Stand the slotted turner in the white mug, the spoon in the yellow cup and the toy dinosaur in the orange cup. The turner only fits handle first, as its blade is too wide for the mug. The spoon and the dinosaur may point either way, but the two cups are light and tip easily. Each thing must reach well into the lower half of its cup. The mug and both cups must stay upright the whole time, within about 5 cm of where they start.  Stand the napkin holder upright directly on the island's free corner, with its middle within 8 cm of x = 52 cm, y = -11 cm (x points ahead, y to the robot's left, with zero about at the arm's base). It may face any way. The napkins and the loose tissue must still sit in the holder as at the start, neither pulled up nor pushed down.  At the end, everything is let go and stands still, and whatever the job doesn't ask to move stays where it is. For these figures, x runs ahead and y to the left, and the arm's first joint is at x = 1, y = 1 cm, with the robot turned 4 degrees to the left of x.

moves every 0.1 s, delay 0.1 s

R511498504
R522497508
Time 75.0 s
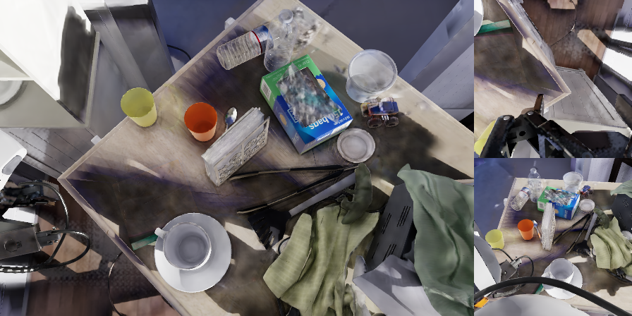C573 R403670278492600503403493478087e423563164

R544495517500506500500
R562493525499511499500
R578492531498518498494
R585493534497523498494
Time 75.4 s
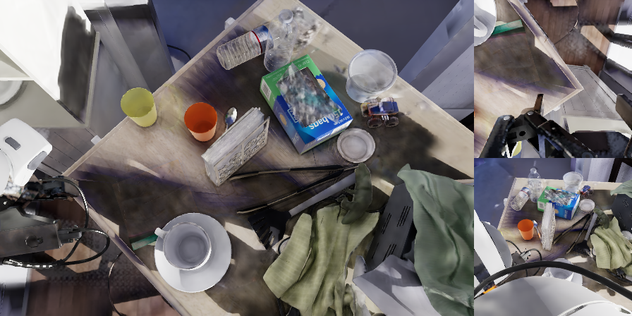C573 R416668283492600505401493488086e423563167

R588494535496528498494
R588495536495531498500
R587496536495532497500
R587497536494533497500
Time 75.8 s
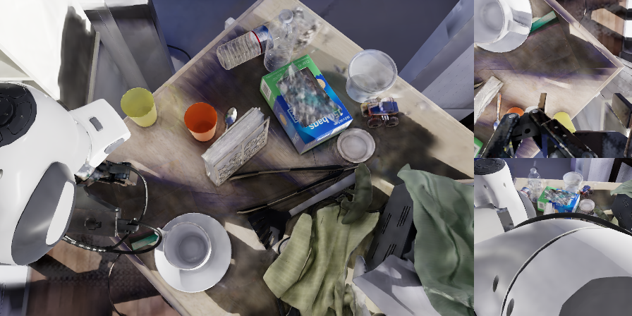C573 R443666292494600506402493517080e424563176

R587498537494534497495
R588499537494534498495
R588500538494534498495
R588501538494535499500
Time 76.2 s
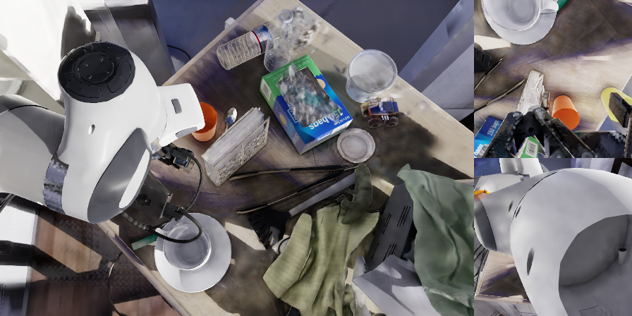C573 R469666301499600504412497548075e428566191

R580502537495532499500
R573504536496528500500
R555506530496519500500
R541508524497511501500
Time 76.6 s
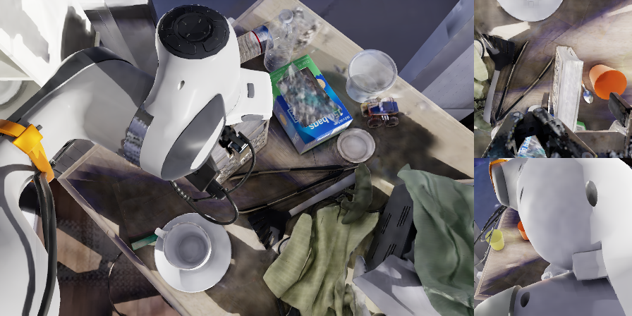C573 R493667311501600502430499571074e433572206

R523506517497506501500
R511502511498504501500
R504499506498503502500
R501496503499502502500
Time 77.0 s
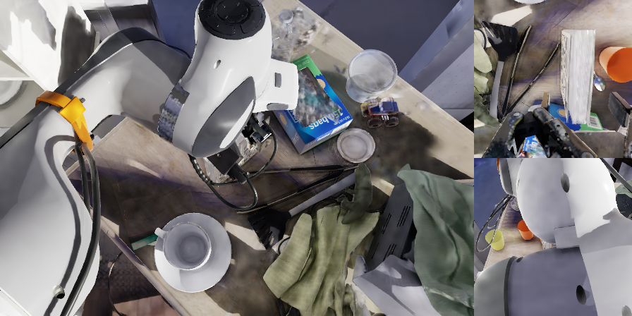C573 R497669314502600501431501573074e435576212

R500496501499502502500
R501497500
hold
hold
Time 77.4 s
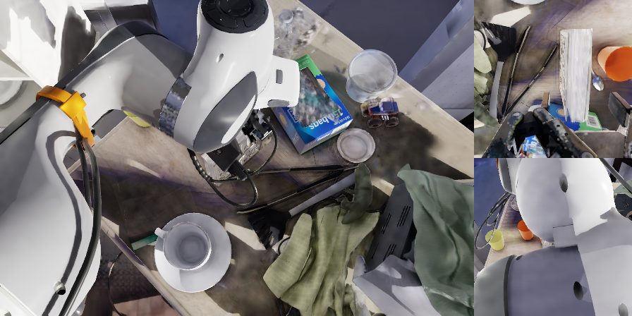C573 R497668314500600500432500573074e435576213

hold
hold
hold
hold
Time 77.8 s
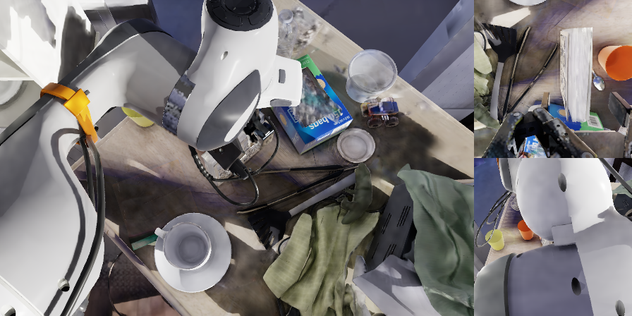C573 R498668314500600500433500574074e436577214

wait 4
R498508500
R497516500
R497531501
R496544502501498500500
R497549503
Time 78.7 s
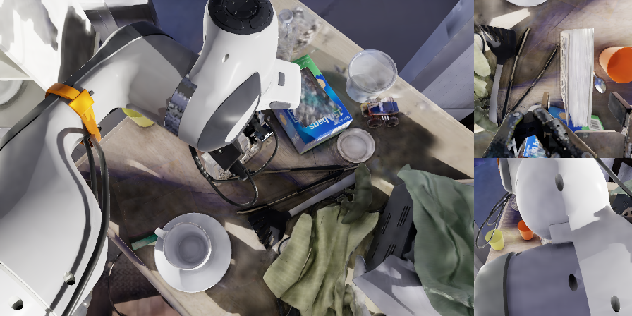C573 R497674314499600499433500574074e436578216

R497549503501498499500
R497540502502497499500
R497531502502497499500
R497522501502497499500
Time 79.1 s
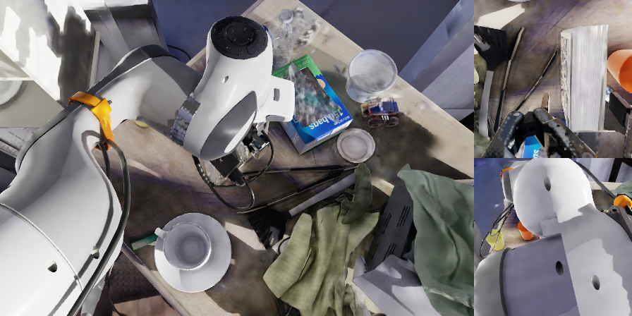C573 R497687315499600498434501575074e437581219

R497516501502497499500
R497510501503497500500
R497506501503497500500
R497504500503496500500
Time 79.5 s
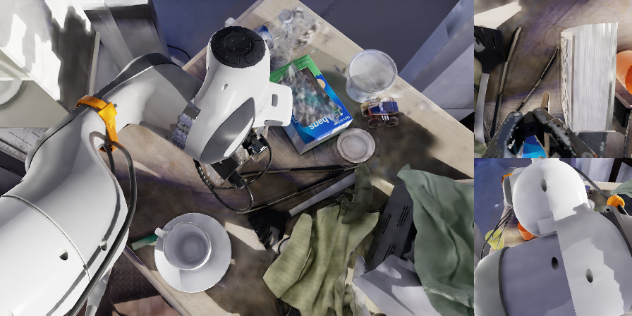C573 R497690315499600498434501575074e437582221

R498503500502496500500
R498503500502496500460
R498503500502496500460
R498502500502497500460
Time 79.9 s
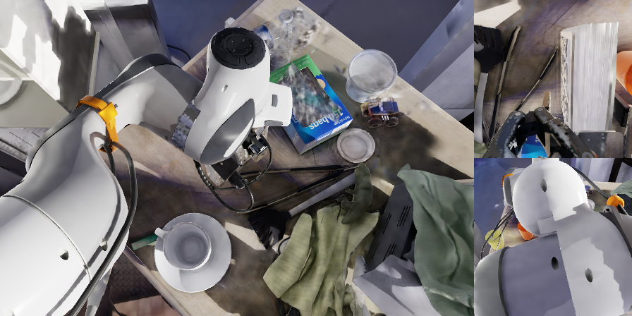C573 R497691315500600499432501574057e437582221

R498501499501498500460
R498499498501499500460
R499498498501500500460
R499497498501500500468
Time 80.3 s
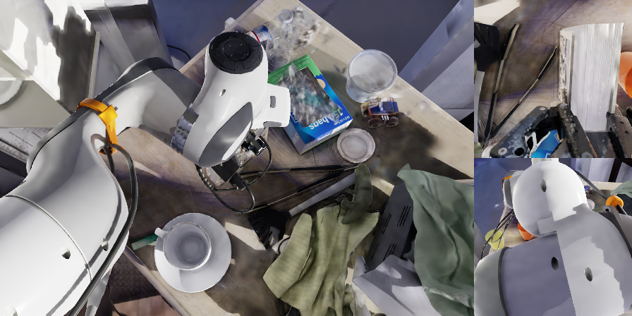C573 R497691315500600500431500573032e437582221

R499497498500500500468
R499497499500500500468
R500497500
R500497500
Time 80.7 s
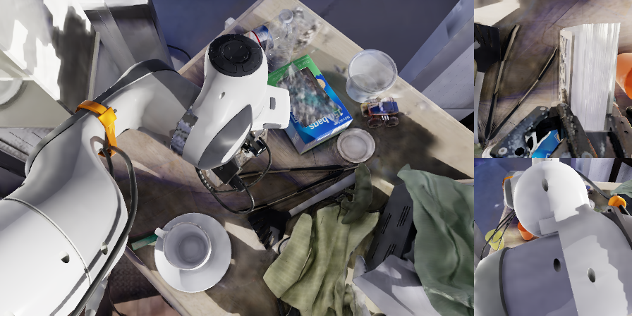C573 R496691315500600500431500573032e437581220

hold
hold
hold
hold
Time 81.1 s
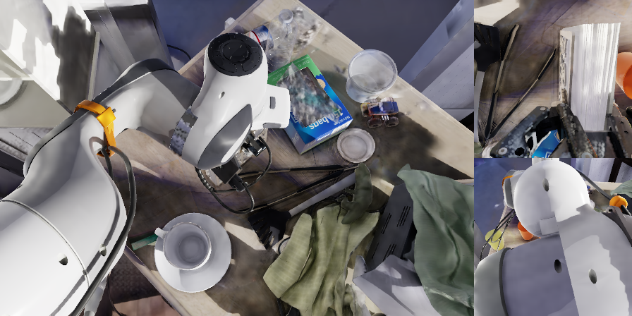C573 R496690315500600501431499573032e436581219

hold
R500490499
R500479499
R498467499
R496457498
R485445497
R475437495
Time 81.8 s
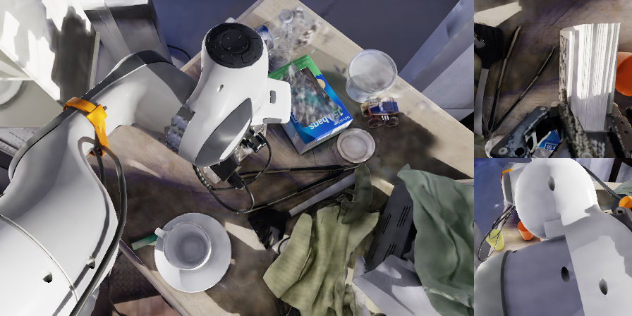C573 R495680314499600501430498572032e435578215

R454439492
R437443490498502499490
R422460486498503499490
R414476482498503499490
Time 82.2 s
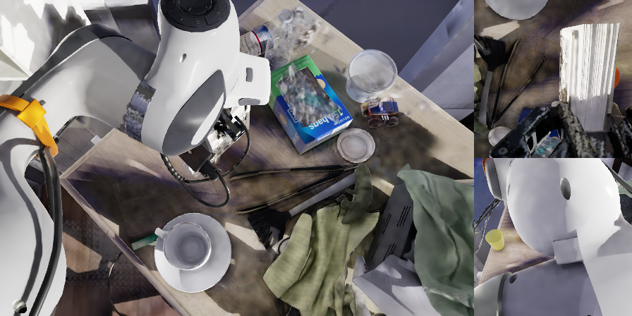C573 R480662314499600501430498571032e431572206

R413497479498503499490
R415512478498503499490
R423532479499503498490
R431546483500503498490
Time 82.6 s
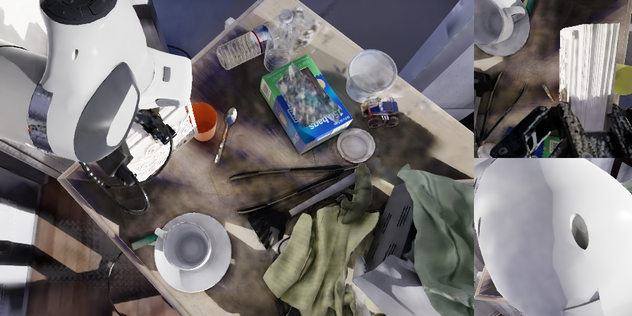C573 R450664308498600499429499571032e425567197

R449559487501503498490
R464567490501503498490
R482560495501504498490
R494552499501504498490
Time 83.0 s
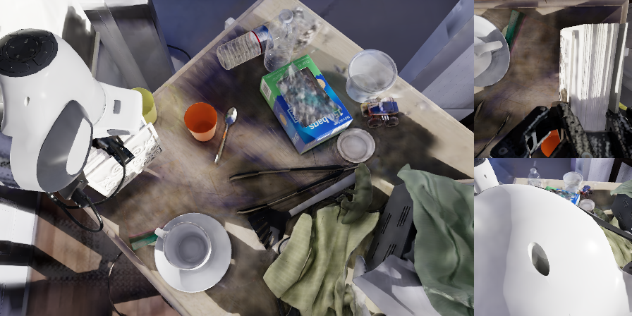C573 R437682304499600499429500571032e423567196

R500538504501504498490
R501528507501504499490
R501516508501503499490
R500508508501503499490
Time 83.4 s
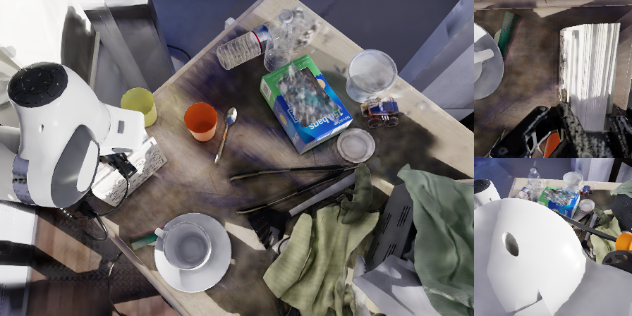C573 R437690303500600499430500571032e422568199

R500504508501503500490
R500503508501503500490
R499503508500503500490
R499503508500503500490
R499503507500503500490
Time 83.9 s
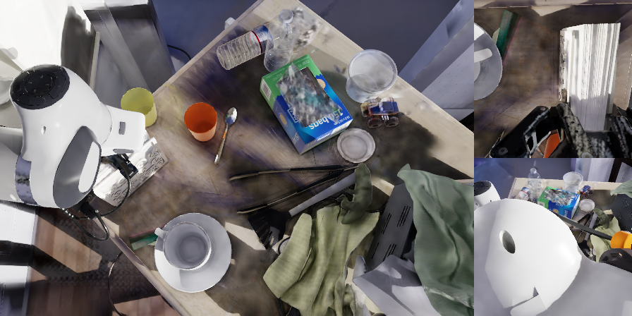C573 R437691303500600500430500571032e422568200

R500502507
R501501506
R501500505
R502500502
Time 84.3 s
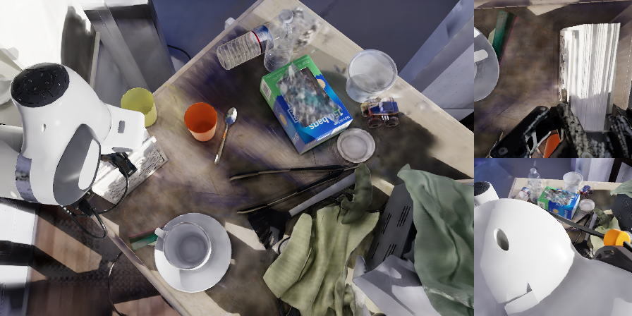C573 R437691305500600500431500573032e422569201

R501499500
hold
R500499498
R499499498
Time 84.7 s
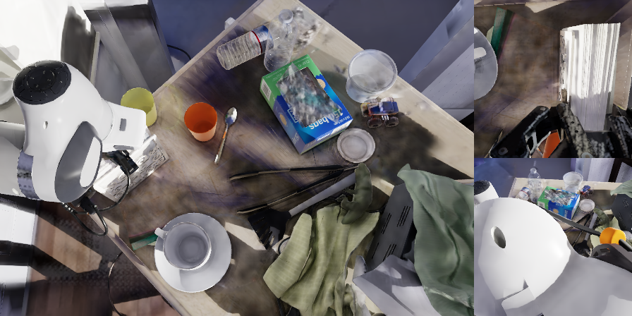C573 R437691305500600500432500573032e422569202

R499499498
R499499498
R500499498
R500499498
R500499498
R500499498
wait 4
R500499499500500500528
R500499499500500500527
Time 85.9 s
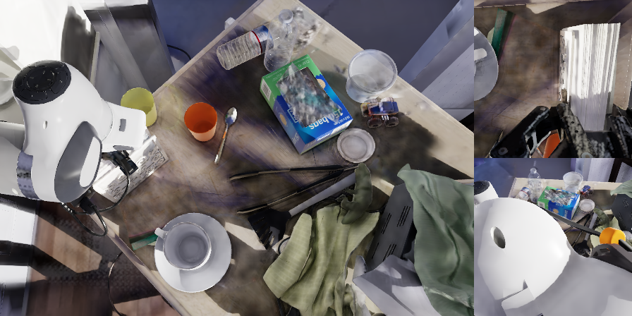C573 R437691305500600499432500573032e422569201

R500499499500500500528
R500499499500500500520
R500501499500500500511
hold
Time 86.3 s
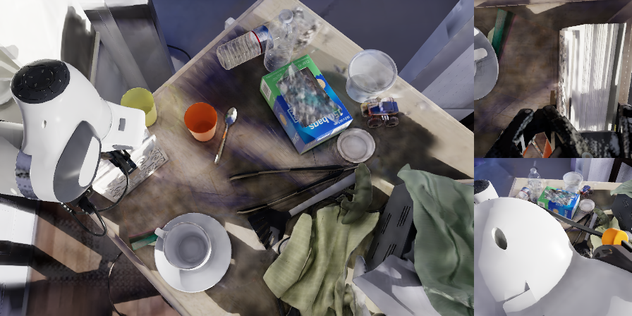C573 R437691305500600500432500573060e422569201

R500502499
R500502499
R500502499
R500502499
R500502499
R500502499
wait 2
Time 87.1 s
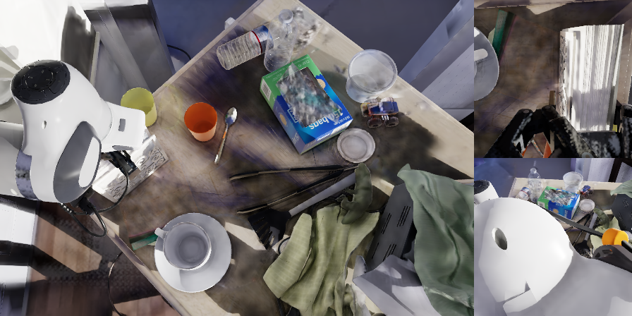C573 R437691305500600499432500573060e422568201

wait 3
R501491501
R501481501
R501462501501500500508
R501445501500500500508
R510436501503497498500
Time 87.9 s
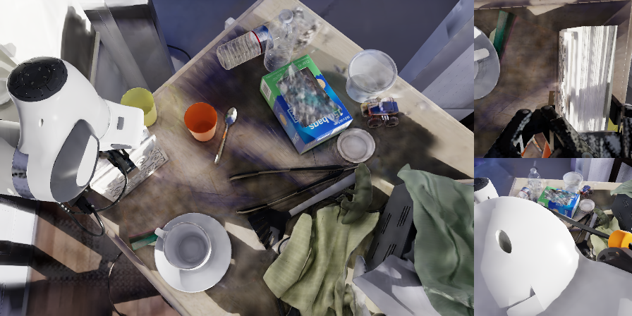C573 R437685305499600500432499573068e422567198

R521433502505493495500
R545447503512483491486
R565462503518474487486
R578489504522469485480
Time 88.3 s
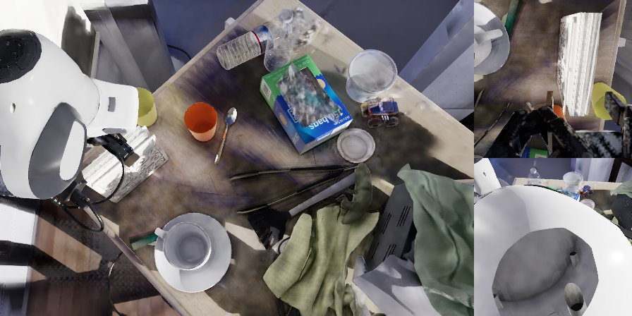C573 R446668308504599511424496564056e424565190

R582510502523467484490
R575532501520469485484
R565543502517473486492
R543536503512481490493
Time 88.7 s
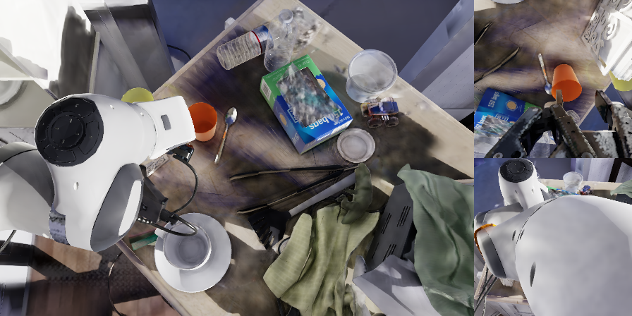C573 R470673309511593535408496539037e427565187

R538545509507488492500
R536553514503493495500
R533559517501495496500
R530562520500497496500
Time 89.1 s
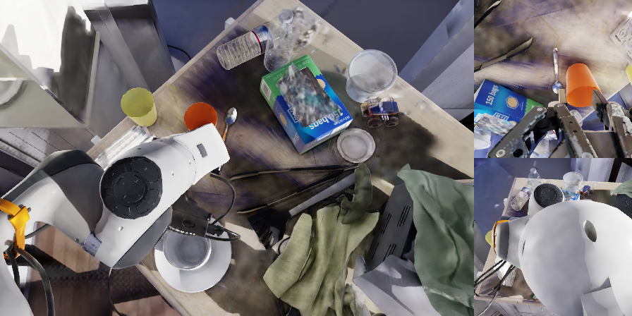C573 R480689309511590541405497531038e428569199

R522552522500497496500
R516541522500497496500
R511524519501497497500
R509510515502498497500
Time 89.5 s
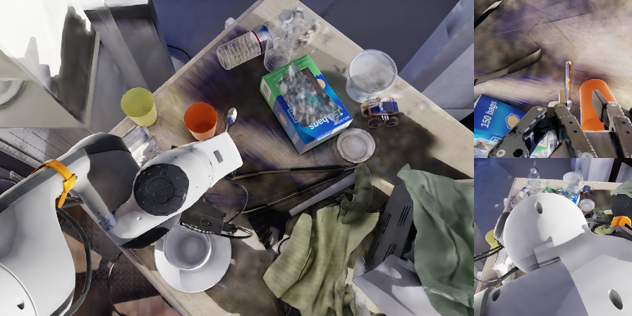C573 R483701312512591540405499531038e430573209

R507502512502498498500
R506498509502498498500
R505498508501498498500
R505499507
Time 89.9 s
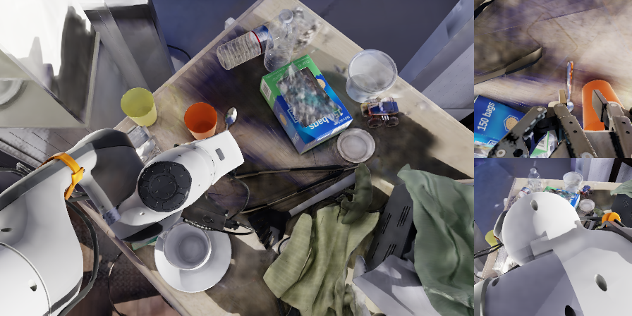C573 R484702313512590541405499530038e430575212

R504500506
R503501504
R502502502
hold
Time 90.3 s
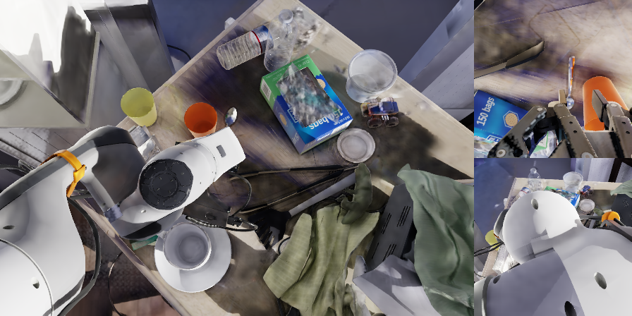C573 R485702314513590541404500529038e431575213

hold
hold
hold
hold
R501509503500500500484
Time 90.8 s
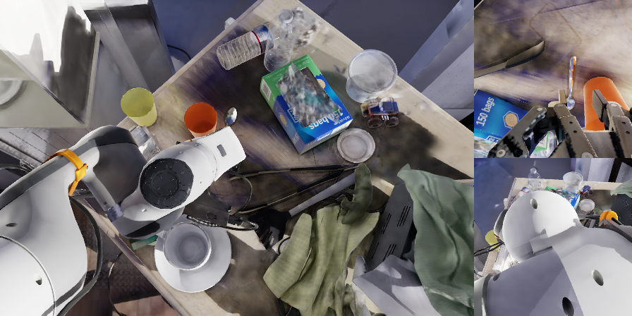C573 R485702315513590541404501529038e431576214

R502520506500499500484
R503530509500499500486
R505538511
R506536512
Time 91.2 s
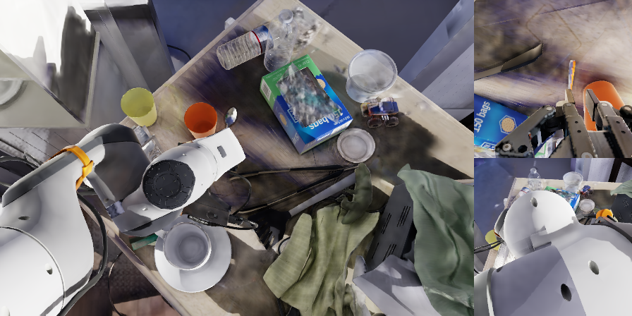C573 R485708316512590542404500528021e433578217

R506532512
R505524511
R504517510
R502510507
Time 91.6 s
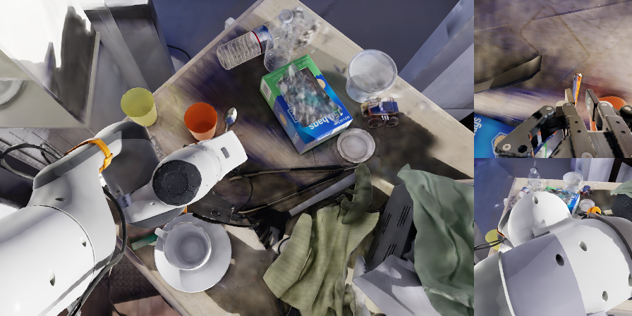C573 R486717318513590541404500528021e437583222

R501504505
R501501503
hold
hold
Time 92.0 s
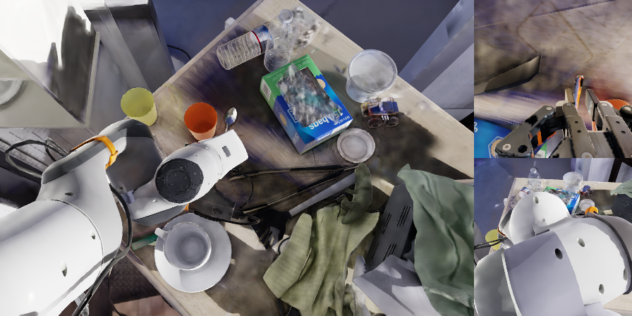C573 R486718319513590541404500528021e438585224

hold
hold
R500503499
R499506499
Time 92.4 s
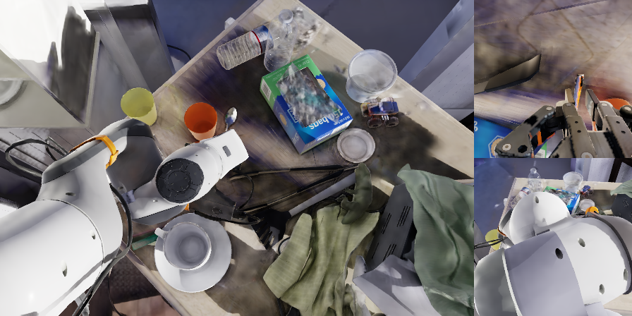C573 R486718319513590542404500528021e438585224

R499509498
R500510498
R500508499
R500508498
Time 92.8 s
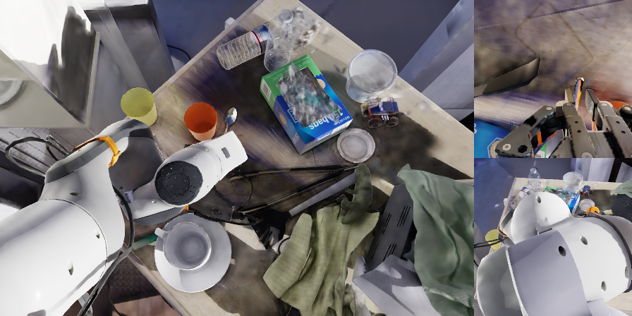C573 R486719319513590542404500528021e439586224

R500507498499500501479
R500507498499500501479
R500507498499500501481
R498508499499499501491
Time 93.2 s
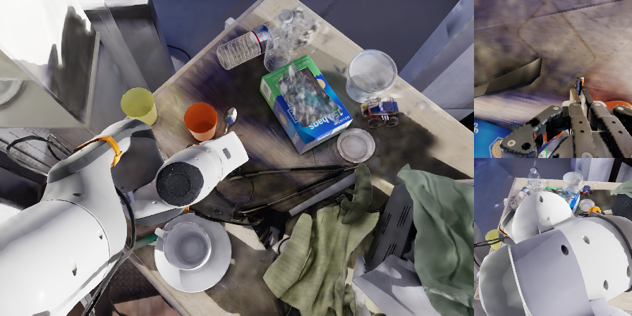C573 R487719319513590542404501529008e440586224

R497507499499499501493
R497507499499500501493
R497502499499500501493
R498497500
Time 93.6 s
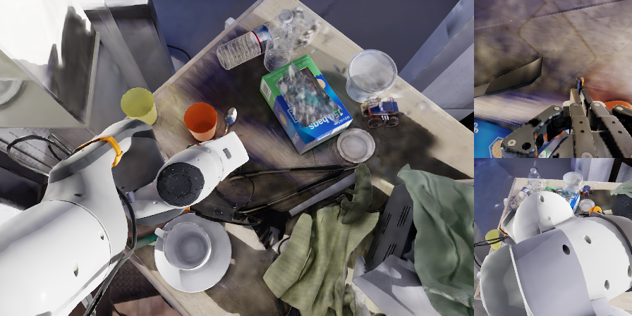C573 R487719319513590543404501528008e440586224

R498493500
R498489501
R498489500
R498490500
R498490500
R498490499
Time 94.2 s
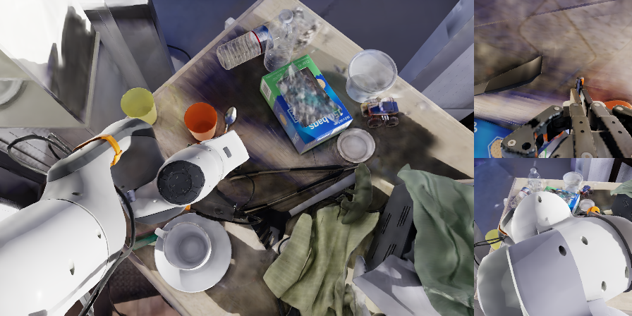C573 R487718319513590542404501527008e439586224

R498490499
R498490499
R498490499
R498491499
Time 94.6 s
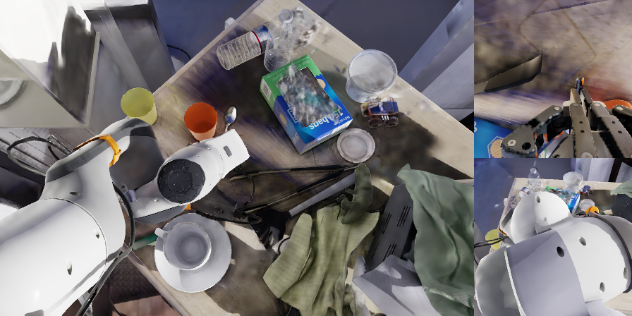C573 R487718320512590542404500528008e438585224

R498493498
R499496497
R499499495
R499501496
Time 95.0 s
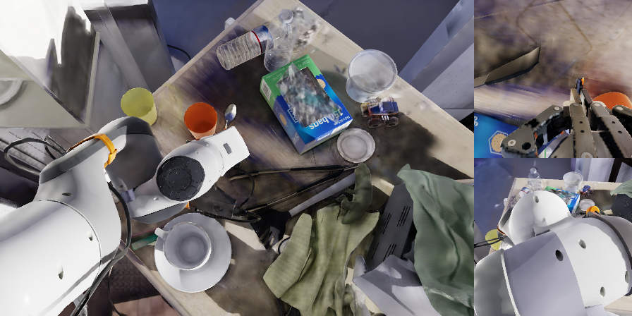C573 R486716320512590542404500528008e437584223

R499501497
hold
hold
hold
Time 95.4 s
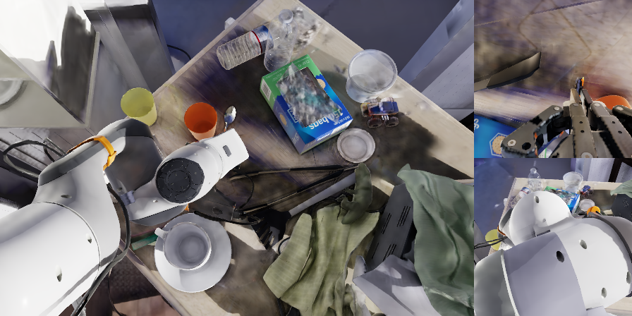C573 R486716319512590542404500528008e437583222

hold
R500492497
R500484493
R499476488
R498470484
R496467482
R496466481
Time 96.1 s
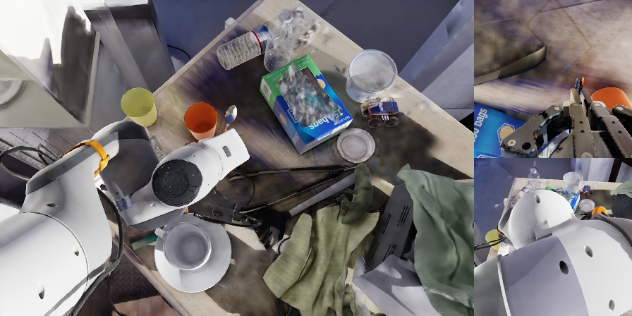C573 R487709316513590542404501528008e435579217

R495466480
R495466480
R492466481498505505493
R489465482496510508493
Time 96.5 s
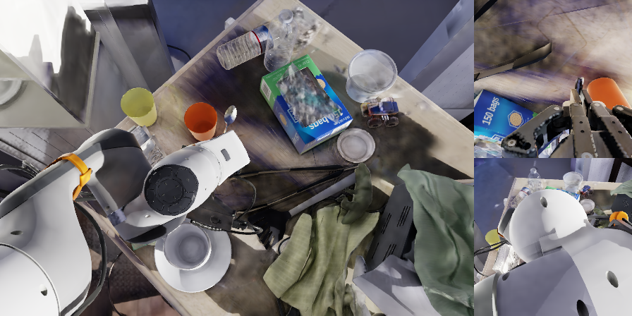C573 R486698311512591540405499531008e431573208

R481462493492519515493
R475459504490526520493
R467456521487532524493
R464453536486536526493
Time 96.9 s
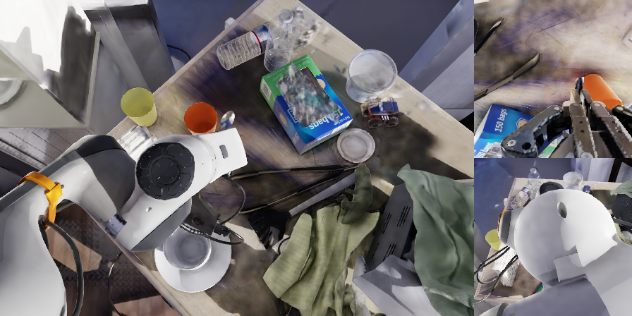C573 R477686310500596528418484555008e428569202

R462456547485537525493
R462461553485536524493
R460468557484535523493
R456474561485535525493
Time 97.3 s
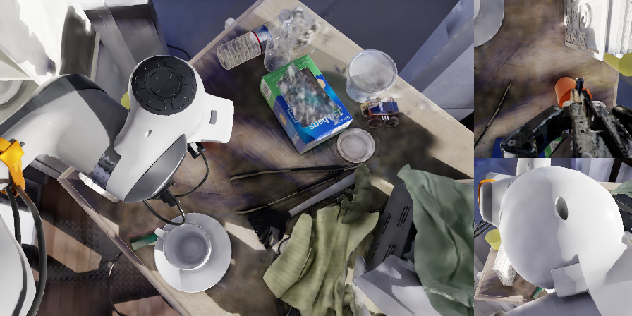C573 R465673317485597517446477581008e427570204

R448477565484537527493
R440479567484539528493
R432482565483539529493
R427485563483539530493
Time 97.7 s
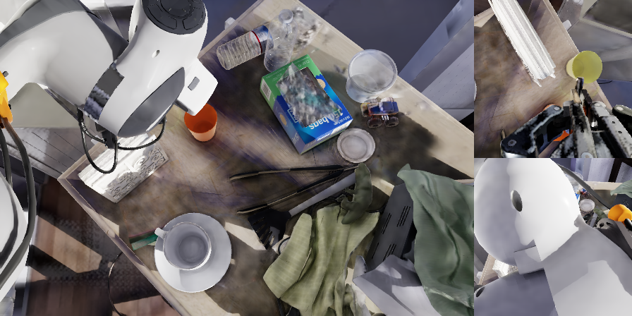C573 R448664331463592512489483598008e427576214

R430495555485533526493
R435504549488528523493
R453515538493518515493
R467521529496510509493
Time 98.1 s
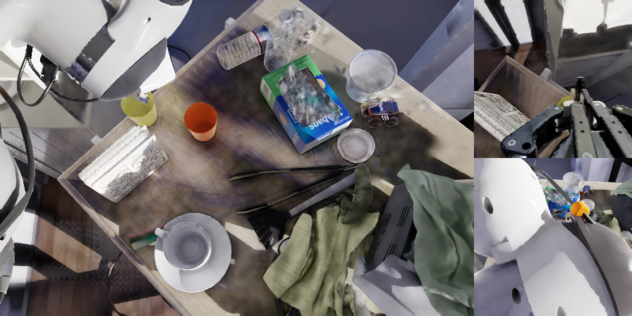C573 R428663341446583513522499598008e426581221

R483518523499505505493
R491511520501503503493
R495506519503502502493
R496503519503501502493
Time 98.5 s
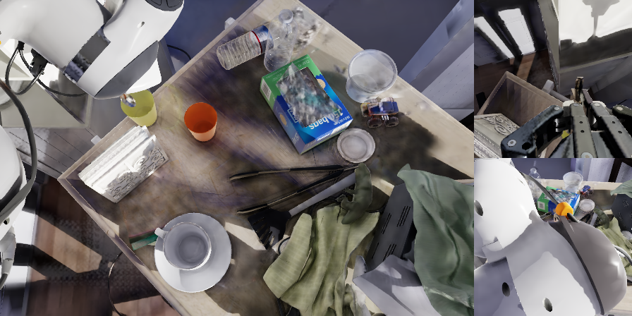C573 R425667342445583512525502597008e425583224

R495502518503501502493
R495503518503501502493
R496504516503501502493
R498505511
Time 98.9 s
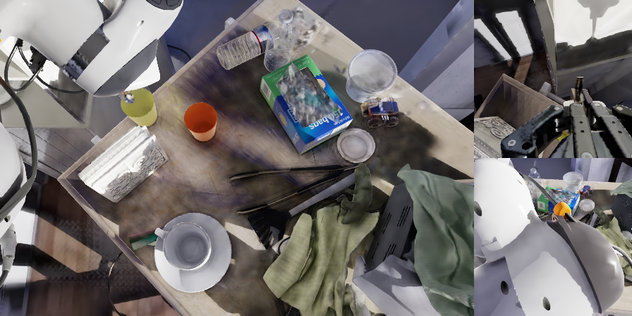C573 R424666345444582514526501597008e425584225

R500503506
R502500502
R502498500
R501497499
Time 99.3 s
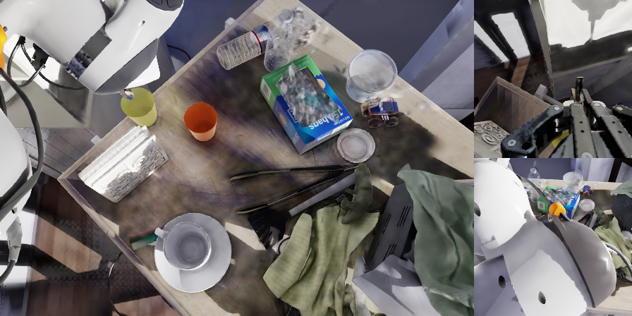C573 R424668348444581516527500596008e425585226

R500498498
R499499497
R498500497
R499500497
R499500497
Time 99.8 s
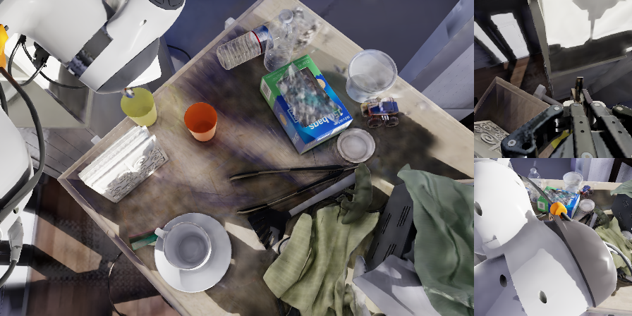C573 R424667348444581516526500596008e425585226

R500500497
R500500497
R501510496
R502521496
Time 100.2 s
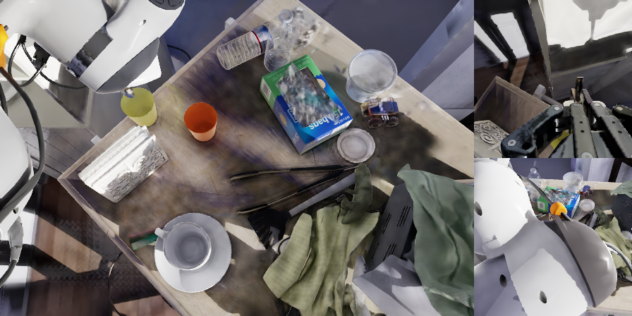C573 R424668348444581516526499597008e425585226

R504534496
R506543499
R508546501
R509546501
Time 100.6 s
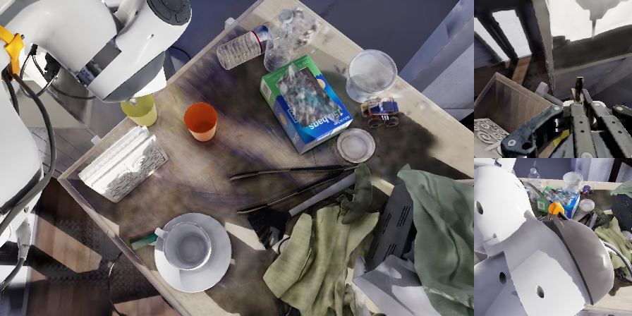C573 R425677346443581514525501597008e426587228

R508541502
R508537502
R506529502
R504523503
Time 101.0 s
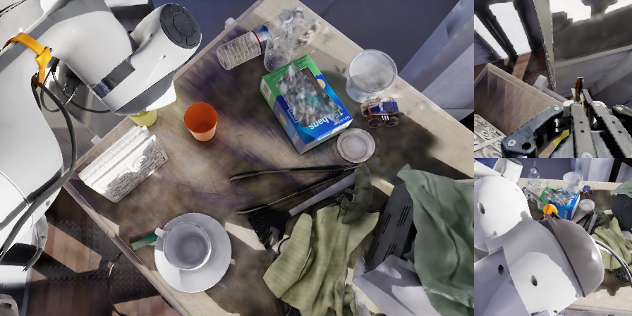C573 R427689345443581514525501597008e426590231

R503514503
R502508503
R501504503
R501503503
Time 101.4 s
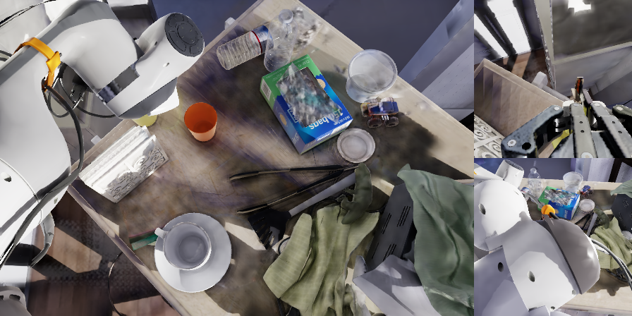C573 R428691345443581514525501597008e426591232

R501503503
R502503503
R501503502
R501502501
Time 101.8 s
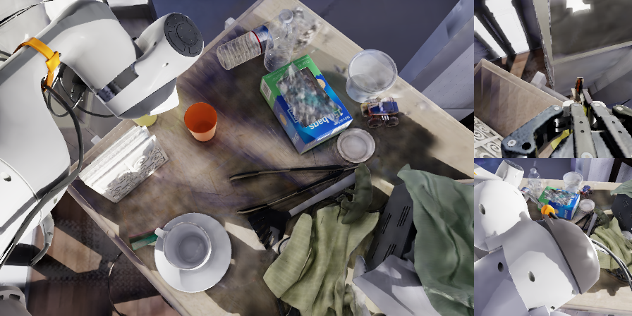C573 R428692346443581515526500597008e426591232

hold
hold
R500501500500500500528
R500500500500500500528
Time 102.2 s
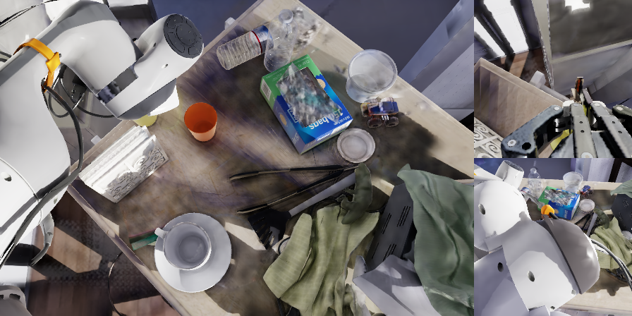C573 R428692346443581515526500597008e426591232

R500500500500500500527
R500500500500500500517
R500500500500500500508
hold
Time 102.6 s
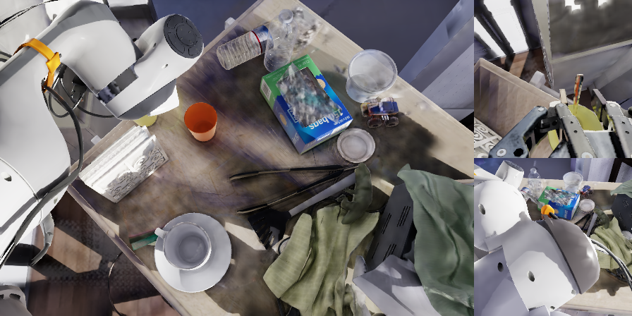C573 R428692346443581515526500597036e426591232

hold
R500489500
R500479500
R503463498501497498500
R506450495502495496500
R516447485507487490500
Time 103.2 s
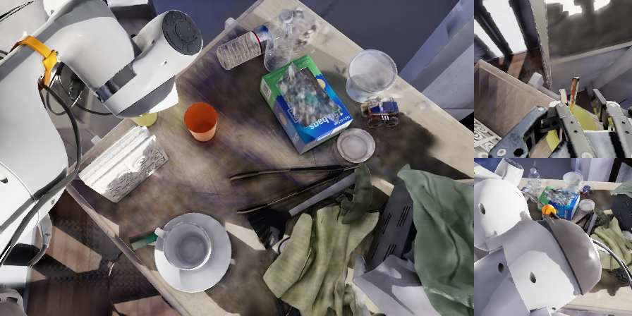C573 R428686347444581517525497597036e426589230

R526450476511480485500
R537459464514471480500
R544466456516465477500
R547475451516461475500
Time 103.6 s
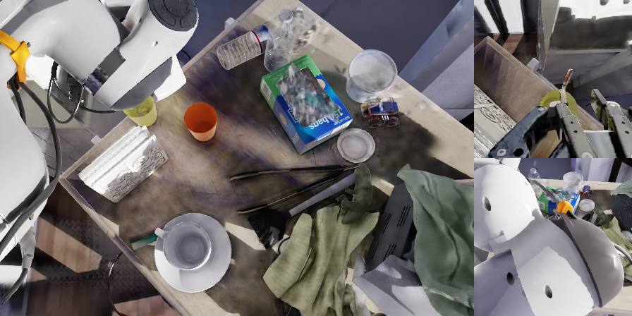C573 R438673343454587517498480598036e427582223

R547481451515459474500
R546487450514458474500
R546490451512457475500
R547494451510455475500
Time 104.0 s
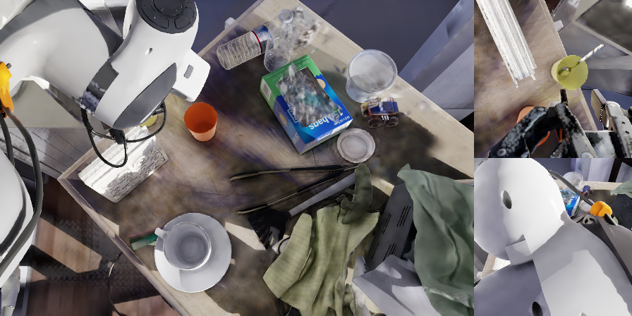C573 R452669331471594516453471583036e427575213

R548496451509454475500
R548499451507452476500
R548500452505452476500
R548502453503451477500
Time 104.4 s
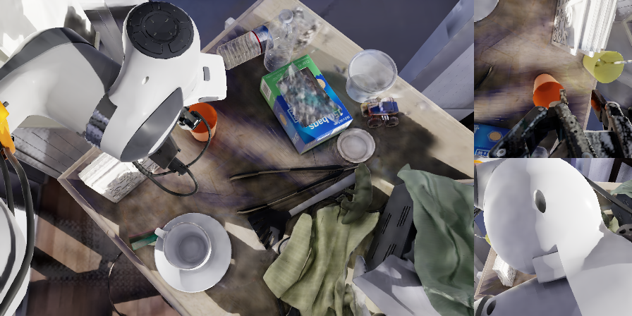C573 R467670320488598514414482548036e428571205

R548503454502451477500
R547505455500450478496
R547506456498450479500
R546508458497449480500
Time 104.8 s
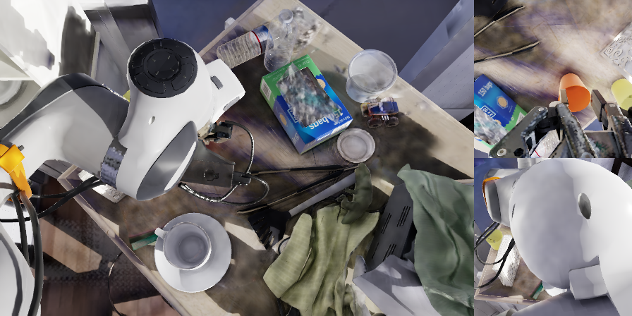C573 R483673307505599513400505494031e429568198

R546509460496449480500
R545511462494449481500
R544512463493449481500
R543514465492449482500
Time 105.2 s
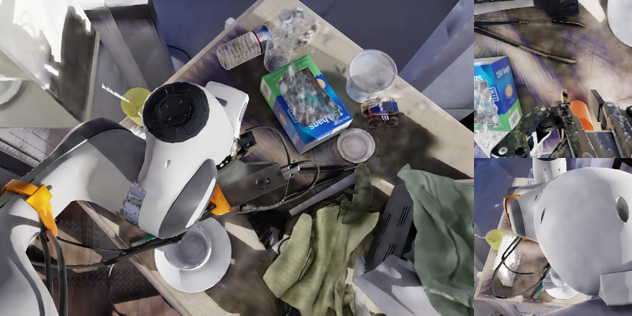C573 R495678298515598512415519450031e431567195

R543515466492449482500
R542517468491449483500
R541519470490449483500
R540522473489449483500
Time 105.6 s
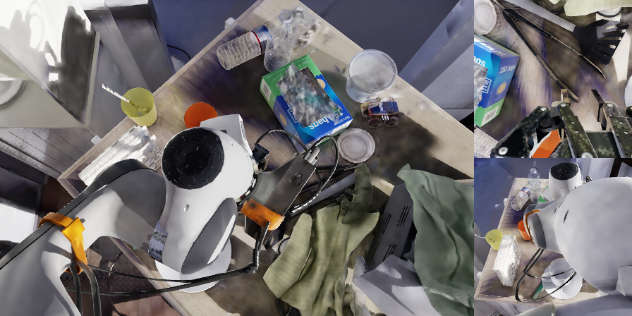C573 R507684289525596514456524414031e433567195

R540526476488449482500
R539531480487450483500
R538535483486450483500
R533536490487454484500
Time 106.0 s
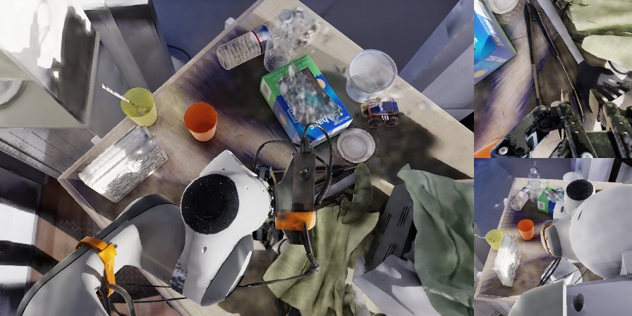C573 R517693282532593518508516402031e436569198

R528536495488458486500
R520530500490468489500
R515524503492475491500
R511512505495485494500
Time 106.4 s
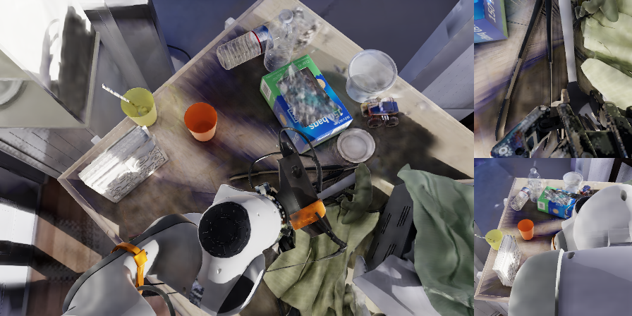C573 R523704279535591520543503410031e441573204

R508503506498491496500
R508497506499495497500
R508495505500497498500
R508495505
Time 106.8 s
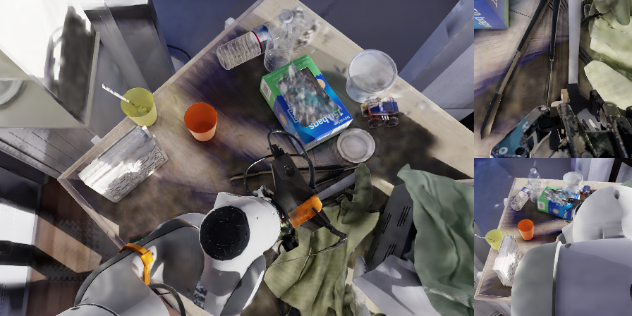C573 R524706280536591521549501413031e442574206

R507496504
R506496503
R504498502
R502500501
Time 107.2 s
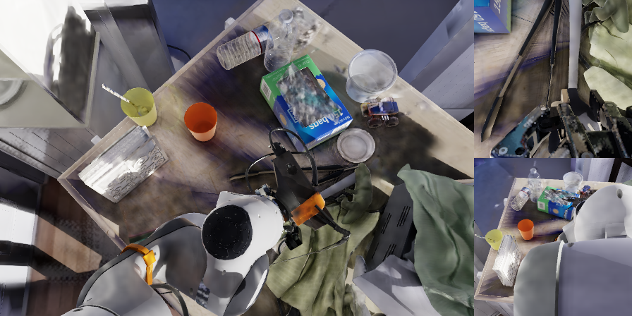C573 R525705280537590522550500414031e443574206

hold
hold
hold
hold
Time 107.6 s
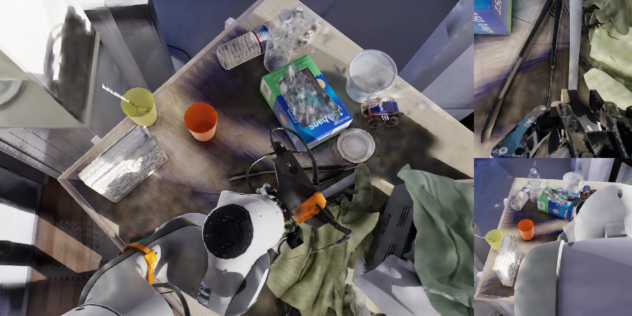C573 R526705281537590522550500414031e443575207

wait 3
R503509502500503500500
R506519504500505500500
R509528506500506500500
R512533508500506500500
R512531510501505499500
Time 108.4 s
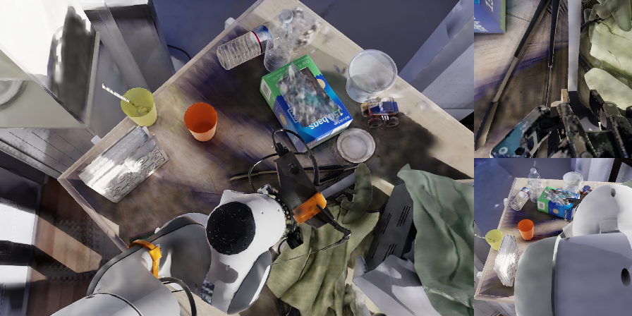C573 R527710281537591519548499412031e445577210

R512527510501504499500
R510520509502503499500
R508515507502503500500
R506509506503503500500
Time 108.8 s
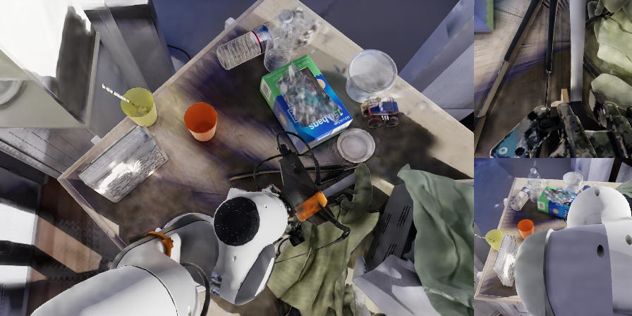C573 R530718282538591518547498412031e447582216

R504504505503503500500
R502501504503503500500
R500501503502502500500
R499501503502502500469
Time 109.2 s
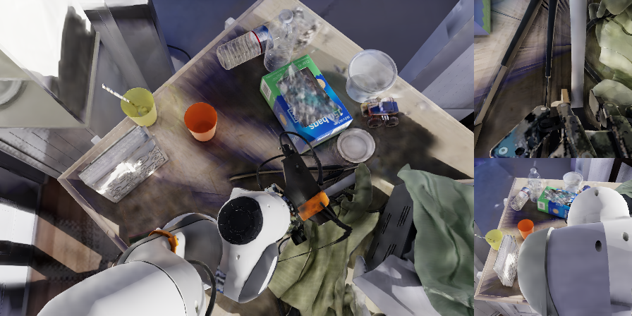C573 R531719283538591518547498412031e448583217

R499501503502502500469
R499501502502502500472
R499501501501502500482
R499501500501501500486
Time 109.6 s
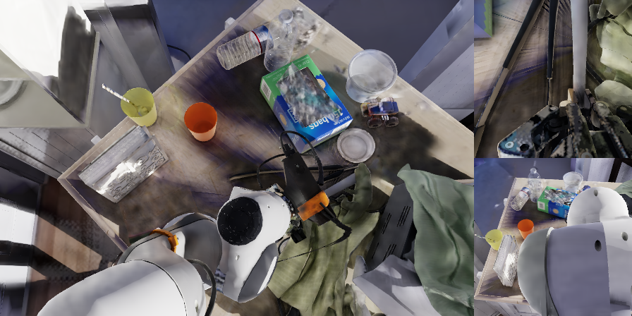C573 R531719283538591519545500411014e449583217

R499501500500500500486
R498501500500500500486
R498501500
R498501500
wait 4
R500501498
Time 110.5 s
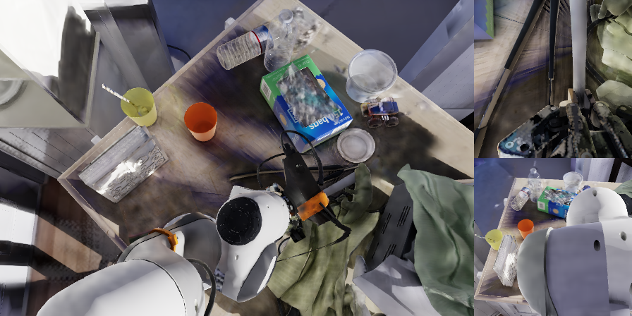C573 R530719284538590519545500411014e448583217

R500501498
R493496494499500502490
R487491490498500503490
R477487485497500505490
R467482479495500507490
R466469478496500507490
R468456480497500506490
R477448485499499504490
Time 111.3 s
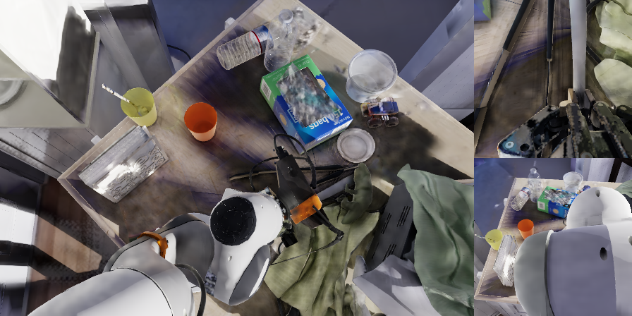C573 R523716280534593515544499410014e445579212

R483446487
R486447488
R486450487
R481443483499502507490
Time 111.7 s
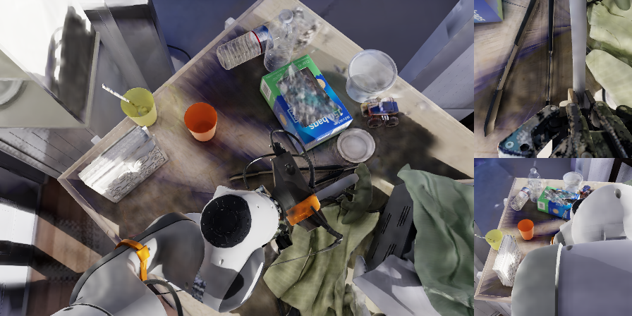C573 R520704278532594516543500410014e441572203

R476435478498507514490
R466423473499514524490
R460414471500518531490
R456409470501522537490
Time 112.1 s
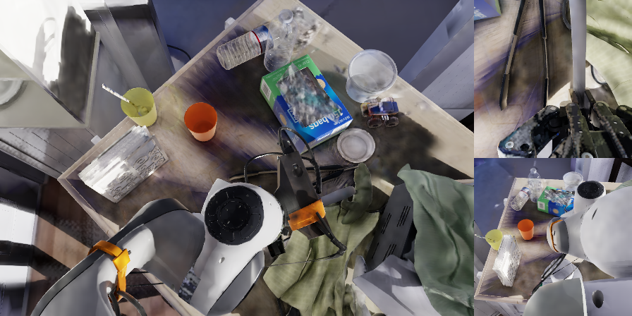C573 R509687271509599509524506403014e435566189

R455409469502523540490
R456414469502525541490
R458419470501527541490
R460424473500528541490
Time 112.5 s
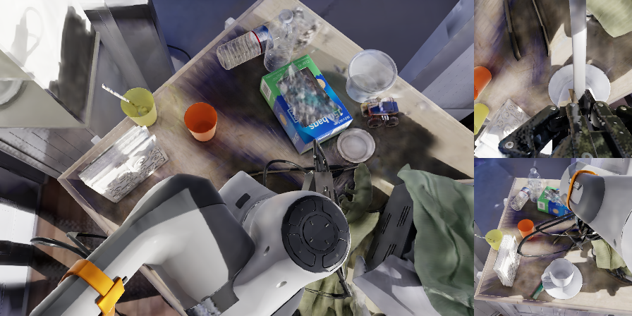C573 R496667264474596512497511401014e432564179

R460427476500529541490
R466433482500526538490
R470439486500524534490
R479450490501518526490
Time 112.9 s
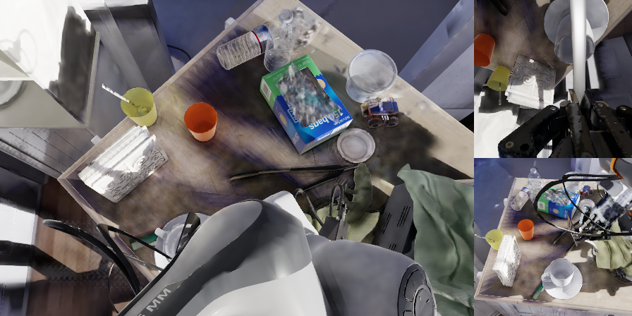C573 R484650259442578523465502406014e432563174

R485459494501514519490
R492470495501508511490
R496477495501504506490
R498481494501502502490
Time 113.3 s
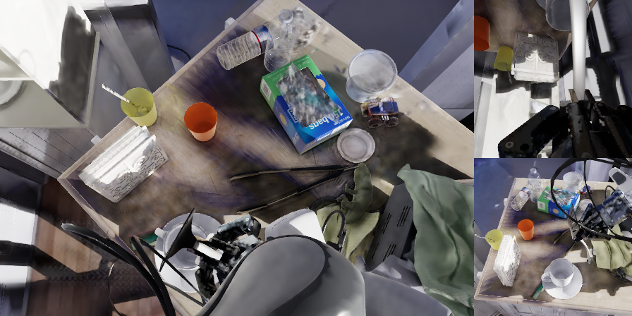C573 R480644259433568530455495411014e432563173

R500483494
R501483494
R501483494
R501485494
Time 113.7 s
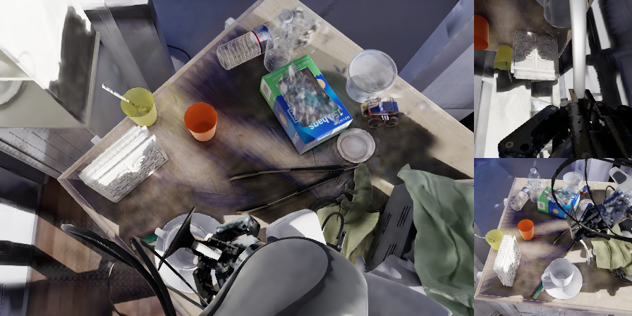C573 R480642258433568531454495411014e432563172

R501489495
R500495497
hold
R499503501
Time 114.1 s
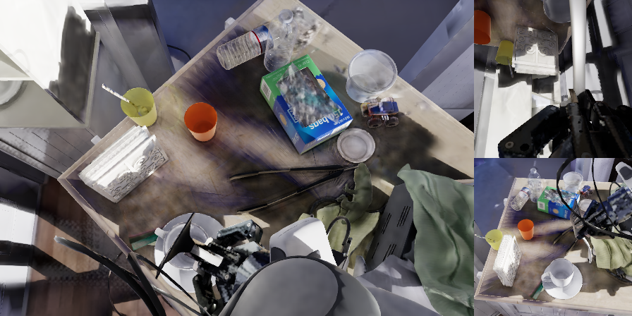C573 R480639257433567532454496412014e431563171

R499504501
R499504501
R500504500
R501504500
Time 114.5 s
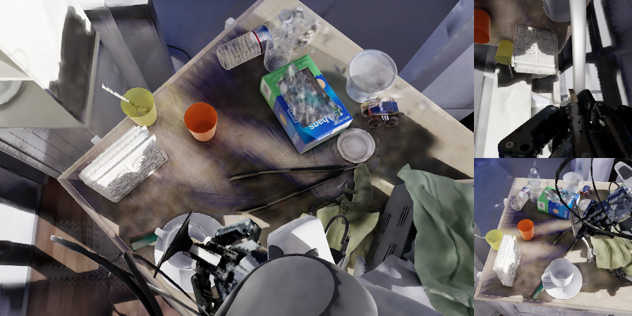C573 R480639258433567532454496411014e431563171

R501504500
R501503500
R501502500
hold
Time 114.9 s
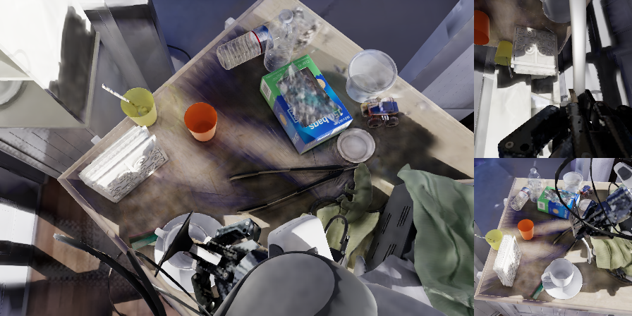C573 R480640258433567531454495411014e431563171

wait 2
R492500504
R483500508501499499490
R467500516501499498490
R453499523501499497490
R443499527501500496490
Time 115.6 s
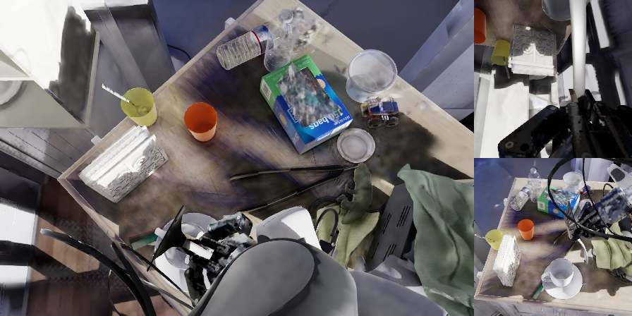C573 R475641261433568529456495410014e429563170

R437500529501500496490
R452520520502501497490
R469539511502502498490
R488556502502503500490
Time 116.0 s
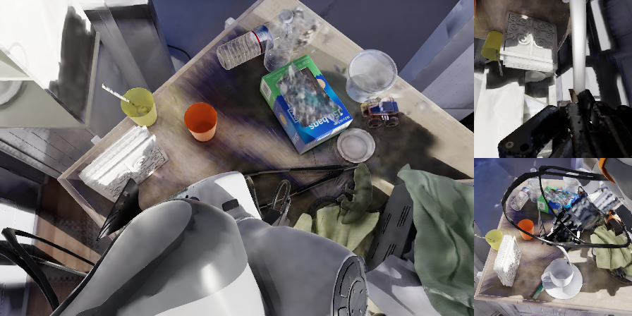C573 R460645268436572527458496409014e426563167

R499565498502502501490
R505566498
R508564499503500500490
R509561500503500499490
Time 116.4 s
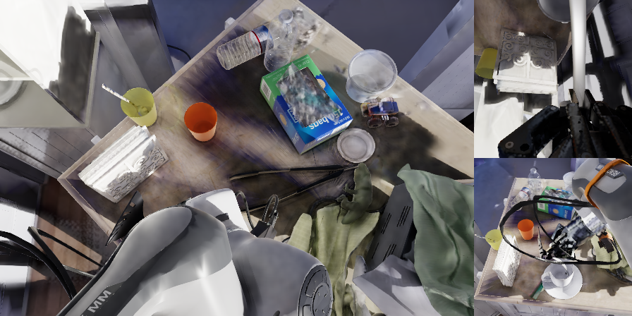C573 R460665267436572528456495411014e428563171

R509558501502500498490
R507550502502499498490
R505544502502499498490
R504533503503499498490
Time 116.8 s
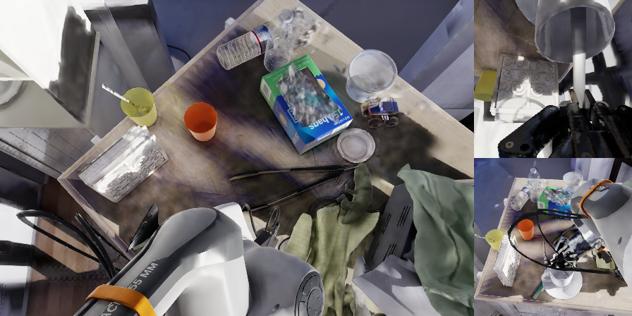C573 R462681265438573527455495411014e432564179

R502525504503499499490
R502514504503499499490
R501507504503499499490
R501502504503500499490
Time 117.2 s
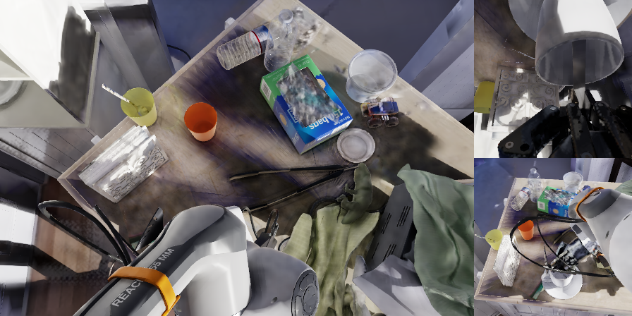C573 R463688265438574527456495410014e434565184

R501499504503500499490
R501499504503500499490
R501499504503500499490
R500499503
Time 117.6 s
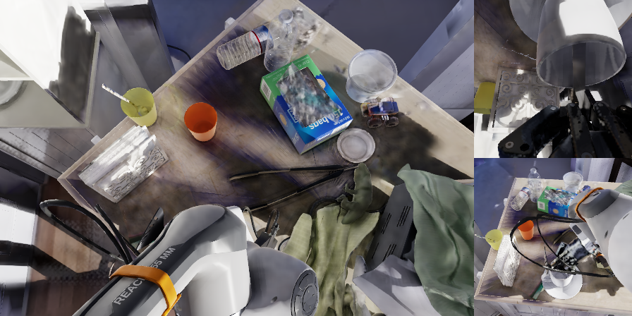C573 R463688266438574528455496411014e434565184

hold
hold
hold
R499500499500500500523
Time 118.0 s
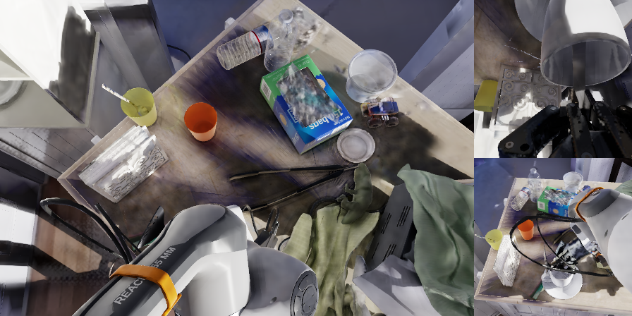C573 R463688267438573529456498410014e434565184

R499499499500500500523
R500499499500500500523
R500499500500500500514
R500499500500500500505
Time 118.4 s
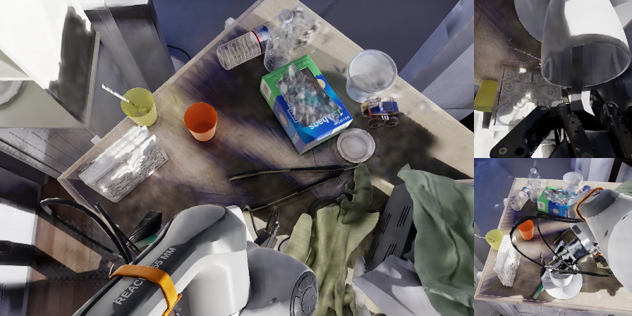C573 R463688266438573529456498410037e434565184

hold
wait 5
R506492496
R513484493
R521475489
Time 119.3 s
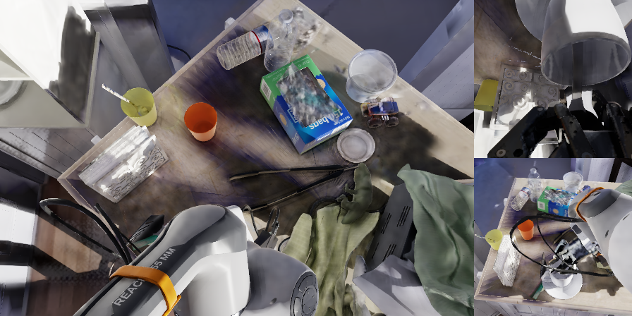C573 R464687267439573530455499411037e434565183

R528467486
R530470490499499501506
R531477496498500501506
R530488501496501501508
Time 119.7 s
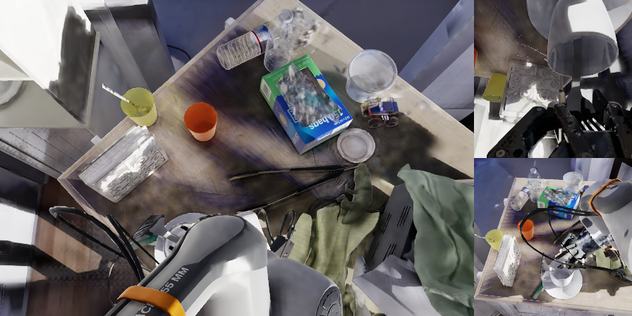C573 R471678265440573532455502411044e434564180

R529496505494502501500
R531503507492507500506
R532507508490511499500
R535508509489515497506
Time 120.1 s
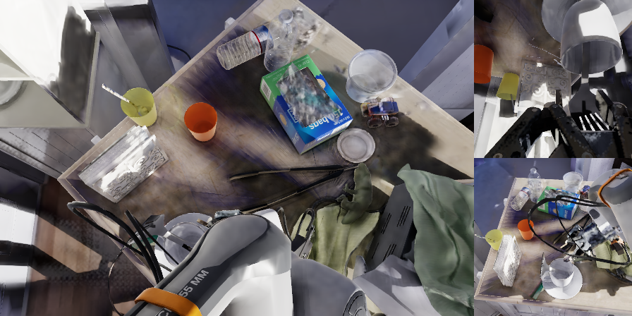C573 R478676266442574534450501413050e435564181

R537509511489518496500
R543510514488523495506
R548511517487527494500
R558514522485535492509
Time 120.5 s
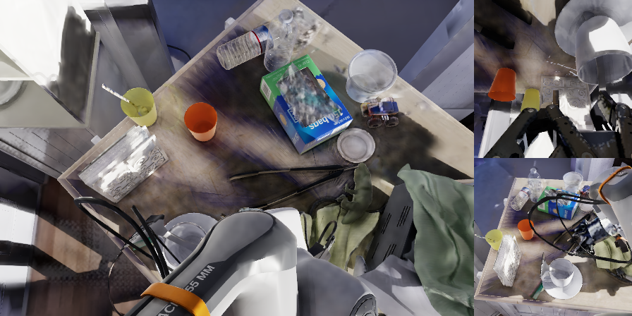C573 R491678270457581540430497429057e436565183

R566516527483541490505
R570519531482546489510
R573522533481548488505
R574524533480548488510
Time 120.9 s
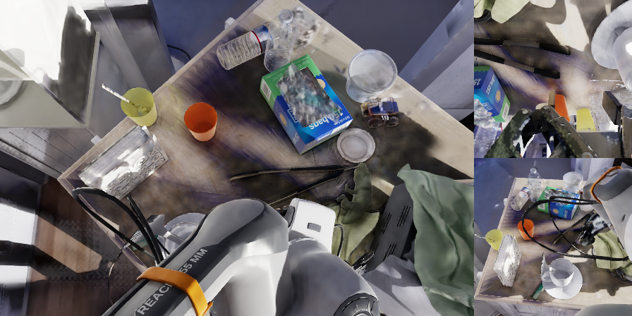C573 R509681276483589541407499463066e437566187

R576526534480549488506
R577528534481549488510
R580530534481550487505
R583532533481551486507
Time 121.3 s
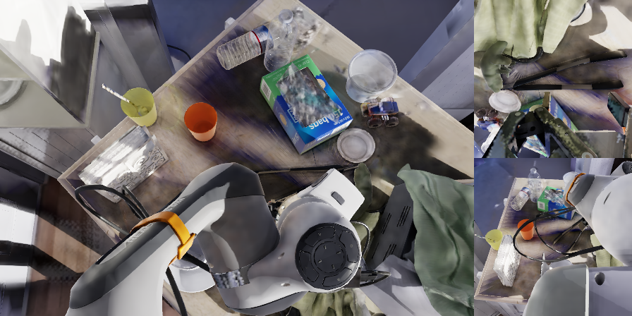C573 R529685283510596527401507511078e439572201

R585533533480551485500
R582533533481545485500
R576534531482538487500
R562532525486525491500
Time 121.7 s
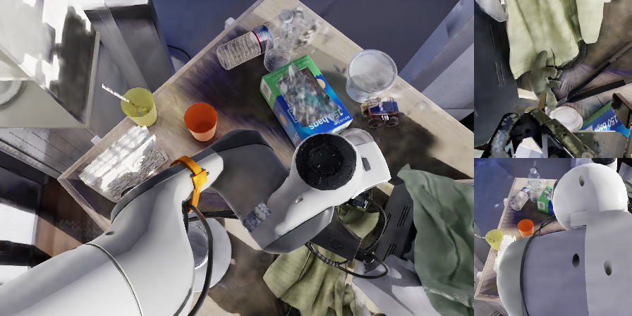C573 R549691290527596504418521553080e443584220

R551530518490514494500
R534524511493507496500
R521517505495504498500
R511513502496503500500
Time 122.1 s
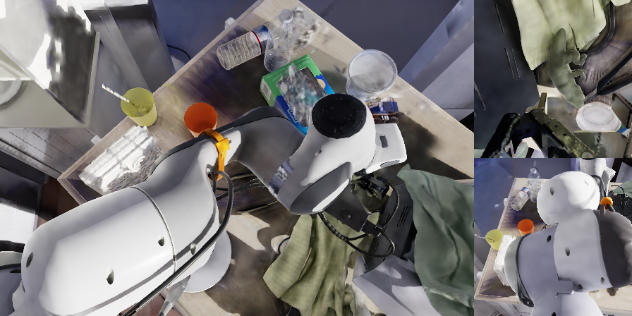C573 R560696295533594495425530559080e447596231

R505510501496503501500
R503510500496503501500
R502511500496502501500
R503511499497502501500
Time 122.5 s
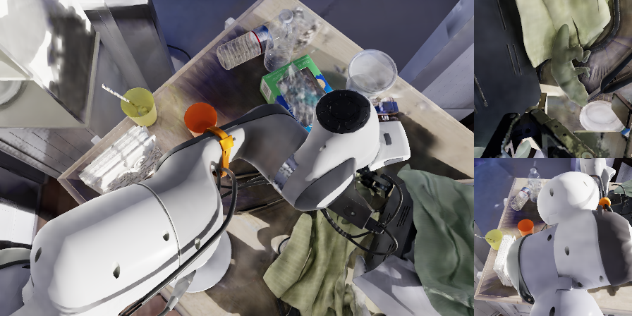C573 R561696295533594494426530560080e448598232

R503509499
R503505500
hold
hold
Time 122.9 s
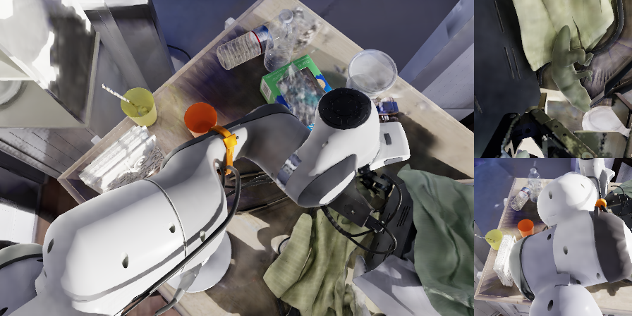C573 R562699295533594491427531560080e449601233

R497498501
R497499500
R497499500
R497499499
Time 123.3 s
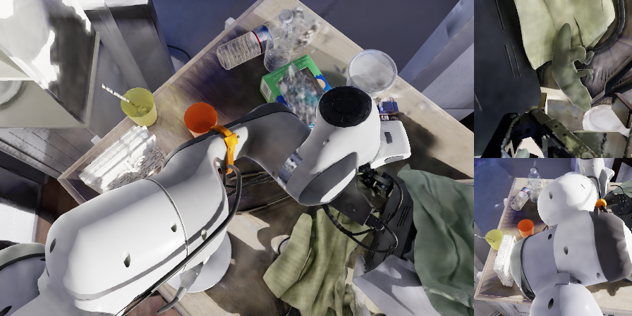C573 R562699295533594491426531560080e449601233

R497498499
R497498499
R497498499
R497499499
R498500498
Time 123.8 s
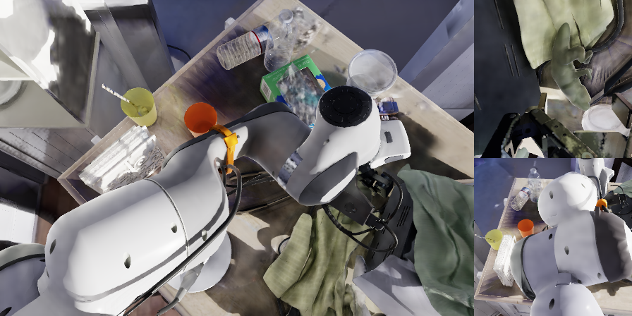C573 R562699296533594491426531560080e449601233

R498501497
R498501497
R498501498
hold
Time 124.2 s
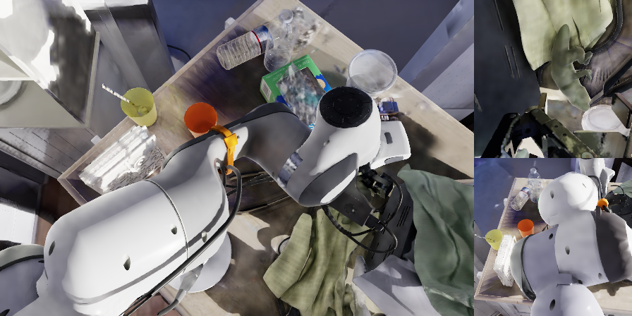C573 R562699295532594491426531560080e449600233

hold
hold
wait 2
R503508498502499499500
R505515495504500498500
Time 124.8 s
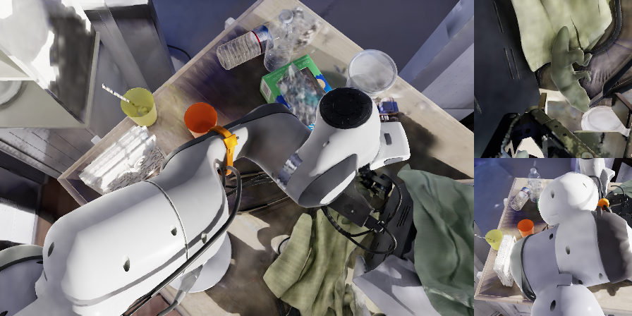C573 R561699295532594492426530560080e449600233

R507523493505500498500
R508527492506500499500
R509527494506500499500
R510525495505500500500
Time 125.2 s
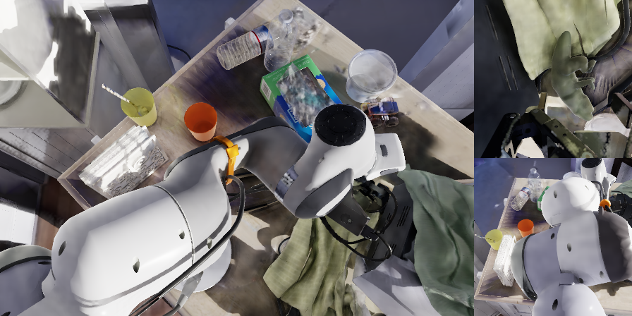C573 R562706292534594495427530562080e450600233

R510524497504499500500
R511523499503498500500
R512522500
R512521501
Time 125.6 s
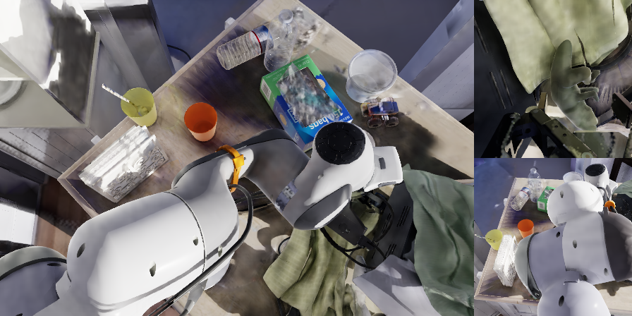C573 R563711291533594497427528563080e452601232

R512519501
R513518502
R512514502
R512511503
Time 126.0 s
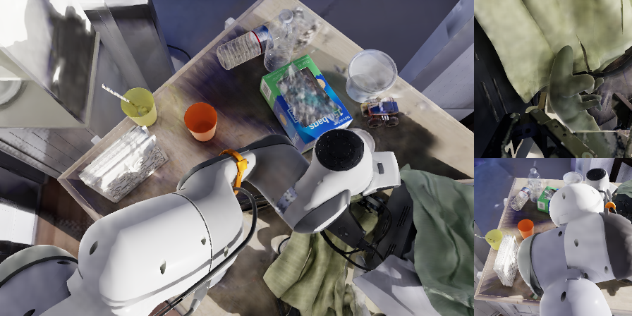C573 R564715290533594497427527563080e453603233

R511508504
R511506504
R511506505
R511506504
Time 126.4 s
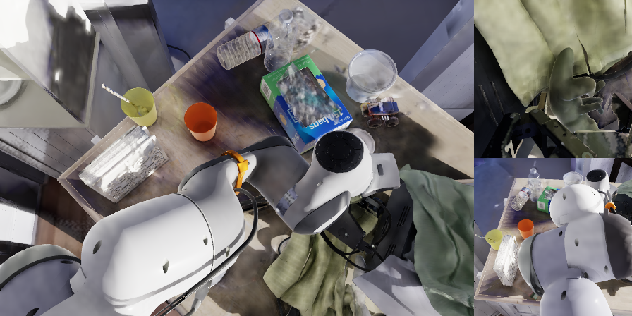C573 R564715290533594497427527563080e454604233

R510505504
R508504503
R505503503
R502501502
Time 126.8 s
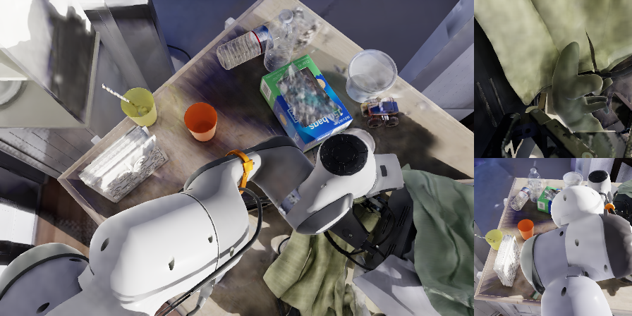C573 R566717290533594499426527562080e455606234

hold
R500498499
R499498499
R499498498
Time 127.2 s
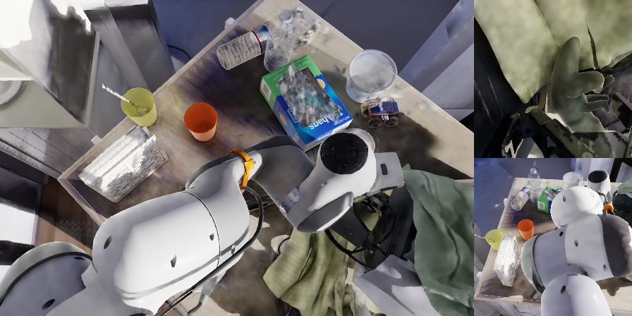C573 R567717291534594499426527562080e455606234

R499498498
R499498498
R499498498
R499498498
R499498498
R498499498500501500460
R498499499500501500460
R498499499500500500460
R497499499500500500460
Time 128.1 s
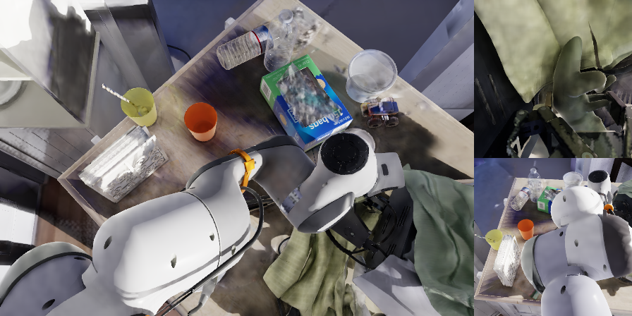C573 R567717291534594499427527562062e455606234

R497499499500500500460
R497499499500500500460
R497499499500500500460
R497499499
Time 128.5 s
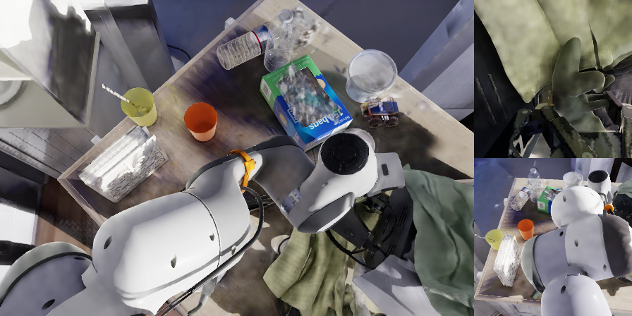C573 R567717291534594499427527562062e455606234

R498499500
hold
hold
hold
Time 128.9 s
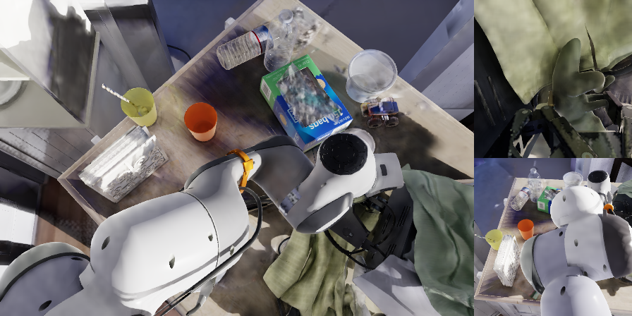C573 R566716291534594499426527562062e454605234

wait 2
R499491501
R496481502
R491473504
R486468506
R478465507
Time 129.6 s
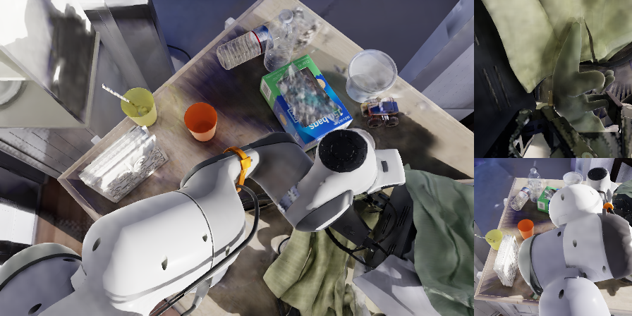C573 R565709293535594500426527562062e451602233

R472464507498501502490
R460458509498503503490
R450453510498505504490
R437450510497514514490
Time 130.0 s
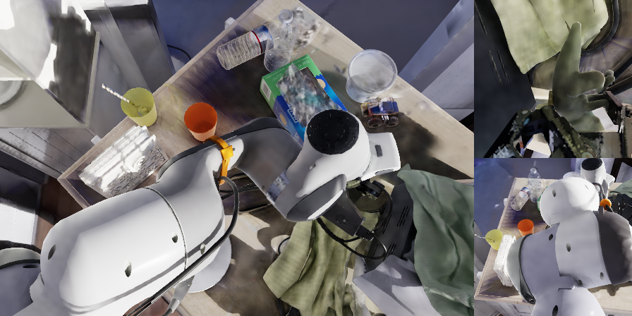C573 R557699297534594500426527562062e446596231

R429449510497523524490
R430452510497530531490
R436455513497535535490
R444465518497537537490
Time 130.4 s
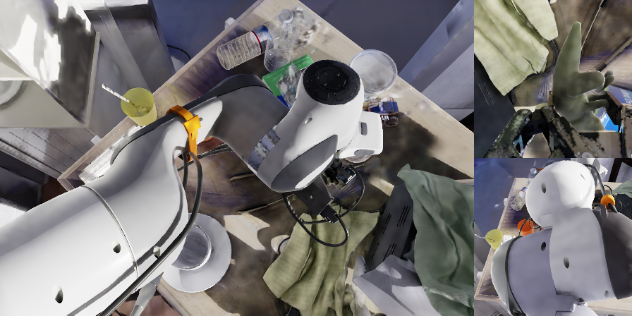C573 R533685299505600492439509579062e443590227

R450474523497538538490
R459484528496537538490
R465491532495537538490
R469497536495536538490
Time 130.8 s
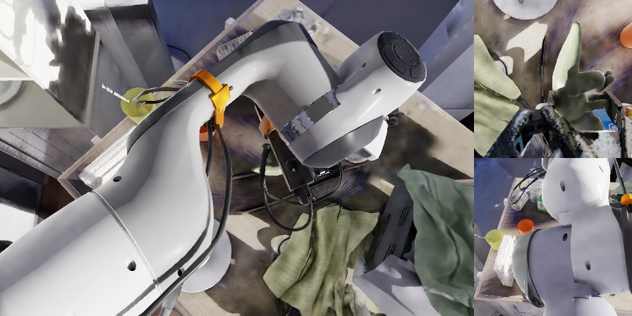C573 R516675304463593499473491596062e452594226

R471499538495536539490
R473500540494536539490
R474498542494536540490
R478498540495533537490
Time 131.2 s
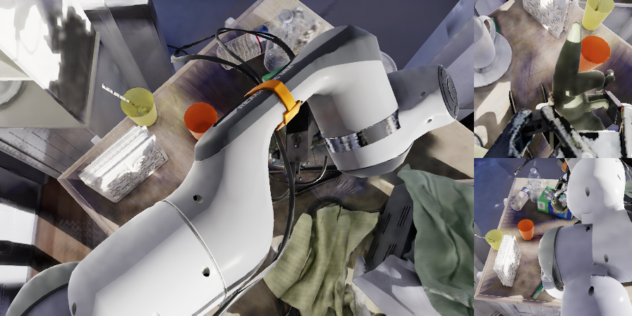C573 R506674316433572517515490598062e463603227

R480498538495529535490
R482499532496520525490
R484500528496513517490
R490500519497507509490
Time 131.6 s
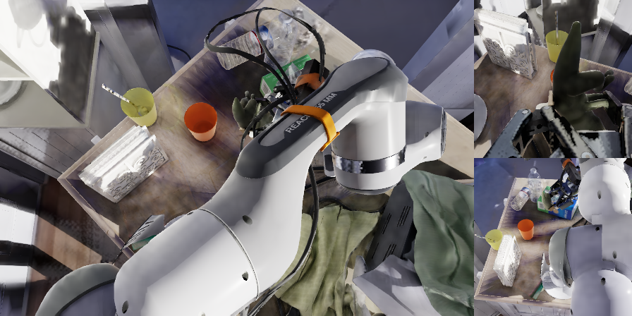C573 R500674325422553533538499592062e467607227

R495500513498504505490
R500500507498503504490
R502501505498503503490
R503501504498503503490
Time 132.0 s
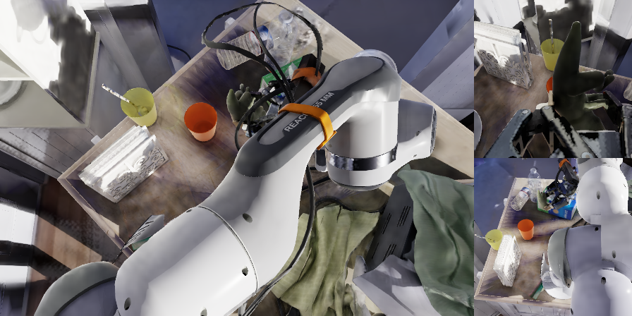C573 R498673327421551534539501592062e467608227

R503501504498503503490
R503501504499502503490
R503502503
R503502502
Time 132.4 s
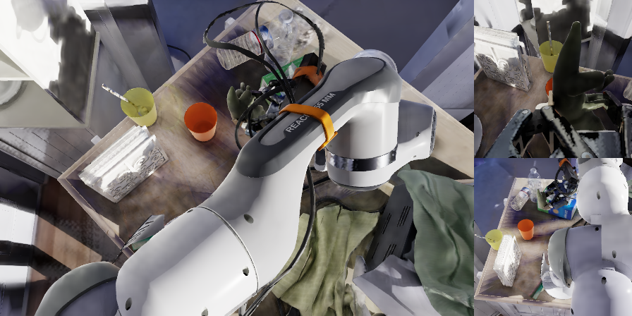C573 R498673328420550535542503591062e467608227

R503501501
hold
hold
hold
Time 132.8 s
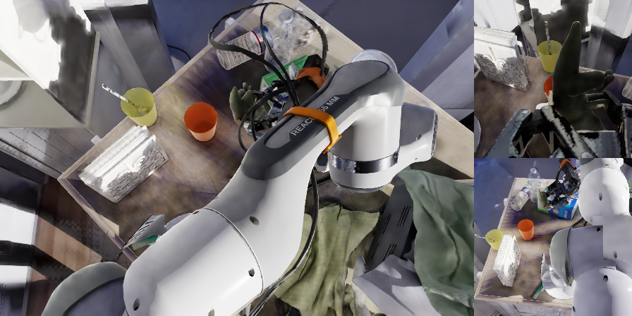C573 R499674329420549535542503591062e468609227

R498499499
R498500498
R498500498
R498500498
R499500498
hold
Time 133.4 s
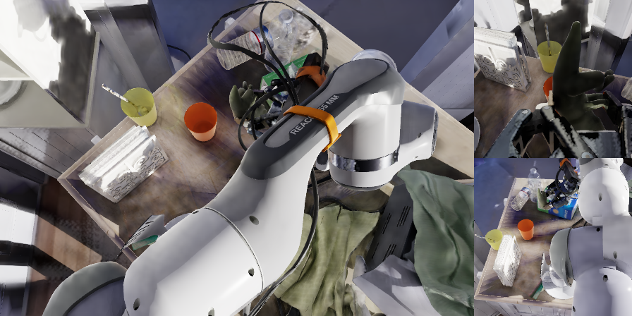C573 R498673329420549535542503591062e468610227

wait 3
R492500501500504504490
R484499504500508509490
R468498508501516518490
R455496511501522525490
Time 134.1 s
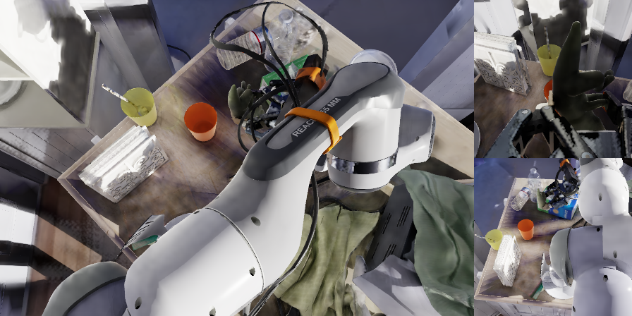C573 R496674330418543539545506589062e467608227

R447496511501525526490
R443496508500525525490
R444499504499520519490
R447503501498516514490
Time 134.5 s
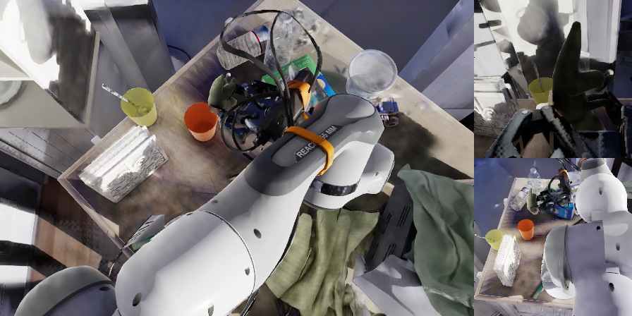C573 R483674336420519556559518578062e463602226

R461512497498511507490
R474521495498508502490
R486526493499505499490
R493529493500504498490
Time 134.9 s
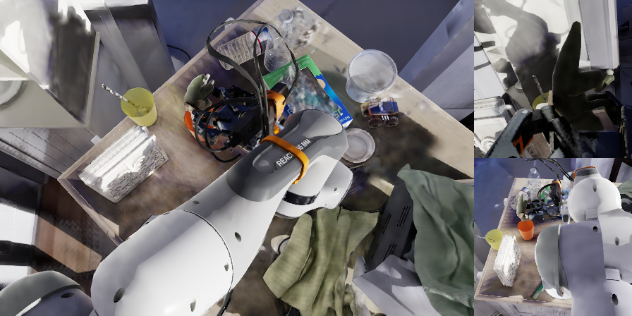C573 R474678337422514561563526574062e460598226

R496528495501503497490
R497529498501503497490
R497528499501502497490
R498527500501502497490
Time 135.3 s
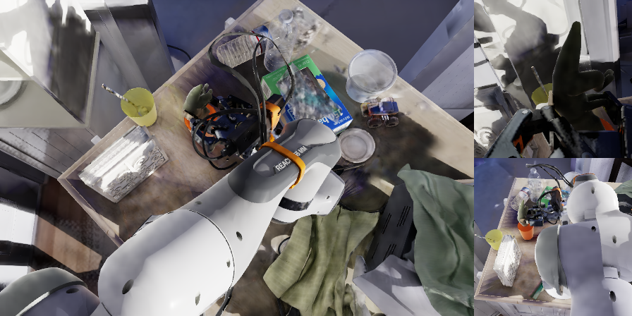C573 R473685335423514562563526573062e460600227

R498524501501502497490
R499521501502502497490
R500515502502502497490
R501510502502502497490
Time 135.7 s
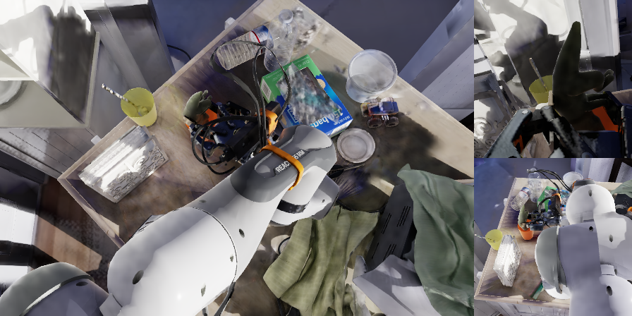C573 R472690335423513563564526573062e461602228

R501507503501501497490
R501505503501501496490
R501505502501501496490
R501506502501501497490
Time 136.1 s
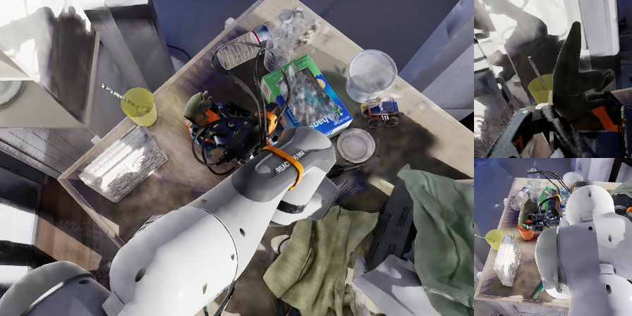C573 R473691336424514563564526572062e461603228

R500505501501501497490
R499503500
R500502499
R499501498
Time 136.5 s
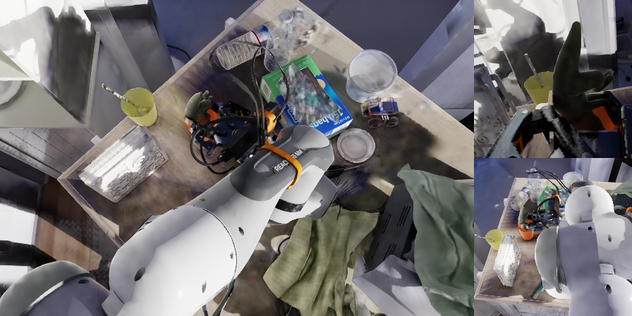C573 R473692336424515564565524572062e461603228

R499500497
R499500497
R499500498
R499499498
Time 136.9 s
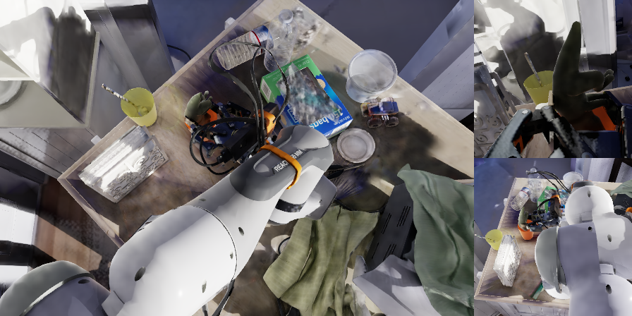C573 R473692336424515564565523572062e461603228

R500498499
R500498499
R500498499
R499498499
R499498500500500500514
R499498500500500500514
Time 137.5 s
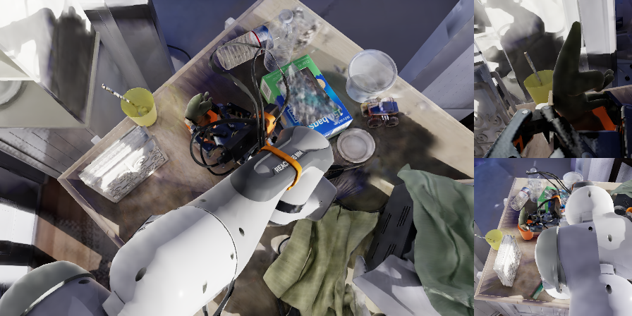C573 R473692336424515564565523572065e461603228

R499498499500500500514
R500498499500500500508
hold
hold
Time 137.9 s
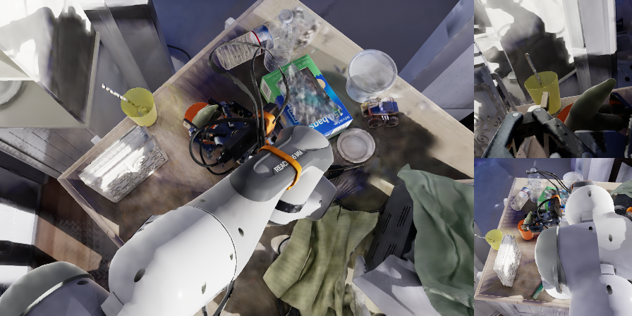C573 R473692336424515564565523572076e461603228

hold
R504499496500500500512
R508497493500500500512
R518493485500500500510
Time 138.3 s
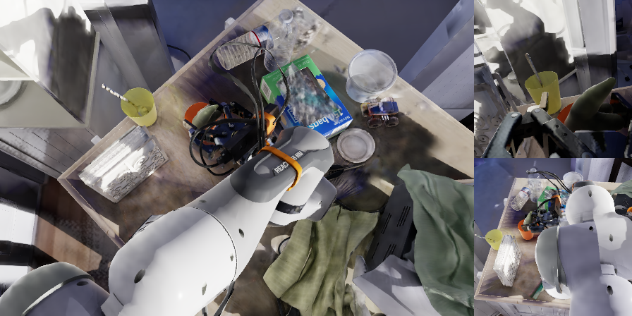C573 R473692335425515564566523572087e461602227

R526490477
R530478471
R532468468
R524458474
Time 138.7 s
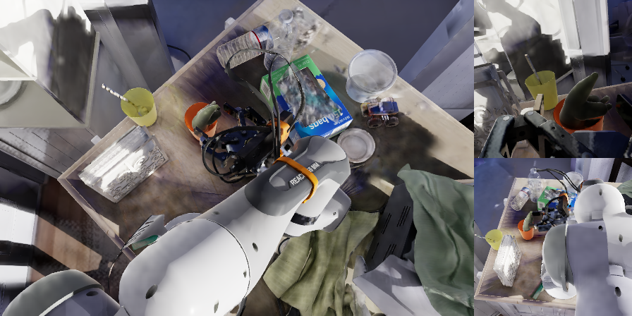C573 R482687329426514565567522571088e463600224

R515452481498498501500
R505459488497497501500
R499468491496497501500
R497483493496498501500
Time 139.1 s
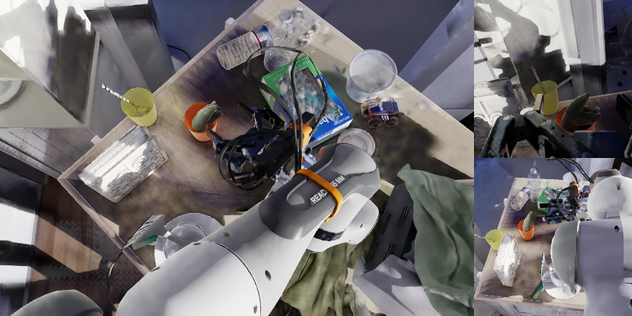C573 R487674326426514565567520572088e463595219

R497493494496498502500
R498500495496498502500
R498503496496498502500
R499502496496498501500
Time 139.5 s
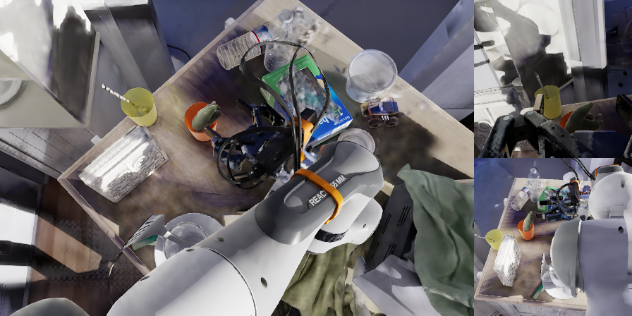C573 R487672325426514565567521572088e462593218

R499501497497498501500
R499501498497498501500
hold
hold
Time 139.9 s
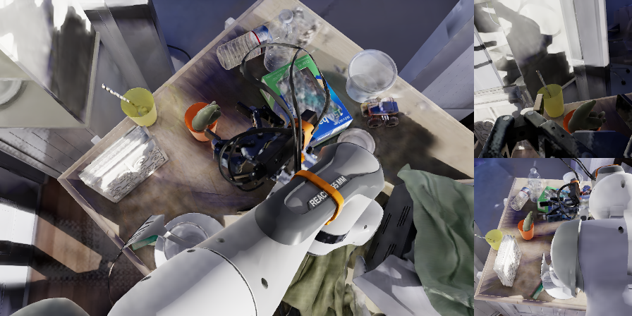C573 R486672324425514564566524572088e462593218

R500501502
R501500502
R501500502
R502501501
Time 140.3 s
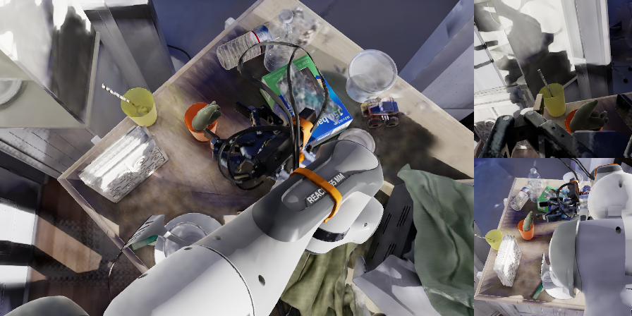C573 R486672324424515564565524572088e462593219

R502502501
R501502500
R501502500
R501502501
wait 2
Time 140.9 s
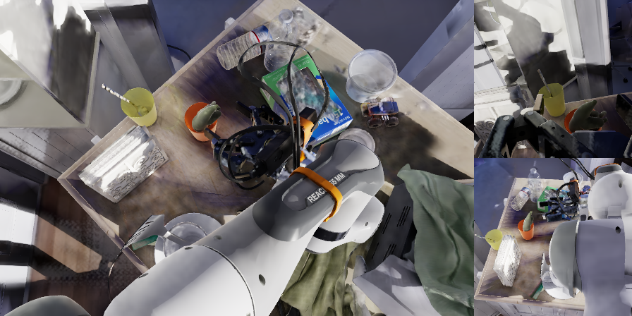C573 R486672324424515563565524572088e462593219

hold
hold
hold
hold
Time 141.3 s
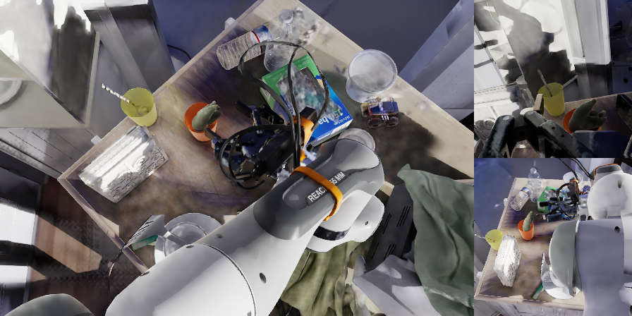C573 R486672324424515563565524572088e462593219

hold
hold
hold
hold
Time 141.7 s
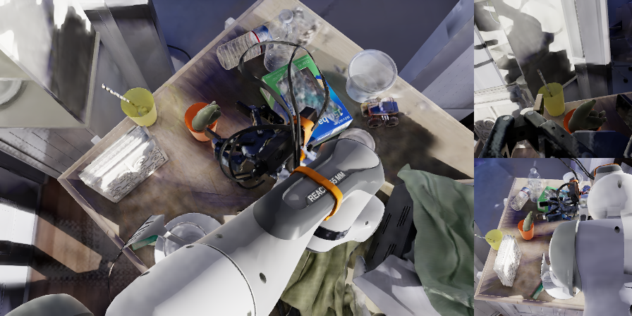C573 R486672324424515563565524572088e462593219

hold
hold
hold
hold
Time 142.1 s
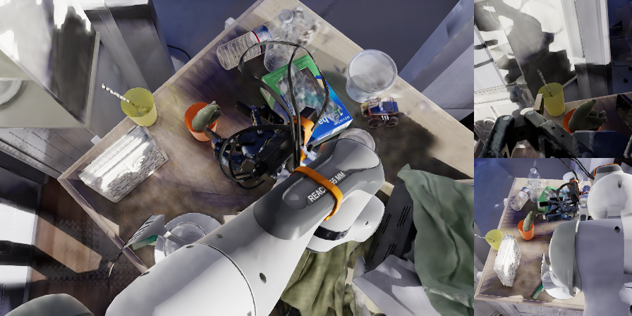C573 R486672324424515563565524572088e462593219

hold
hold
hold
hold
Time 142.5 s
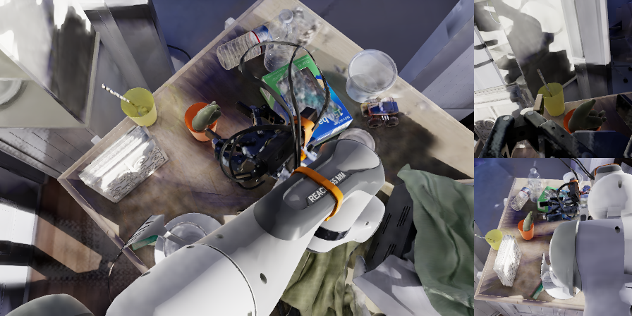C573 R486672324424515563565524572088e462593219

done
